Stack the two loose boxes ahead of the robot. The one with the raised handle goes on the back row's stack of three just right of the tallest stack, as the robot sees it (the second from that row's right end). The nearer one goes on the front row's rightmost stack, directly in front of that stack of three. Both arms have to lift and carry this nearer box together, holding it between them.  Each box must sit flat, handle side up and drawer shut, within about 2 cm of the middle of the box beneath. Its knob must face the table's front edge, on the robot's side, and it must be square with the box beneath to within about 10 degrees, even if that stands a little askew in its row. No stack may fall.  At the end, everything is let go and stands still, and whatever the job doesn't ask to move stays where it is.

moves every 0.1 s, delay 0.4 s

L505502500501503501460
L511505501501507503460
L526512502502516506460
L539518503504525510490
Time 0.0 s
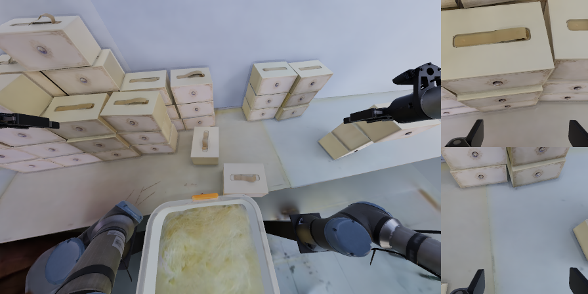C560 R626589330497589546600500505087 L360585317496586550600502504087

L558526505505537514474
L574533506507547518489
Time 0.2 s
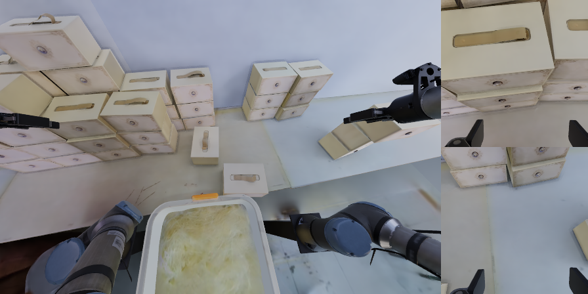C560 R626589330497589546600500505087 L361585317497586551600503502080

L587540507508556521500
L596544507509562524500
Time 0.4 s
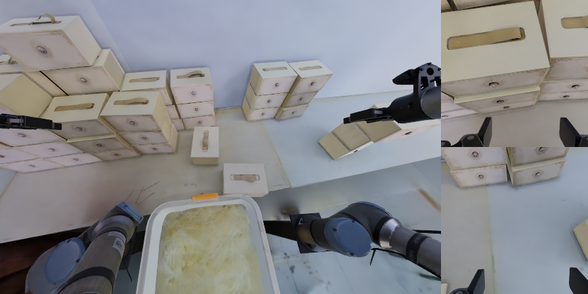C560 R626589330497589546600500505087 L364586317498586551600505496057

L601546507510565525500
L604547507510567525500
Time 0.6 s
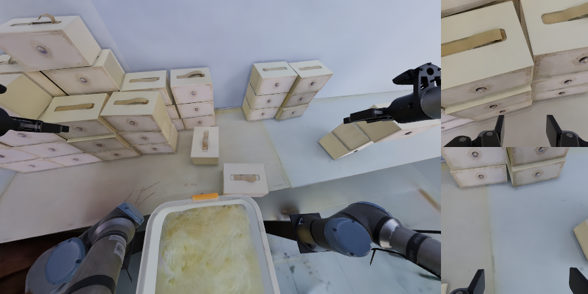C560 R626589330497589546600500505087 L371589318501585553597511480047

L605548510511567525500
L605549513510568525500
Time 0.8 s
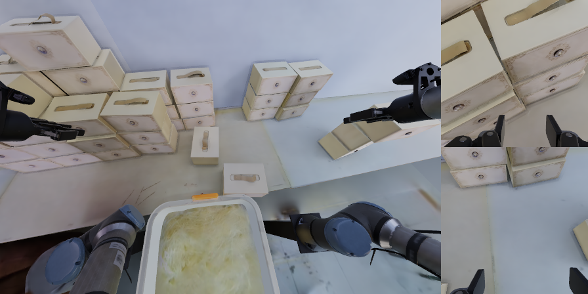C560 R626589330497589546600500505087 L385596319508583556585524453046

L604550517510568526500
L604550521510568526500
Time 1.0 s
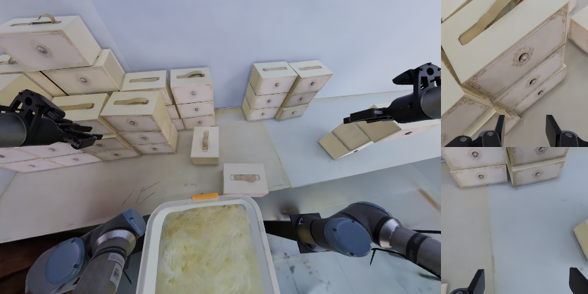C560 R626589330497589546600500505087 L394600320513582556571532437046

L603550524510568526500
L603550527510568526500
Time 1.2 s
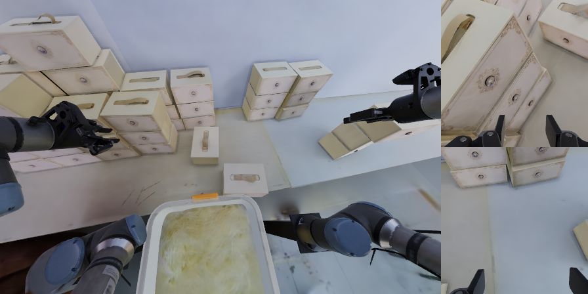C560 R626589330497589546600500505087 L409607322522581554541543419046

L603550529511567525500
L602549531511567525500
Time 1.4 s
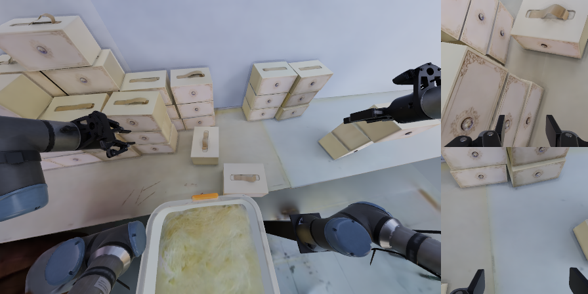C560 R626589330497589546600500505087 L418611323527582551519548414046

L600548531511566525500
L598548530510566525500
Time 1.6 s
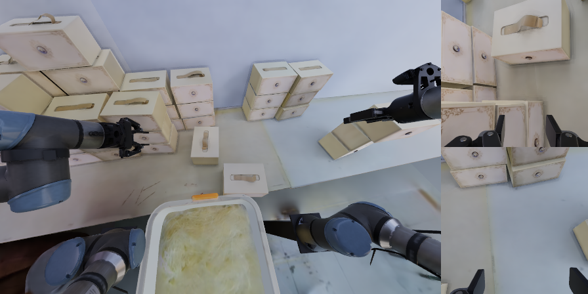C560 R626589330497589546600500505087 L431617326532583546489551415046

L589543527509559522500
L579539524508553520500
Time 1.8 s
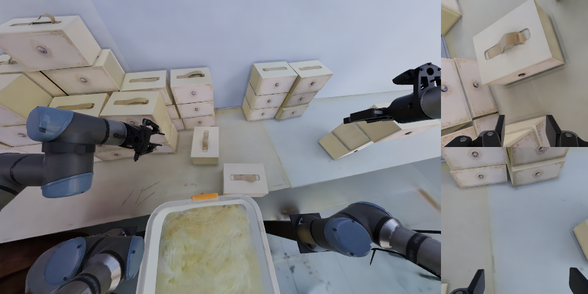C560 R626589330497589546600500505087 L443623330535585540461552424046

L562531519506541515500
L547524515505531512500
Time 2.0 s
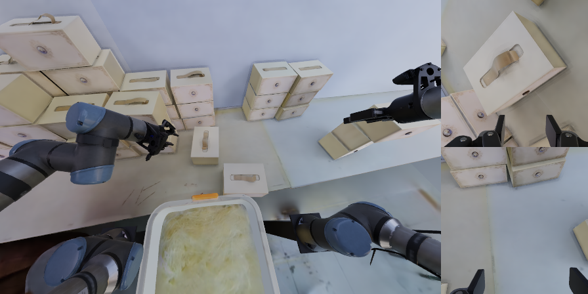C560 R626589330497589546600500505087 L454629334536587534437550441046

L530516510503520508500
L518509506502512505500
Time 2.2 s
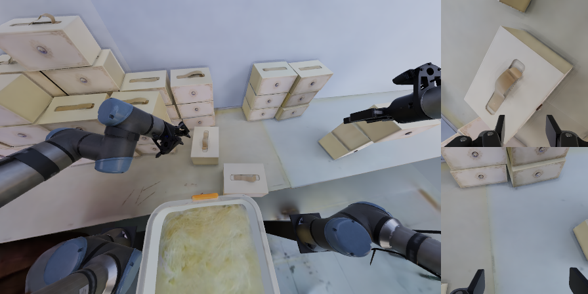C560 R626589330497589546600500505087 L465634337536589528420545461046

L510505503501507502500
L505502502500503501500
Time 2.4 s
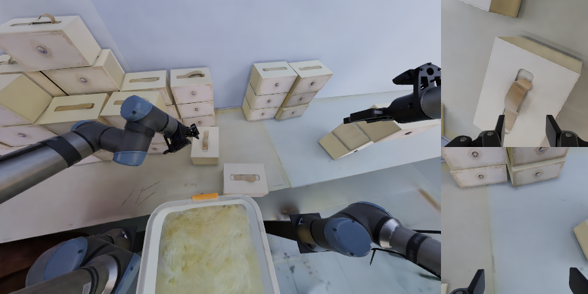C560 R626589330497589546600500505087 L472638339535590525412541476046

L502501501
hold
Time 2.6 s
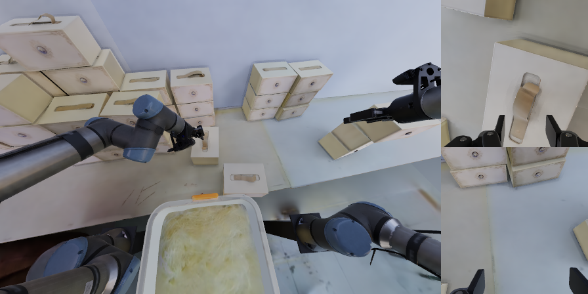C560 R626589330497589546600500505087 L476639340534591523409538483046

hold
hold
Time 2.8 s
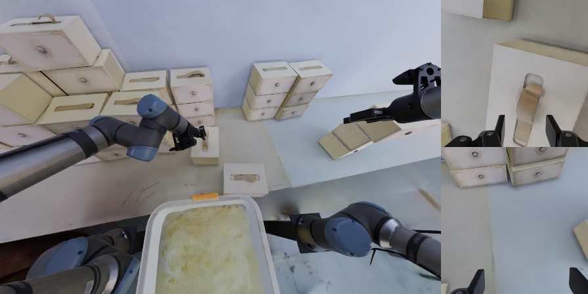C560 R626589330497589546600500505087 L476640340534591523408537485046

hold
hold
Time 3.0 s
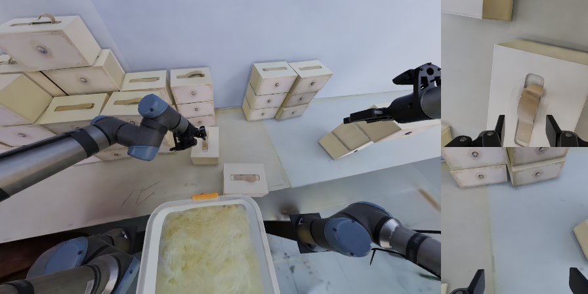C560 R626589330497589546600500505087 L477640340534592522408537486046

L500503503
L501508506
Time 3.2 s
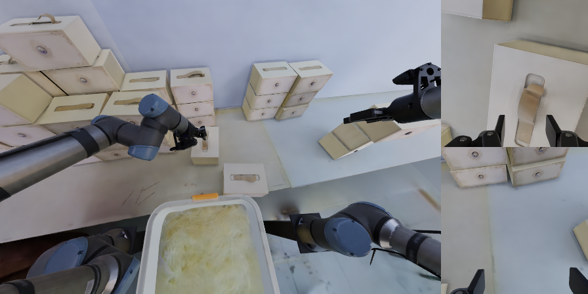C560 R626589330497589546600500505087 L477640341534592522408537486046

L503519515
L505530522
L507538527
L508543529
L509541525
L509537520
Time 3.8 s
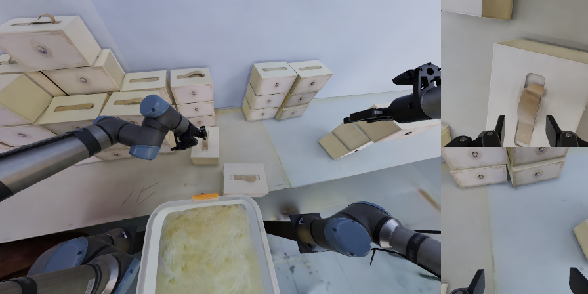C560 R626589330497589546600500505087 L477643342534592522408537486046

L507528514
L506521509
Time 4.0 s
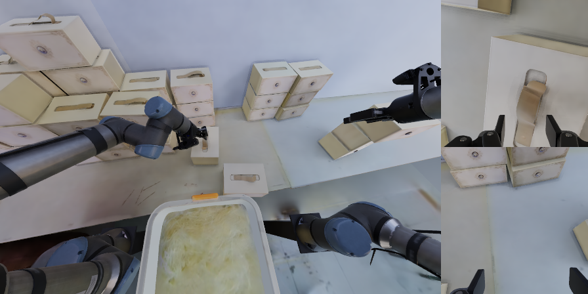C560 R626589330497589546600500505087 L478647346534592522408537485046

L504513505501500500460
L503508503501500500460
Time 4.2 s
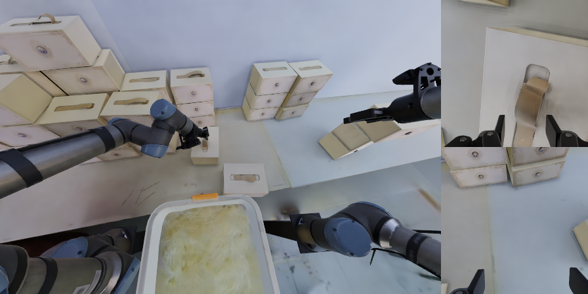C560 R626589330497589546600500505087 L479652349534592522408537485046

L501504502501500500460
L501503501
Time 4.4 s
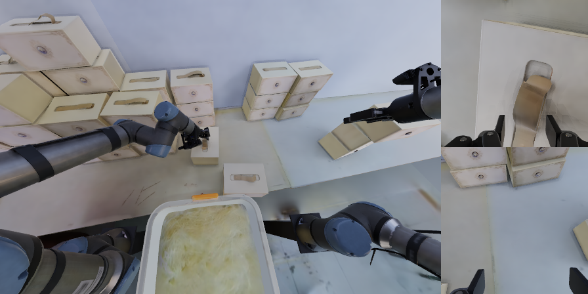C560 R626589330497589546600500505087 L480656350534592522408537485046

L500503500500500500469
L500503499500501500475
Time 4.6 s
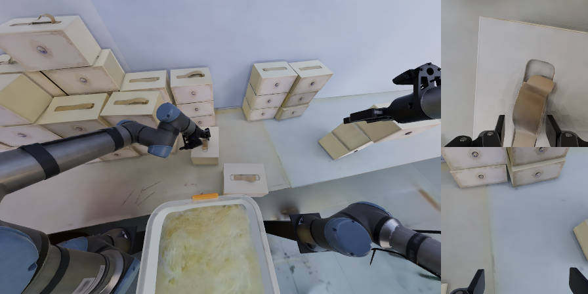C560 R626589330497589546600500505087 L481657351534591523408538486039

L500503499499501500475
L500502498499501500475
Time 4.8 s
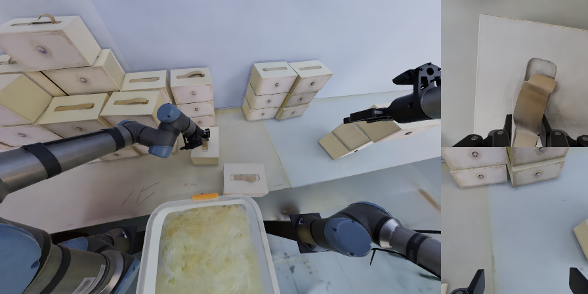C560 R626589330497589546600500505087 L481657351534591523408538486026

L500502498
L500502498
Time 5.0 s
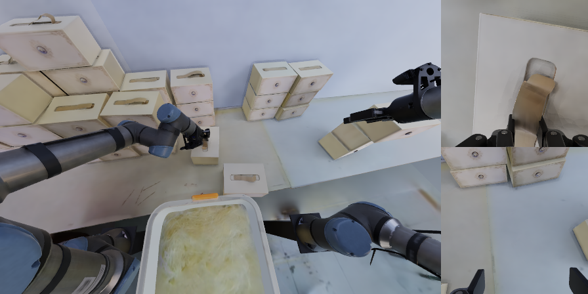C560 R626589330497589546600500505087 L481657351534591523408538486025

L500502498
L500502499
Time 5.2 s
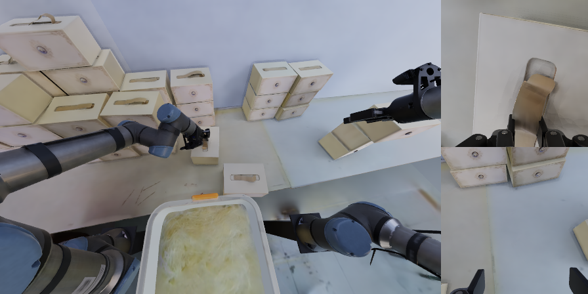C560 R626589330497589546600500505087 L481657351534591523408538486025

L500502499
L500502499
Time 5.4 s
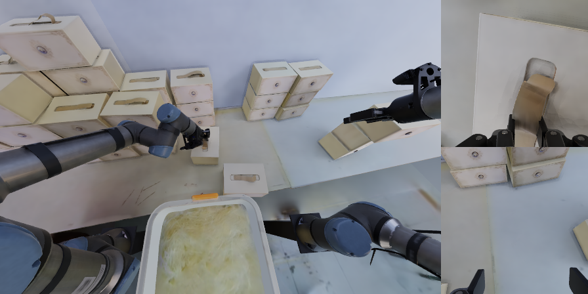C560 R626589330497589546600500505087 L481657351534591523408538486025

L500502499
L500502499
L499502499
L500502499
L500502499
L500502499
L500498499
L500493499
L499475499
L500457499
L500432501501499500490
L500414501
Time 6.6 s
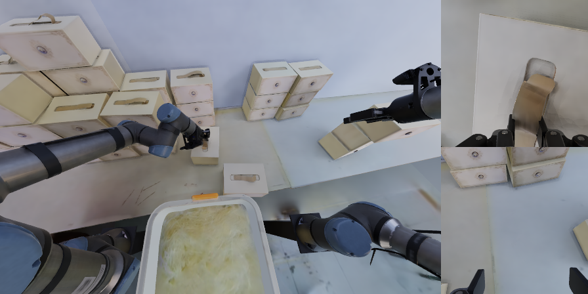C560 R626589330497589546600500505087 L481657351534591522408538486025

L500401501501494500490
L501393500501489500490
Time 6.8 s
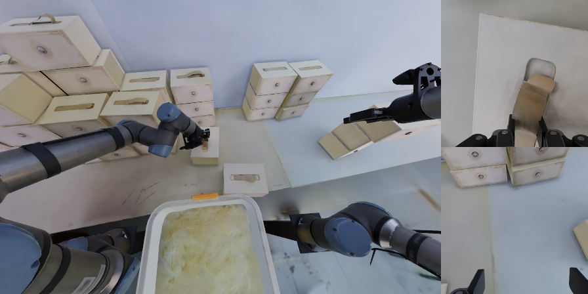C560 R626589330497589546600500505087 L481655351534592522408537486025

L501388500501481500490
L501386499501473500490
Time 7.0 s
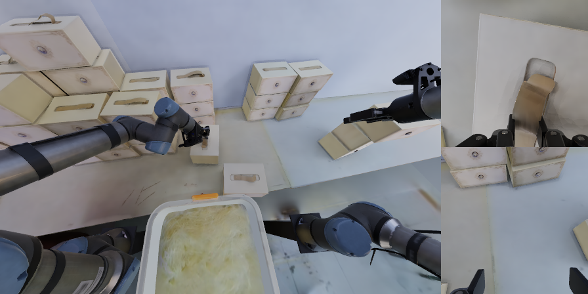C560 R626589330497589546600500505087 L481647351534592522408537486025

L502385499501467500490
L502385499501463500490
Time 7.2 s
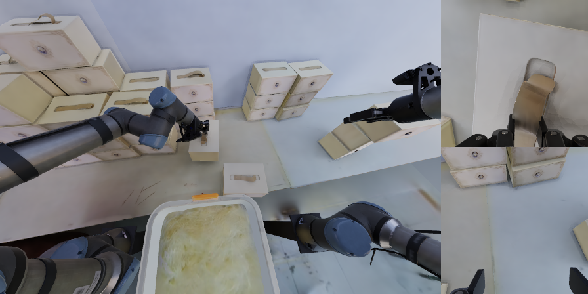C560 R626589330497589546600500505087 L481635351533592523409537483025

L502385499501461500490
L501385500501460500490
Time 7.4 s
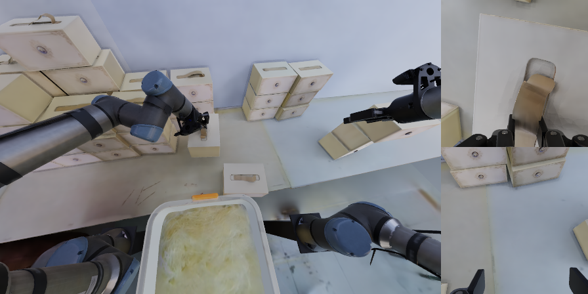C560 R626589330497589546600500505087 L481622351531592526410537476025

L501390500501462500490
L501397500500463500490
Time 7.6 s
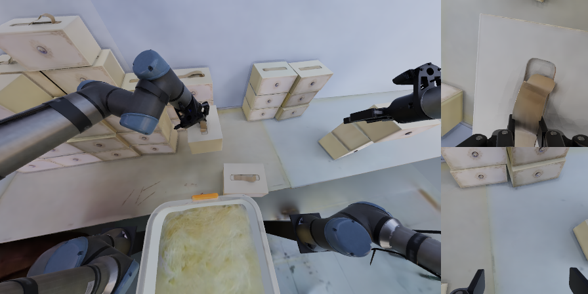C560 R626589330497589546600500505087 L481609352527592530415537463025

L500417500500470500490
L500434499500476500490
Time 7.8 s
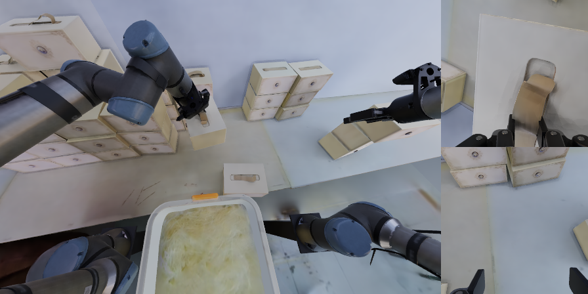C560 R626589330497589546600500505087 L482595352521592534422537450025

L500456499501485500490
L500473499501491500490
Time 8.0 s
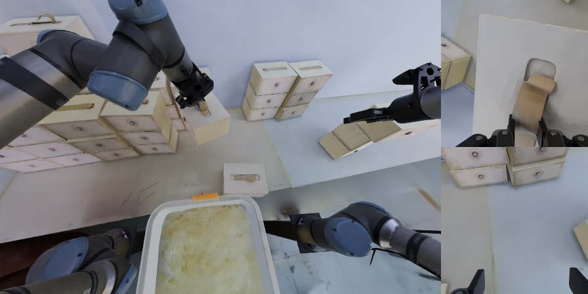C560 R626589330497589546600500505087 L482582352515592537431537438025

L500485500501495500490
L500492500
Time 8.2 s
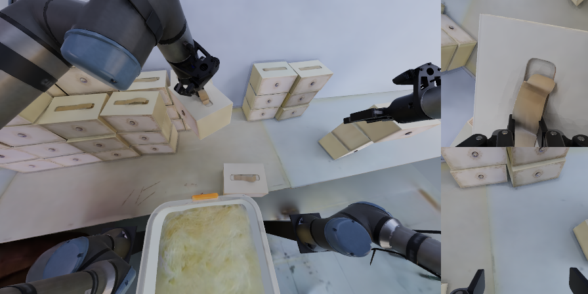C560 R626589330497589546600500505087 L482572352511592538439537430025

L500496500
L500497500
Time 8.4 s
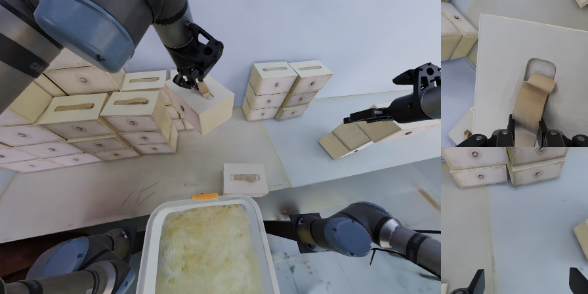C560 R626589330497589546600500505087 L482567352508592539444537426025

hold
hold
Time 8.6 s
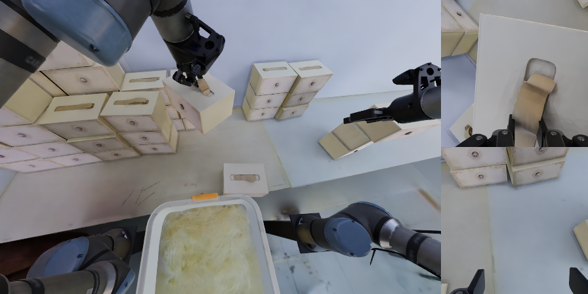C560 R626589330497589546600500505087 L482566352508591540445537425025

hold
hold
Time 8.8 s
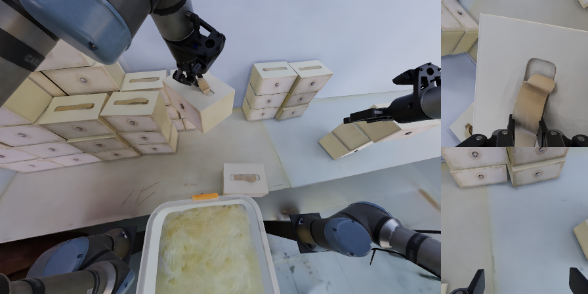C560 R626589330497589546600500505087 L482566352507591540445537425025

hold
hold
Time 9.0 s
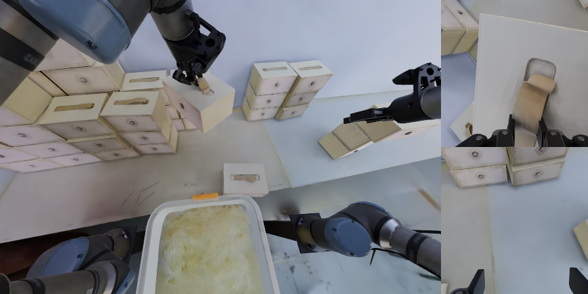C560 R626589330497589546600500505087 L482565352507591540445537425025

L494501504500498500490
L489501509500495500490
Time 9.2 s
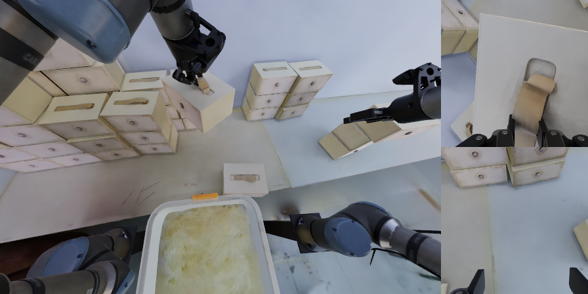C560 R626589330497589546600500505087 L482565352507591540445537425025

L474501522500488500490
L460501533500481500490
L445500547500473500490
L433499556500467500490
L425499563500463500490
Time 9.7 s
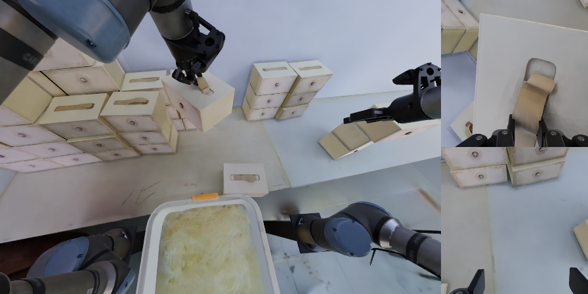C560 R626589330497589546600500505087 L481565353506591540447537424025

L420499566500461500490
L417500568500460500490
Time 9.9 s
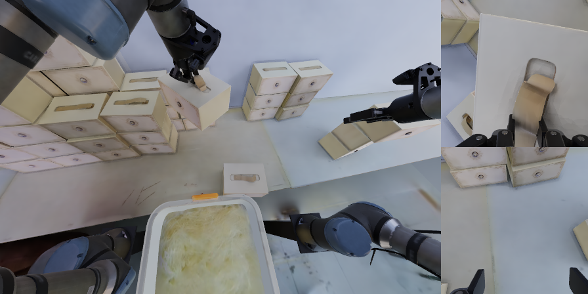C560 R626589330497589546600500505087 L476566357503591541454537420025

L416500569500460500490
L415501568500462500490
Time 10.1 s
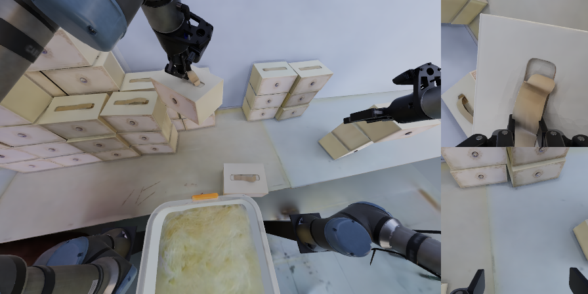C560 R626589330497589546600500505087 L467565364497591541465537414025

L414502568500464500490
L413504566500468500490
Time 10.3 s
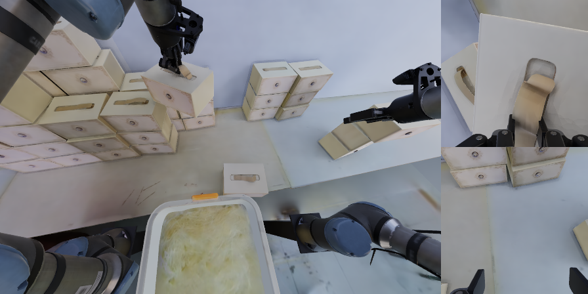C560 R626589330497589546600500505087 L458565373491591539480537409025

L412506564500472500490
L414508561500477500490
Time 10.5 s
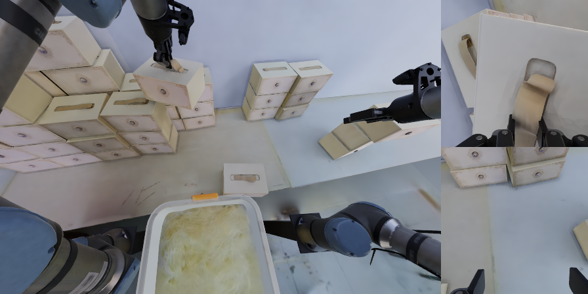C560 R626589330497589546600500505087 L448565381484591537495537407025

L416510558500481500490
L426511551500485500490
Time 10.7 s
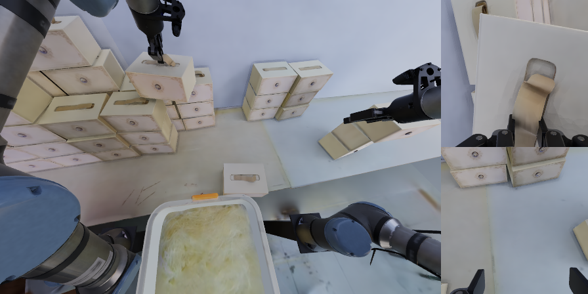C560 R626589330497589546600500505087 L438566389479591535509537408025

L434512544500489500490
L449513534500493500490
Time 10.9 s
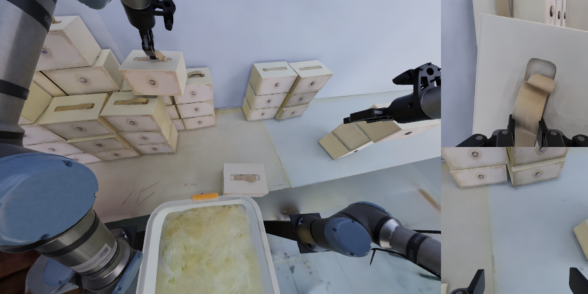C560 R626589330497589546600500505087 L428566397475591532519537409025

L462513525500495500490
L475511516
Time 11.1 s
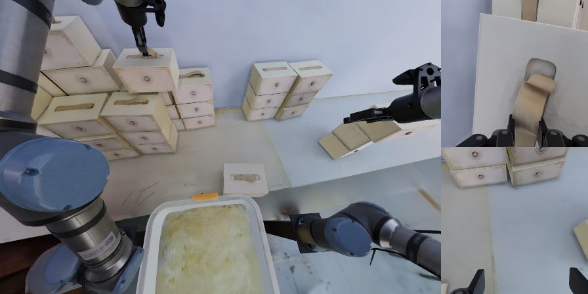C560 R626589330497589546600500505087 L418567404473591530526537411025

L485508510
L491505506
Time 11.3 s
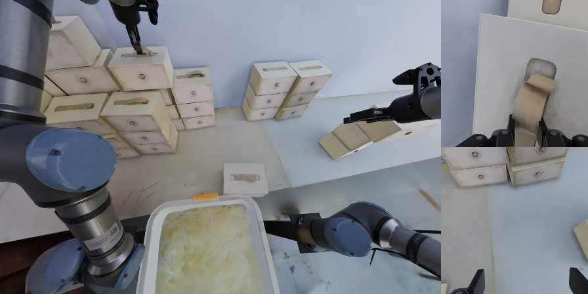C560 R626589330497589546600500505087 L409569410472591529530537412025

L495504503
L497503502
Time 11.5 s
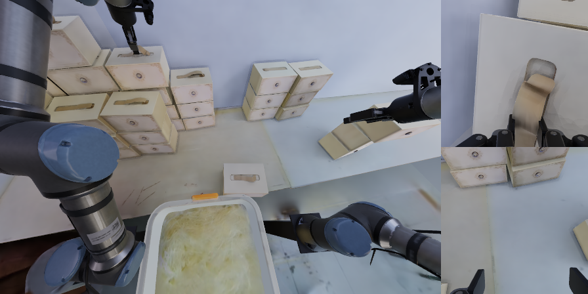C560 R626589330497589546600500505087 L407570412471591528531537412025

L498503501
L498502501
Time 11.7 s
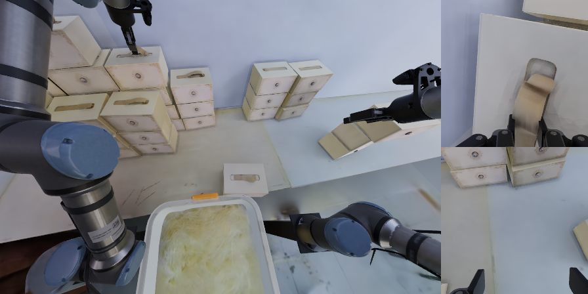C560 R626589330497589546600500505087 L405571413471591529532537413025

L499502500
L499502500
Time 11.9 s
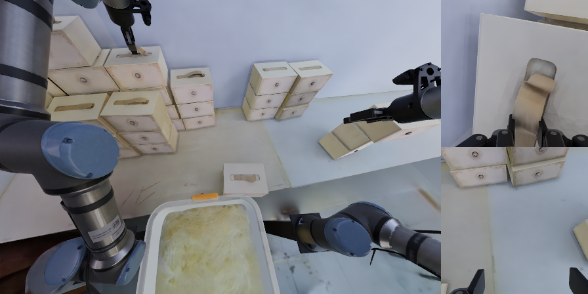C560 R626589330497589546600500505087 L405571413471591529532537413025

hold
hold
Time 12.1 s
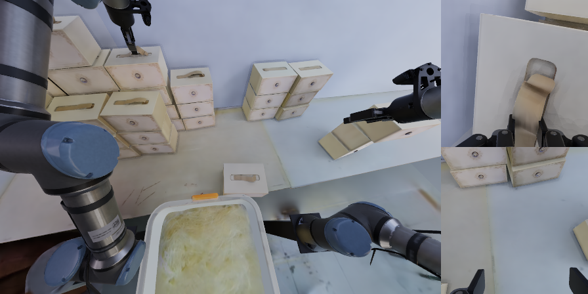C560 R626589330497589546600500505087 L404572413471591529532537413025

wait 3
L500501499500500500522
L500501499500500500522
L500501499500500500522
L500501499500500500522
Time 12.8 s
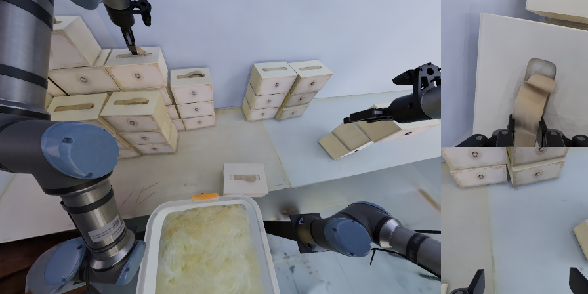C560 R626589330497589546600500505087 L404572413471591529532537413025

L501499500500500500515
L501497500
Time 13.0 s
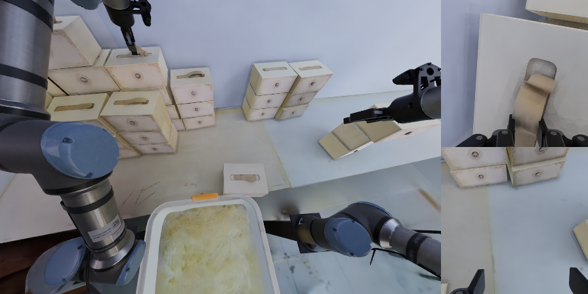C560 R626589330497589546600500505087 L404572413471591529532538413025

L501497499
L501497500
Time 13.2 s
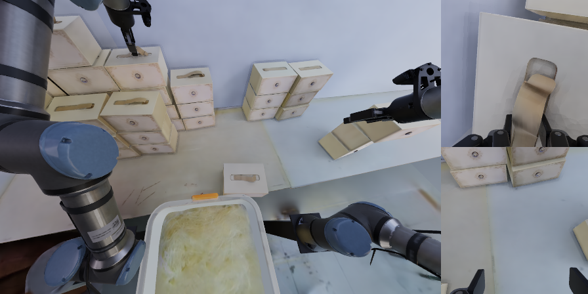C560 R626589330497589546600500505087 L404572413471591528532537413047

hold
hold
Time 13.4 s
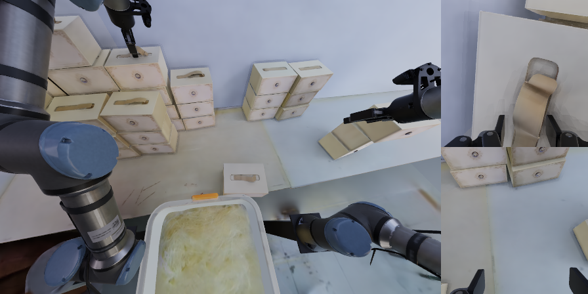C560 R626589330497589546600500505087 L404572413471591528532537413046

hold
hold
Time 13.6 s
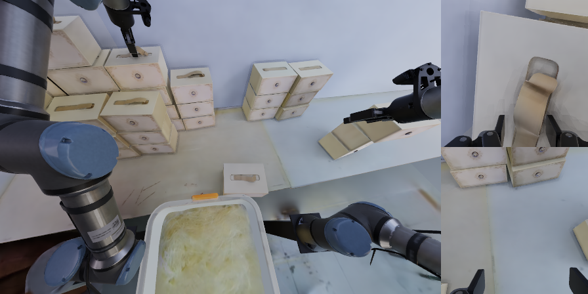C560 R626589330497589546600500505087 L404572413471591528532537413046

R499501499500499500476 L501499499
R498503499500498500476 L501496498
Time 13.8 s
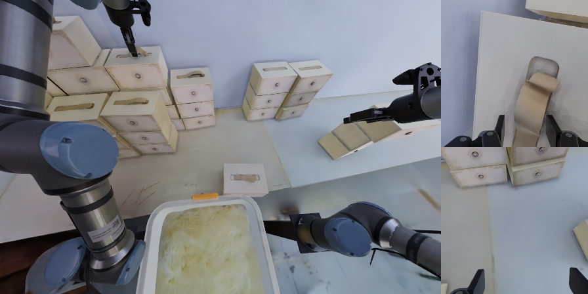C560 R626589330497589546600500505087 L404571413471591529532537413046

R495506497500496499476 L504489492
R492509496500494498490 L507482486
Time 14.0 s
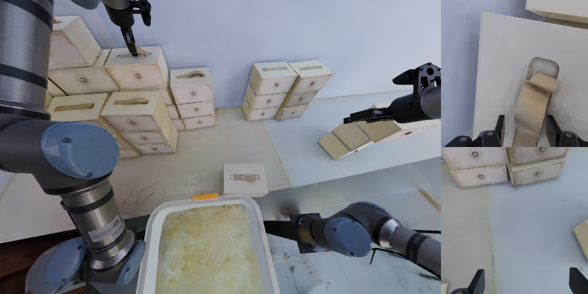C560 R626589330497589546600500505087 L404572413471591529532537413046

R487513493500491497486 L513477474
R484517491500489497500 L517474463500501499500
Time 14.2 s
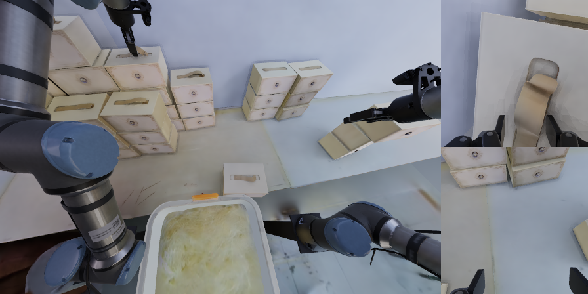C560 R626589330497589546600500505087 L404571413471591528532537413046

R480522489500486496500 L525479448499502498500
R477526487500483495500 L531487437499503497500
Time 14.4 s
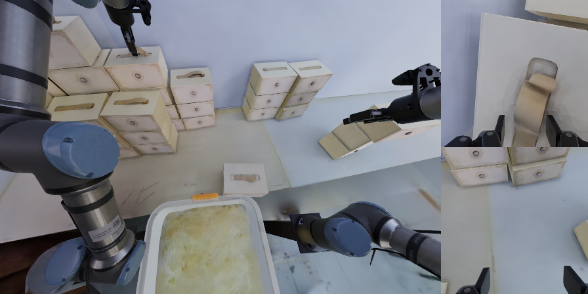C560 R626590330497589546600500507063 L405570412471591528532537413046

R473530485500480494500 L539505430498504496518
R470534483500477493500 L545520425498505495518
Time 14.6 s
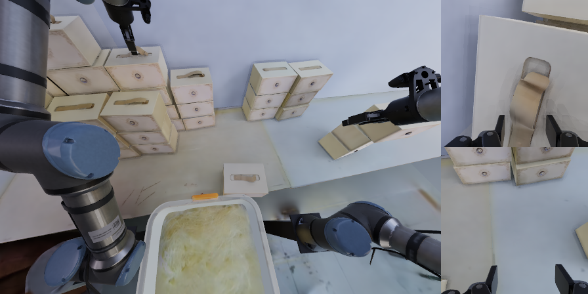C560 R624592329496589546599498512063 L407567408471591528532537413046

R467537481501475493500 L550535423497506494518
R465540480501473493500 L554546422497507493518
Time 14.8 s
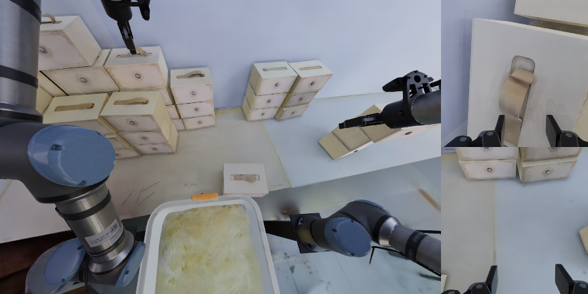C560 R622594328495589545599497517064 L410565403472592528531536412046

R463541479501473492500 L556553422496508492500
R462542479500472492500 L557557423496508492500
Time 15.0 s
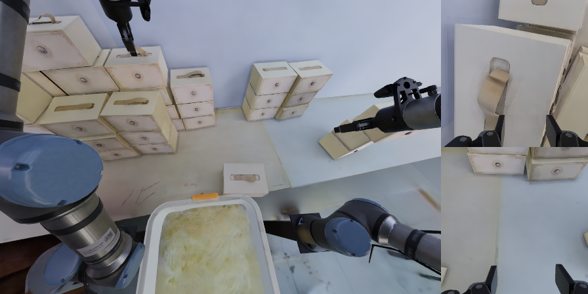C560 R618598326493589545597495525064 L415566395474592528530535411047

R462542479500472492500 L557559423496508491500
R462543478500472492500 L557560423496508491500
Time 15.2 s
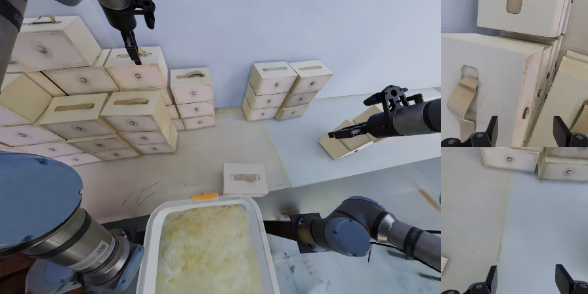C560 R614603323491589544593492535064 L421570386477593527529533410064

R462543478500472492500 L557560424496508491500
R462543478500472492500 L558561424496508491500
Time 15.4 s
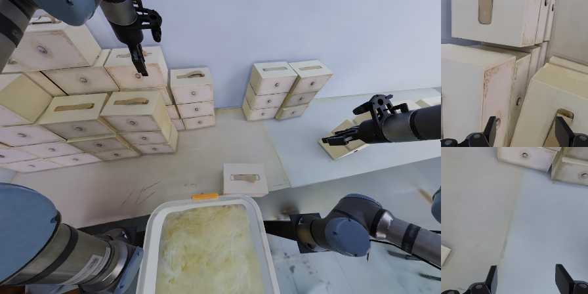C560 R609609320489590543587488548064 L429578375482595526527530408064

R463543478500472492500 L558562426496508491500
R463543478500471492500 L559563427496509491500
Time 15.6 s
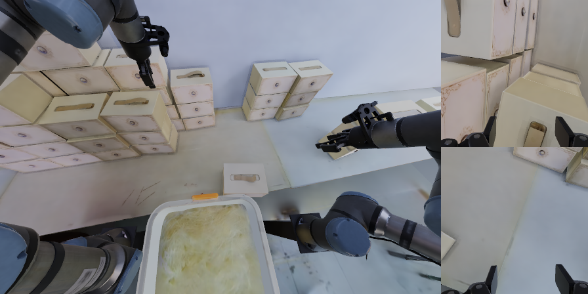C560 R605613318487590542582486556064 L435584368485596525525528407064

R463542478501471492500 L559564429496509491500
R462542478501471492500 L560565431496509491500
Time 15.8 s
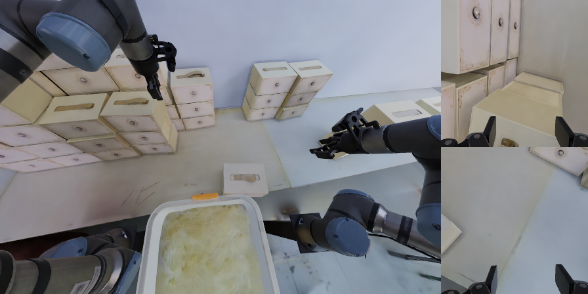C560 R601618316485590540574484565064 L442591359490597524523526406064

R462542478501472492500 L560566432496509491500
R462543479500472492500 L561567433496509491500
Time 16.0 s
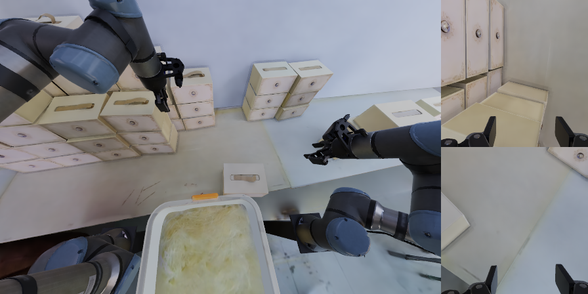C560 R596623313484591538566481573064 L449598350494597523521523405064

R463542479500472492500 L561567434496509491500
R464542479500473492500 L561567434496509490500
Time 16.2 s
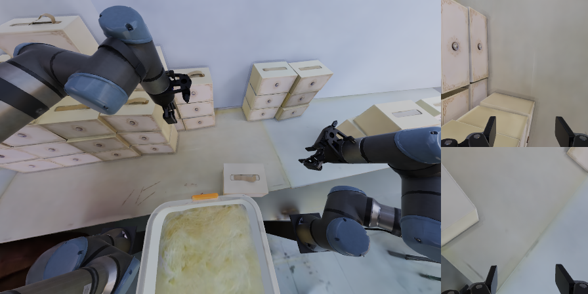C560 R592628311482592536556479580064 L456606342499598521518521404064

R466540480500474493500 L561567434496509490500
R468537481500476493500 L561567434495509490500
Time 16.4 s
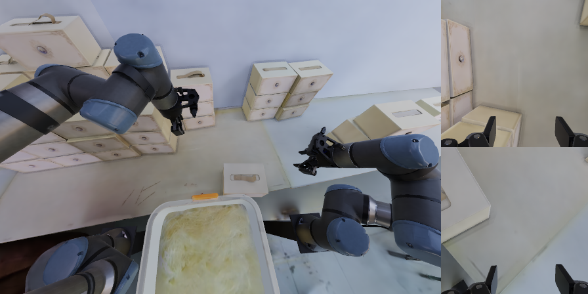C560 R587633308481592534545477586064 L463614334503598519515519403064

R471533483500478494500 L560566436495509491500
R474529485500481495500 L558566437495509491500
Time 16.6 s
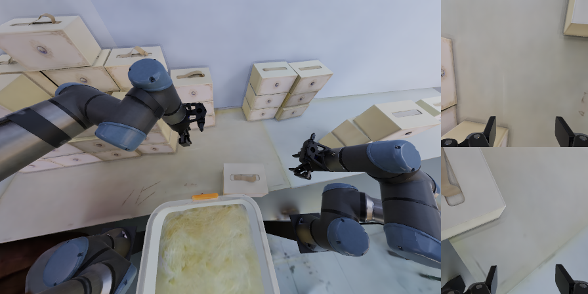C560 R583638306480593532534476591064 L471622327507598517512516402064

R479525487500484496500 L552560444496508492500
R482521489500486496500 L546553449497507493500
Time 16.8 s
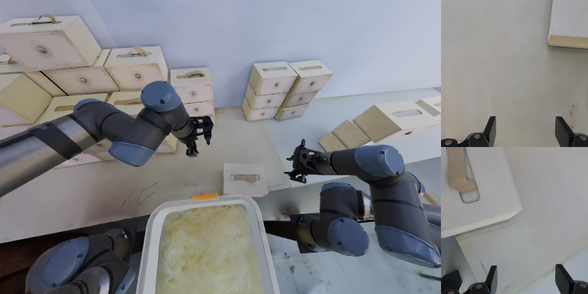C560 R578643303480593530524475594064 L478630319512598516509515401064

R487516491500490497500 L535541460497506494500
R490512493500492498500 L526531469498504496500
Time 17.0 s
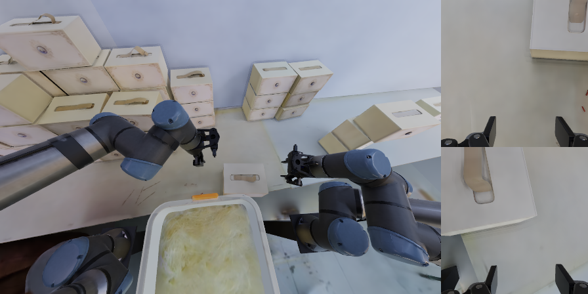C560 R575646301480594528515474596064 L486638311516598513506512401064

R493508496500495498500 L516521480498503497500
R496505497500497499500 L509513488
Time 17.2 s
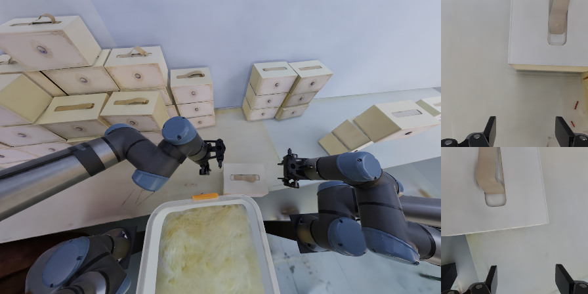C560 R572649300479594527508474596064 L492645305520597511503510401064

R498503499 L505507493
R499502499 L502504496
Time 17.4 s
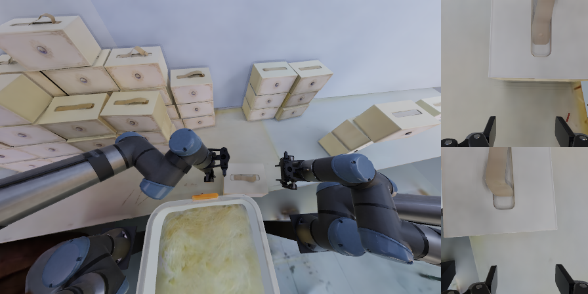C560 R571651299479594526504474597064 L496649300523597509501509400064

L500502498
L500502498
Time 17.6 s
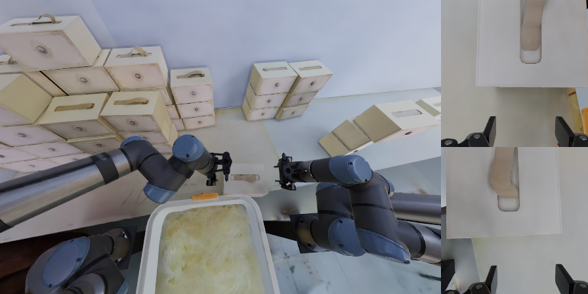C560 R570652299480594526502474597064 L498652298524597508500509400064

L499501499
hold
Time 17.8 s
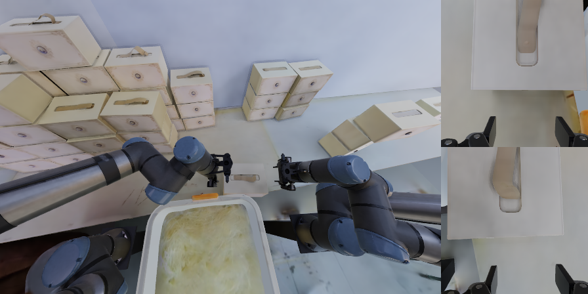C560 R570652298480594526501474597064 L499652298524597508499508400064

hold
hold
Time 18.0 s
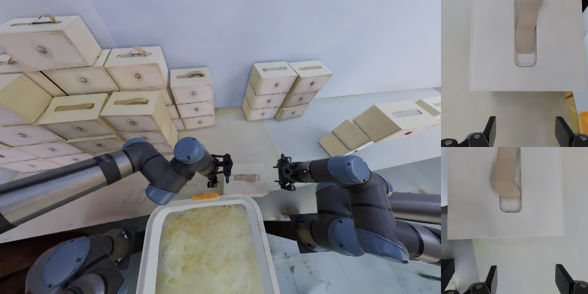C560 R570652298480595525501474597064 L499653297524597508499508400064

hold
hold
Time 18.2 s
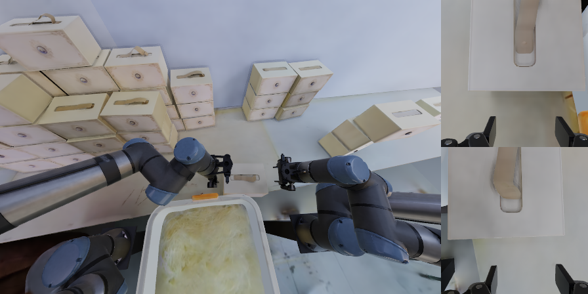C560 R570652298480595525501474597064 L499653297524597508499508400064

hold
hold
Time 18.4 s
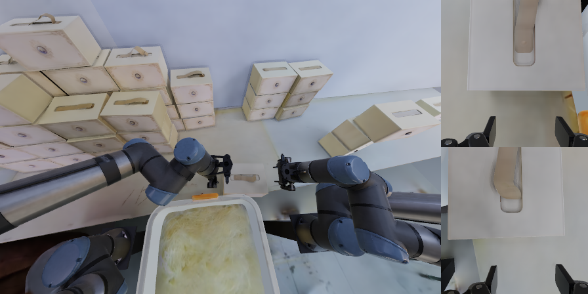C560 R570652298480595525501474597064 L499653297524597508499508400064

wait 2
R499506500 L502506501
R498513500 L503513501
R494531501 L507530501
R491546501 L509548501
R487552501 L513555500
R485554501 L516557499
R485543500 L516545499
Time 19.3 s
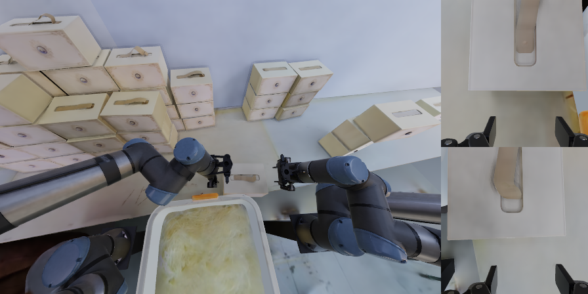C560 R570654298480595525501474597064 L499654298525597508499508400064

R486531500 L515533498
R489519500 L512521498
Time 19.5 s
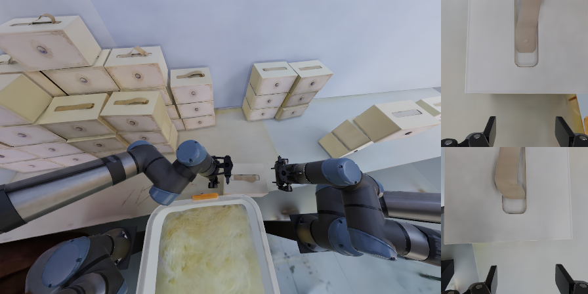C560 R568660298480595525501474597064 L500660298525597508499508400064

R492510500 L509513498
R495505500 L506507499
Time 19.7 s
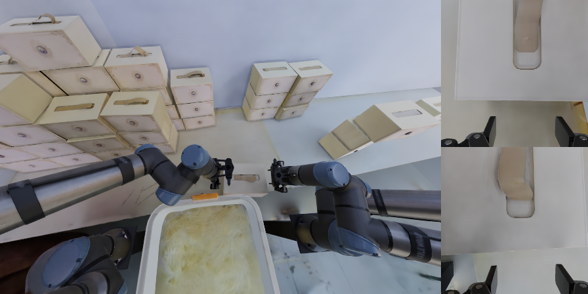C560 R566666299480595525501474597064 L502666298525597508499508400064

R497502500 L504504500
R498501500 L503502499
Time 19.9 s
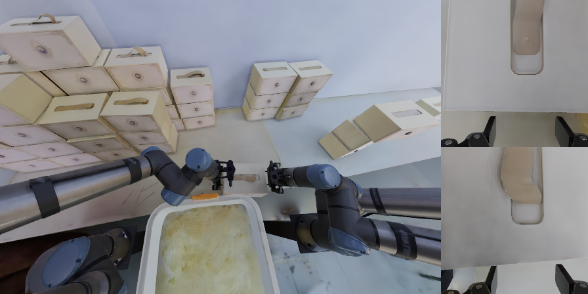C560 R565670299480595525501474597064 L504670298524597508499508400064

R498500500 L503501499
L503501499
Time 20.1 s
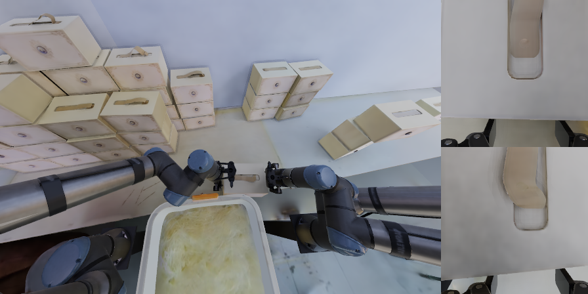C560 R564671299480595525501474597064 L505671298524597508499508400064

L503501499
L503501499
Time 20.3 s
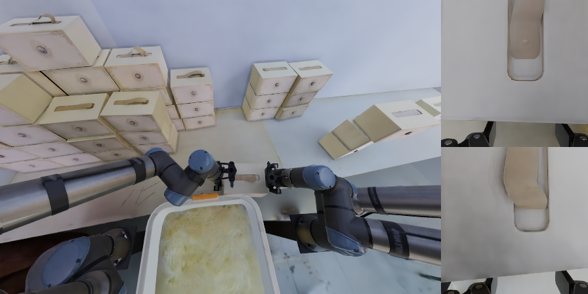C560 R564671299480595525501474597064 L505671298524597508499508400065

L503501499
R498495503 L502497501
R498491505500500502500 L502493504
R492480511500499503500 L496482509
R485470515500499504500 L491471514
R472459518500499506500 L478459517
R460450519500498507500 L467450518
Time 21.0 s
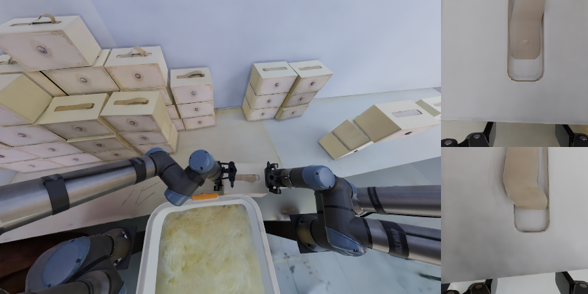C560 R564671299480595525501474597064 L505671298524597508499508400065

R446445517500498508500 L453445516
R435442515500498508500 L443442513
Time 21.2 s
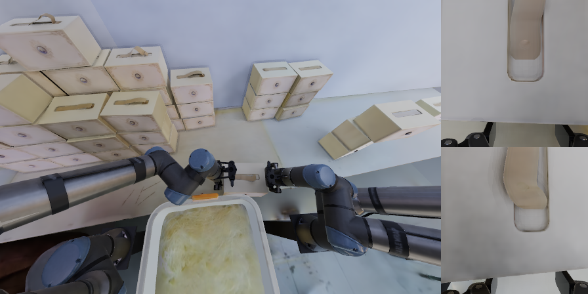C560 R563669300479594525501474597064 L504669299524597508499508400065

R446454510500498506500 L454455509
R442453508500498506500 L450455506
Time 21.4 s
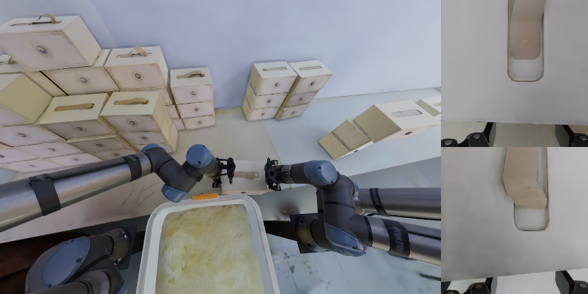C560 R560664302477594525501474597064 L501664301523597508499508400065

R439452507500498507500 L446454505
R432448508500498507500 L440450506
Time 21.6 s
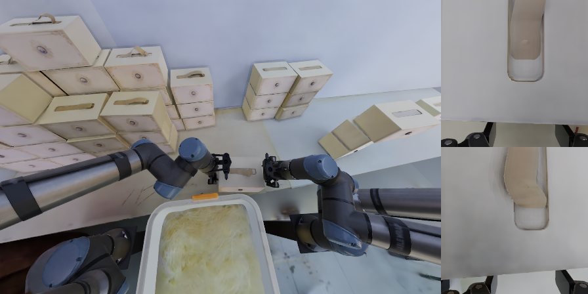C560 R554658304474593525501474597064 L495657304523597508499508400065

R426444508500498508500 L434446507
R441455506500498506500 L449458505
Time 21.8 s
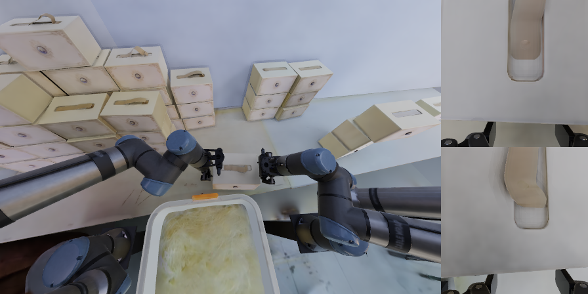C560 R547652306472593525501474597064 L488652305523597508499508400065

R440454506500498507500 L447457504
R438452506500498507500 L445455505
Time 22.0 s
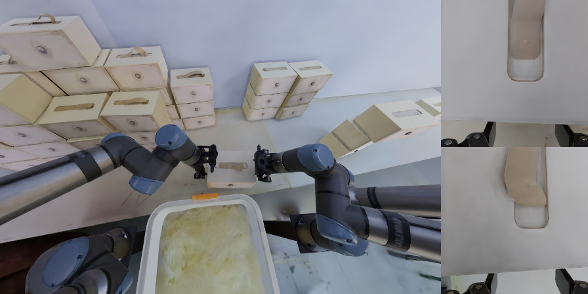C560 R540647307469592525501474597064 L481646306523597508499508400065

R432448507500498508500 L440449506
R426443508500498508500 L434445507
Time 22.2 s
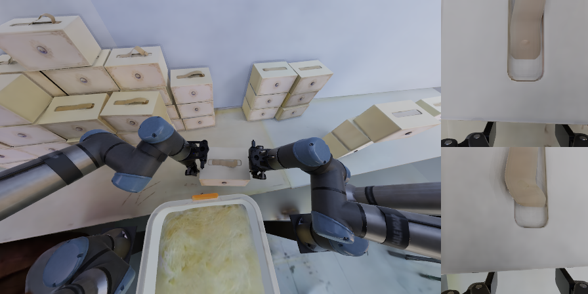C560 R532641308467591525501474597064 L473640307523597508499508400065

R442455506500499506500 L449456505
R440454506500499506500 L448455505
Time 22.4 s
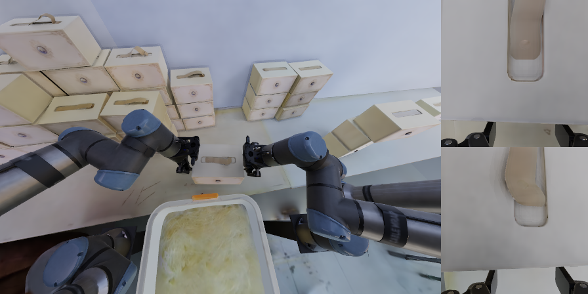C560 R526636309465590524500474597064 L467635308523597508499508400065

R438453507500498507500 L446454506
R432448508500498507500 L440449507
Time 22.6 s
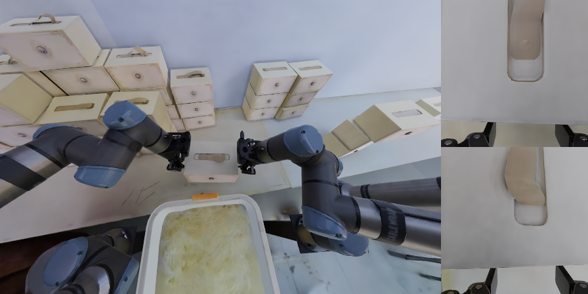C560 R517630310462589524501474597064 L459629309523597508499508400065

R427444508500498508500 L434445508
R442455506500498506500 L450457505
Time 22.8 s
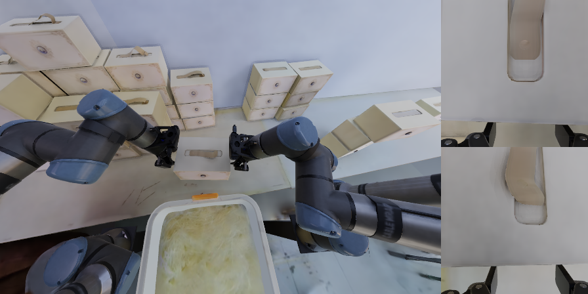C560 R510624311460588524501474597064 L452624310523597508499508400065

R441454506500498506500 L448456505
R439453506500498507500 L446454505
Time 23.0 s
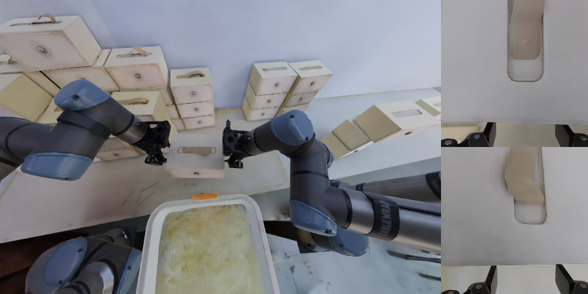C560 R503619312457587524501474597064 L445618310523597508499508400065

R433448507500498507500 L440449507
R427444508500498508500 L434445508
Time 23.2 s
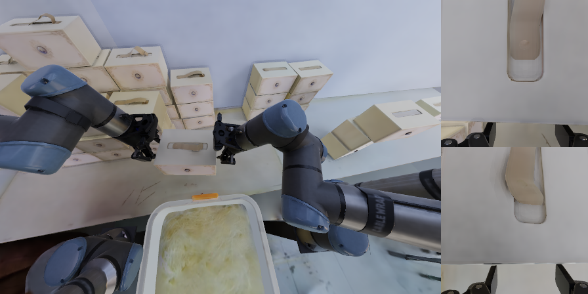C560 R495613313455586523501474597064 L437612312523597508499508400065

R442455506500498506500 L449457506
R441454506500498506500 L448456506
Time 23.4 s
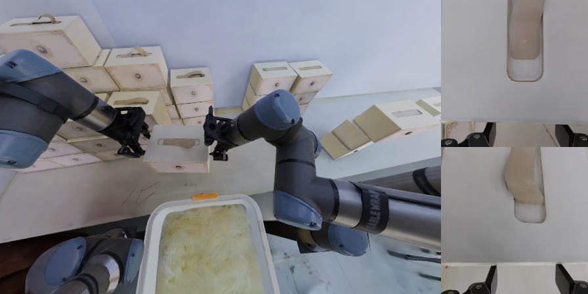C560 R489608314453585523501474597064 L431607312523597508499508400065

R439453506500498507500 L446455506
R438452506500498507500 L445454506
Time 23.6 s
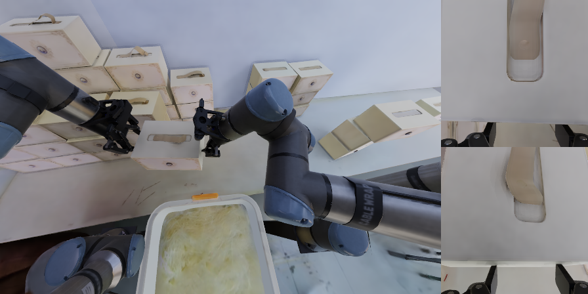C560 R481602315450584523501474597064 L423601313523597508499508400065

R438452506500498507500 L445454507
R448460504500499506500 L455462505
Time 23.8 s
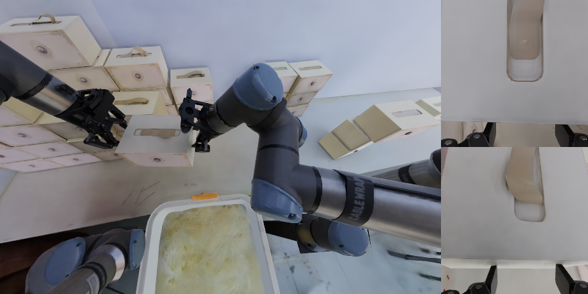C560 R473597316448583522500474597064 L415595314523597508499508400065

R458468503500499504500 L465470504
R472478502500499503500 L478480503
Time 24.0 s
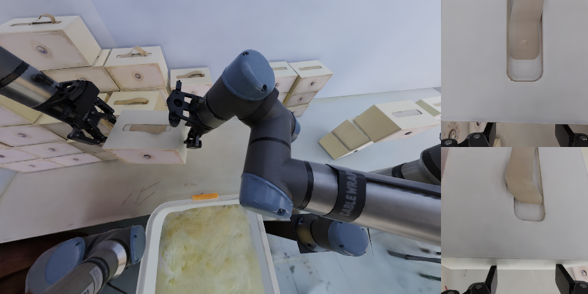C560 R467591317446581522500474597064 L409590315523597508499508400065

R482486501 L488488502
R489492500 L496494501
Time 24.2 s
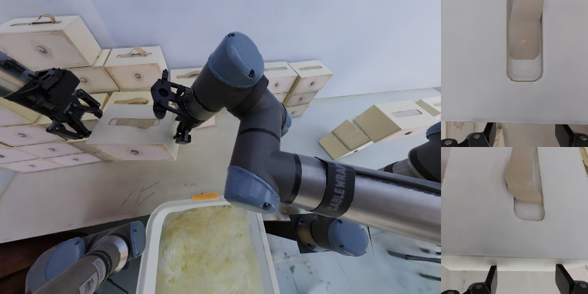C560 R458585318443580522500474597064 L400584316523597508499508400065

R494495499 L500497501
R496497499 L502499501
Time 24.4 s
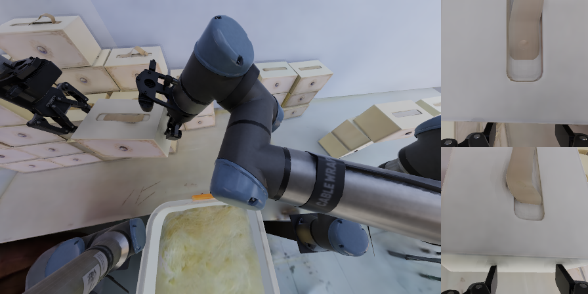C560 R455583318443579522501474597064 L397581316523597508499508400065

R497498499 L503500500
R497498499 L503500500
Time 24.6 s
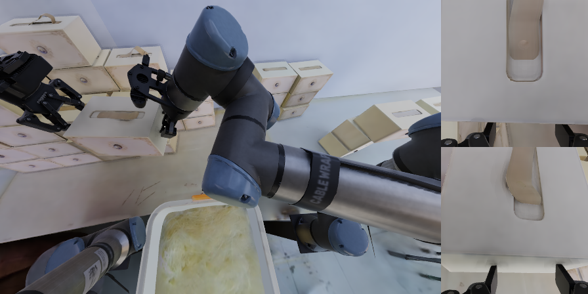C560 R453581318442579521500474597064 L396580316523597508499508400065

R498498499 L503500500
R498498499 L504500500
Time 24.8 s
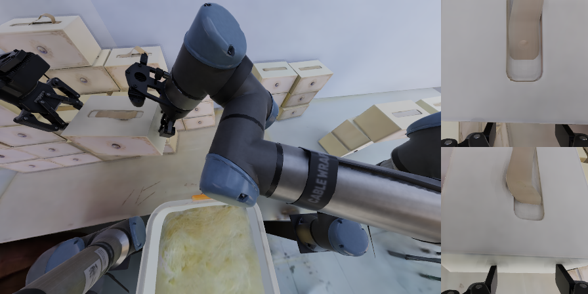C560 R453581318442579521500474597064 L395580316523597508499508400065

R498498499 L504500501
R498498499 L504500501
R498498499 L504500501
R495498505 L501500506
R492498512 L498500512
R483497529 L489500528500499499500
R475497545500498501500 L481499542
R467497562 L473499558500497499500
R461497574500496501500 L467499569500497499500
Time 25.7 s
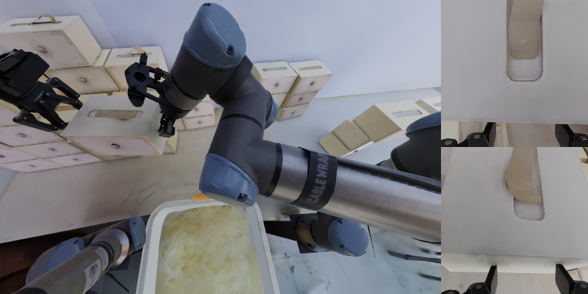C560 R453581319442579521500474597064 L395580317523597508499508400065

R458497582500496501500 L464500576500496499500
R456497587500496501500 L462500580500496499500
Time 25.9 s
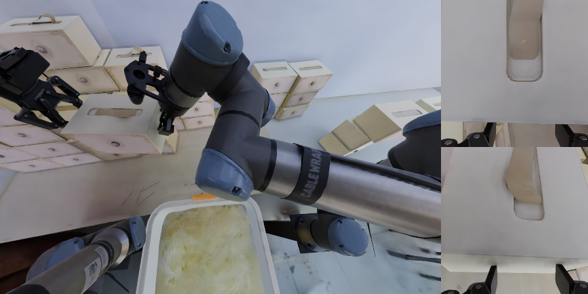C560 R451581323442579521500474597064 L393579320523597508500508400065

R455498588500496501500 L461501581500496499500
R455499587500496501500 L461501581500497499500
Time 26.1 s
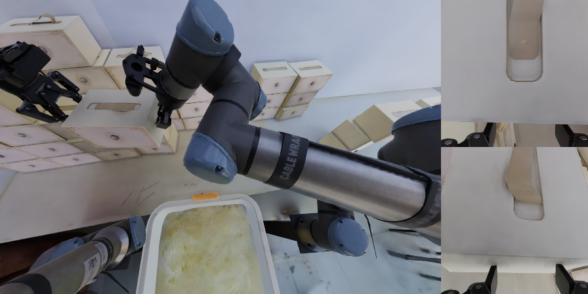C560 R447581330442579521499474597064 L389579328523597508501508400065

R460503578500496501500 L467505573500497499500
R466508568500497501500 L472509565
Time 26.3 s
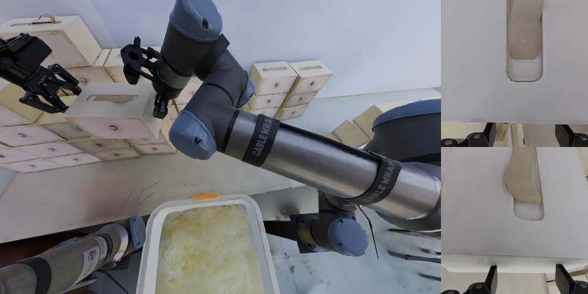C560 R442580341442579520498474597064 L384579337523597509503508400065

R476512550 L482514548
R483516534 L489517534
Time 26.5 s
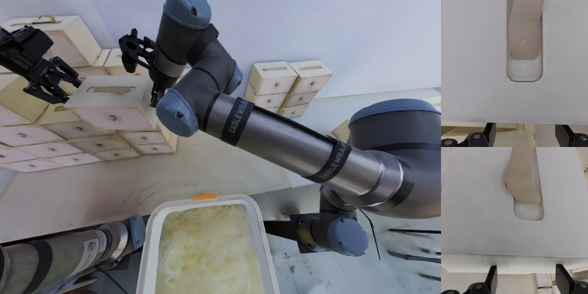C560 R437580351441579519496474597064 L379579347523597509505508400065

R490514520 L496516521
R494512511 L500514512
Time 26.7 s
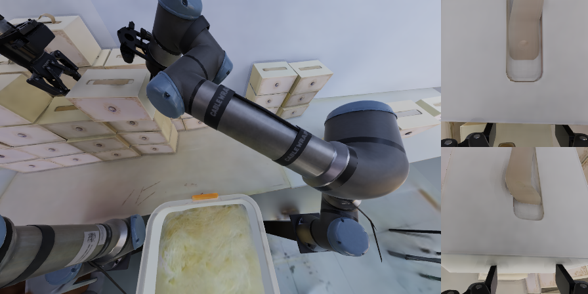C560 R432581361441579518495474596064 L375579355522597510506508401065

R496508505 L502509507
R497504502 L503507504
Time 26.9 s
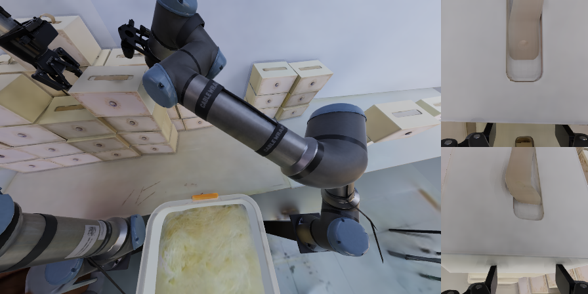C560 R429583368441579517494474596064 L372582361522597510507508401065

R498502501 L504505502
R498501500 L504504501
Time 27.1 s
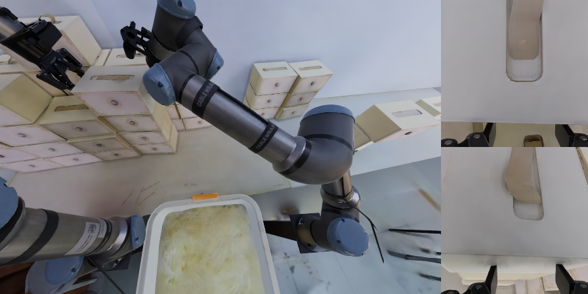C560 R429584369441579517494474596064 L371583363522597510507509401065

R498500500 L504503501
R498500499 L504503501
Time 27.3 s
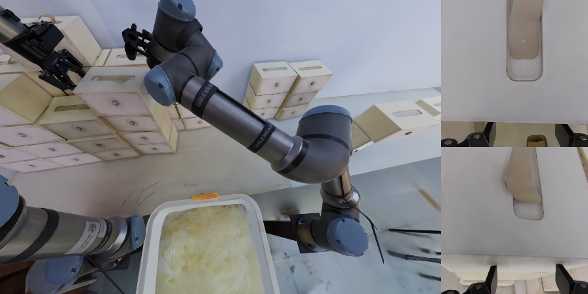C560 R428585370440578517494474596064 L371583364522597510507509401065

R498500499 L504502501
R498499499 L504502501
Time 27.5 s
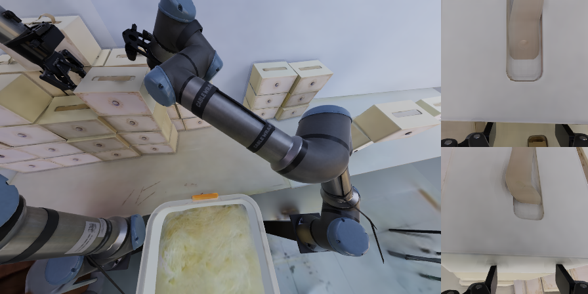C560 R428585370440578517494474596064 L371584364522597510507509401065

R498499499 L505502501
R498500499 L504503501
L504503501
R504499499 L499502500
R509498499 L494501499
R522483496 L481487493
R535467493 L468473488
R539462492 L464465487
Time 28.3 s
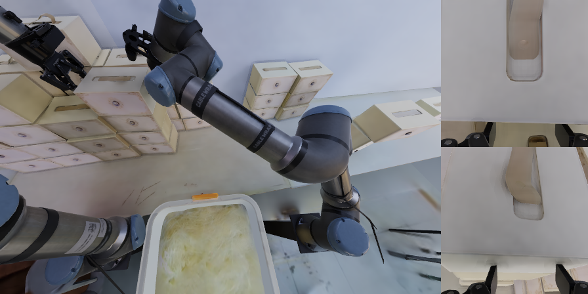C560 R428586370441579517494474596064 L371584364522597510507509401065

R538460491 L465463486
R529470492 L475472490
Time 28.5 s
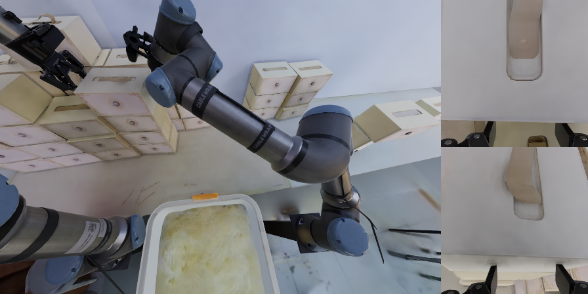C560 R429586369440578517494474596064 L370584363523597510506508401065

R519479495 L484482493
R511487497 L491491497
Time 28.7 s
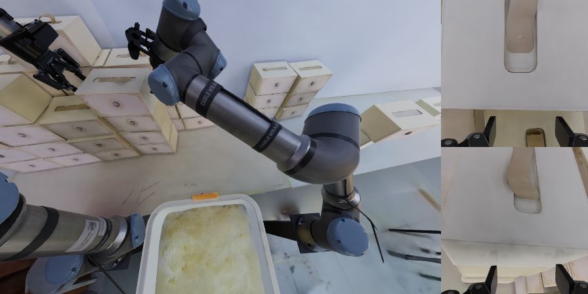C560 R433582369440578517494474596064 L366580362523597510506508401065

R506493499 L495496499
R504496499 L498499500
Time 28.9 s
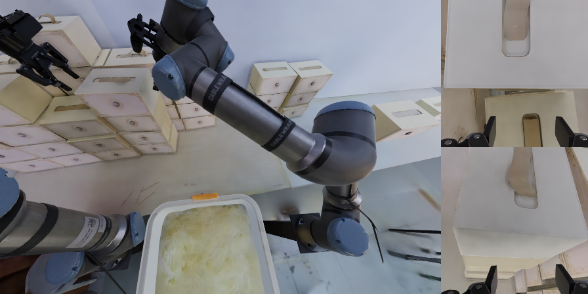C560 R438577368440578517494474596064 L362575360523597510506508401065

R502497500
R502498500
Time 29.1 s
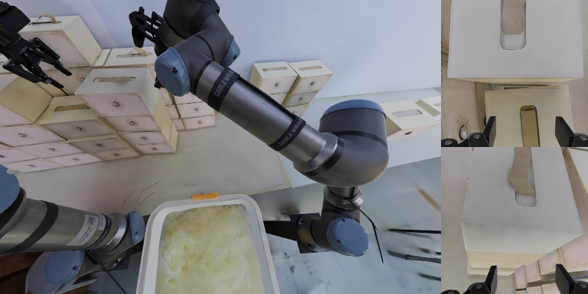C560 R440575367440578517494474596064 L360573359523597510506508401065

hold
hold
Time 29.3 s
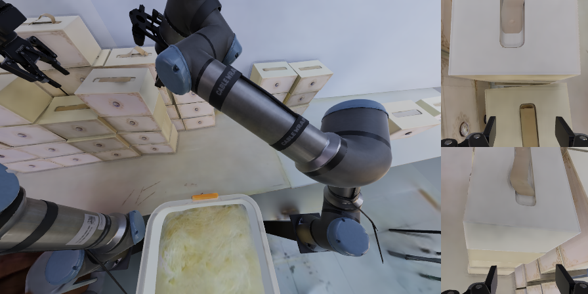C560 R440575367440578517494474596064 L360573359523597510506508401065

hold
hold
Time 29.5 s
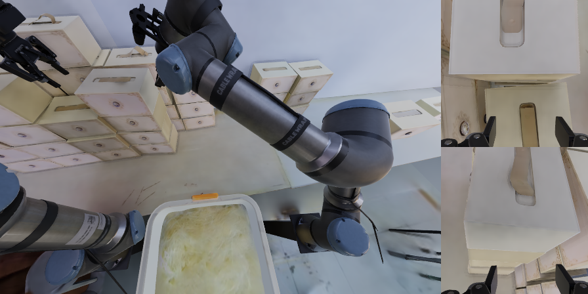C560 R440574367440578517494474596064 L360573359523597510506508401065

hold
hold
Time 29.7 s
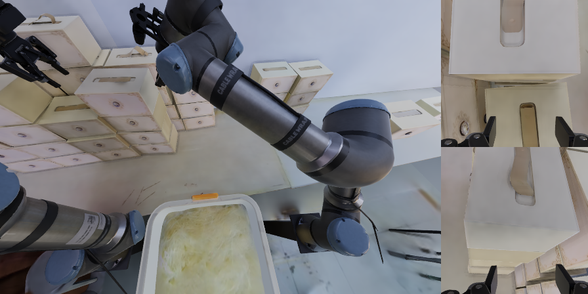C560 R441574367440578517494474596064 L360573359523597510506508401065

hold
hold
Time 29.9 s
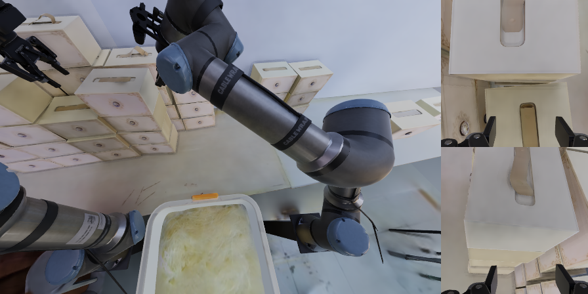C560 R441574367440578517494474596064 L360573359523597510506508401065

hold
hold
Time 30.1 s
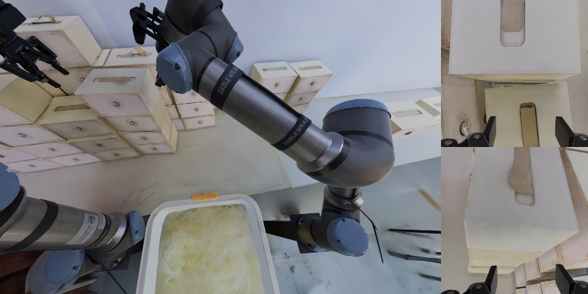C560 R441574367440578517494474596064 L360573359523597510506508401065

hold
hold
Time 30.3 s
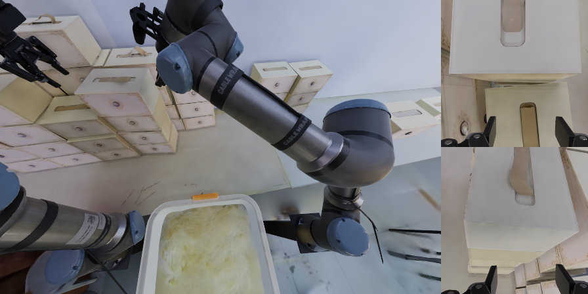C560 R441574367440578517494474596064 L360573359523597510506508401065

hold
hold
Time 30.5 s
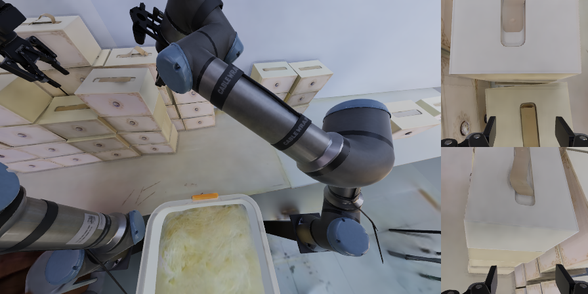C560 R441574367440578517494474596064 L360573359523597510506508401065

hold
hold
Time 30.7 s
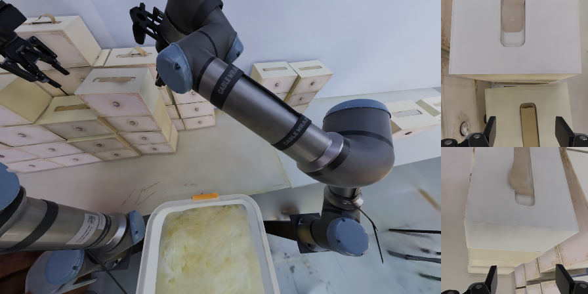C560 R441574367440578517494474596064 L360573359523597510506508401065

done
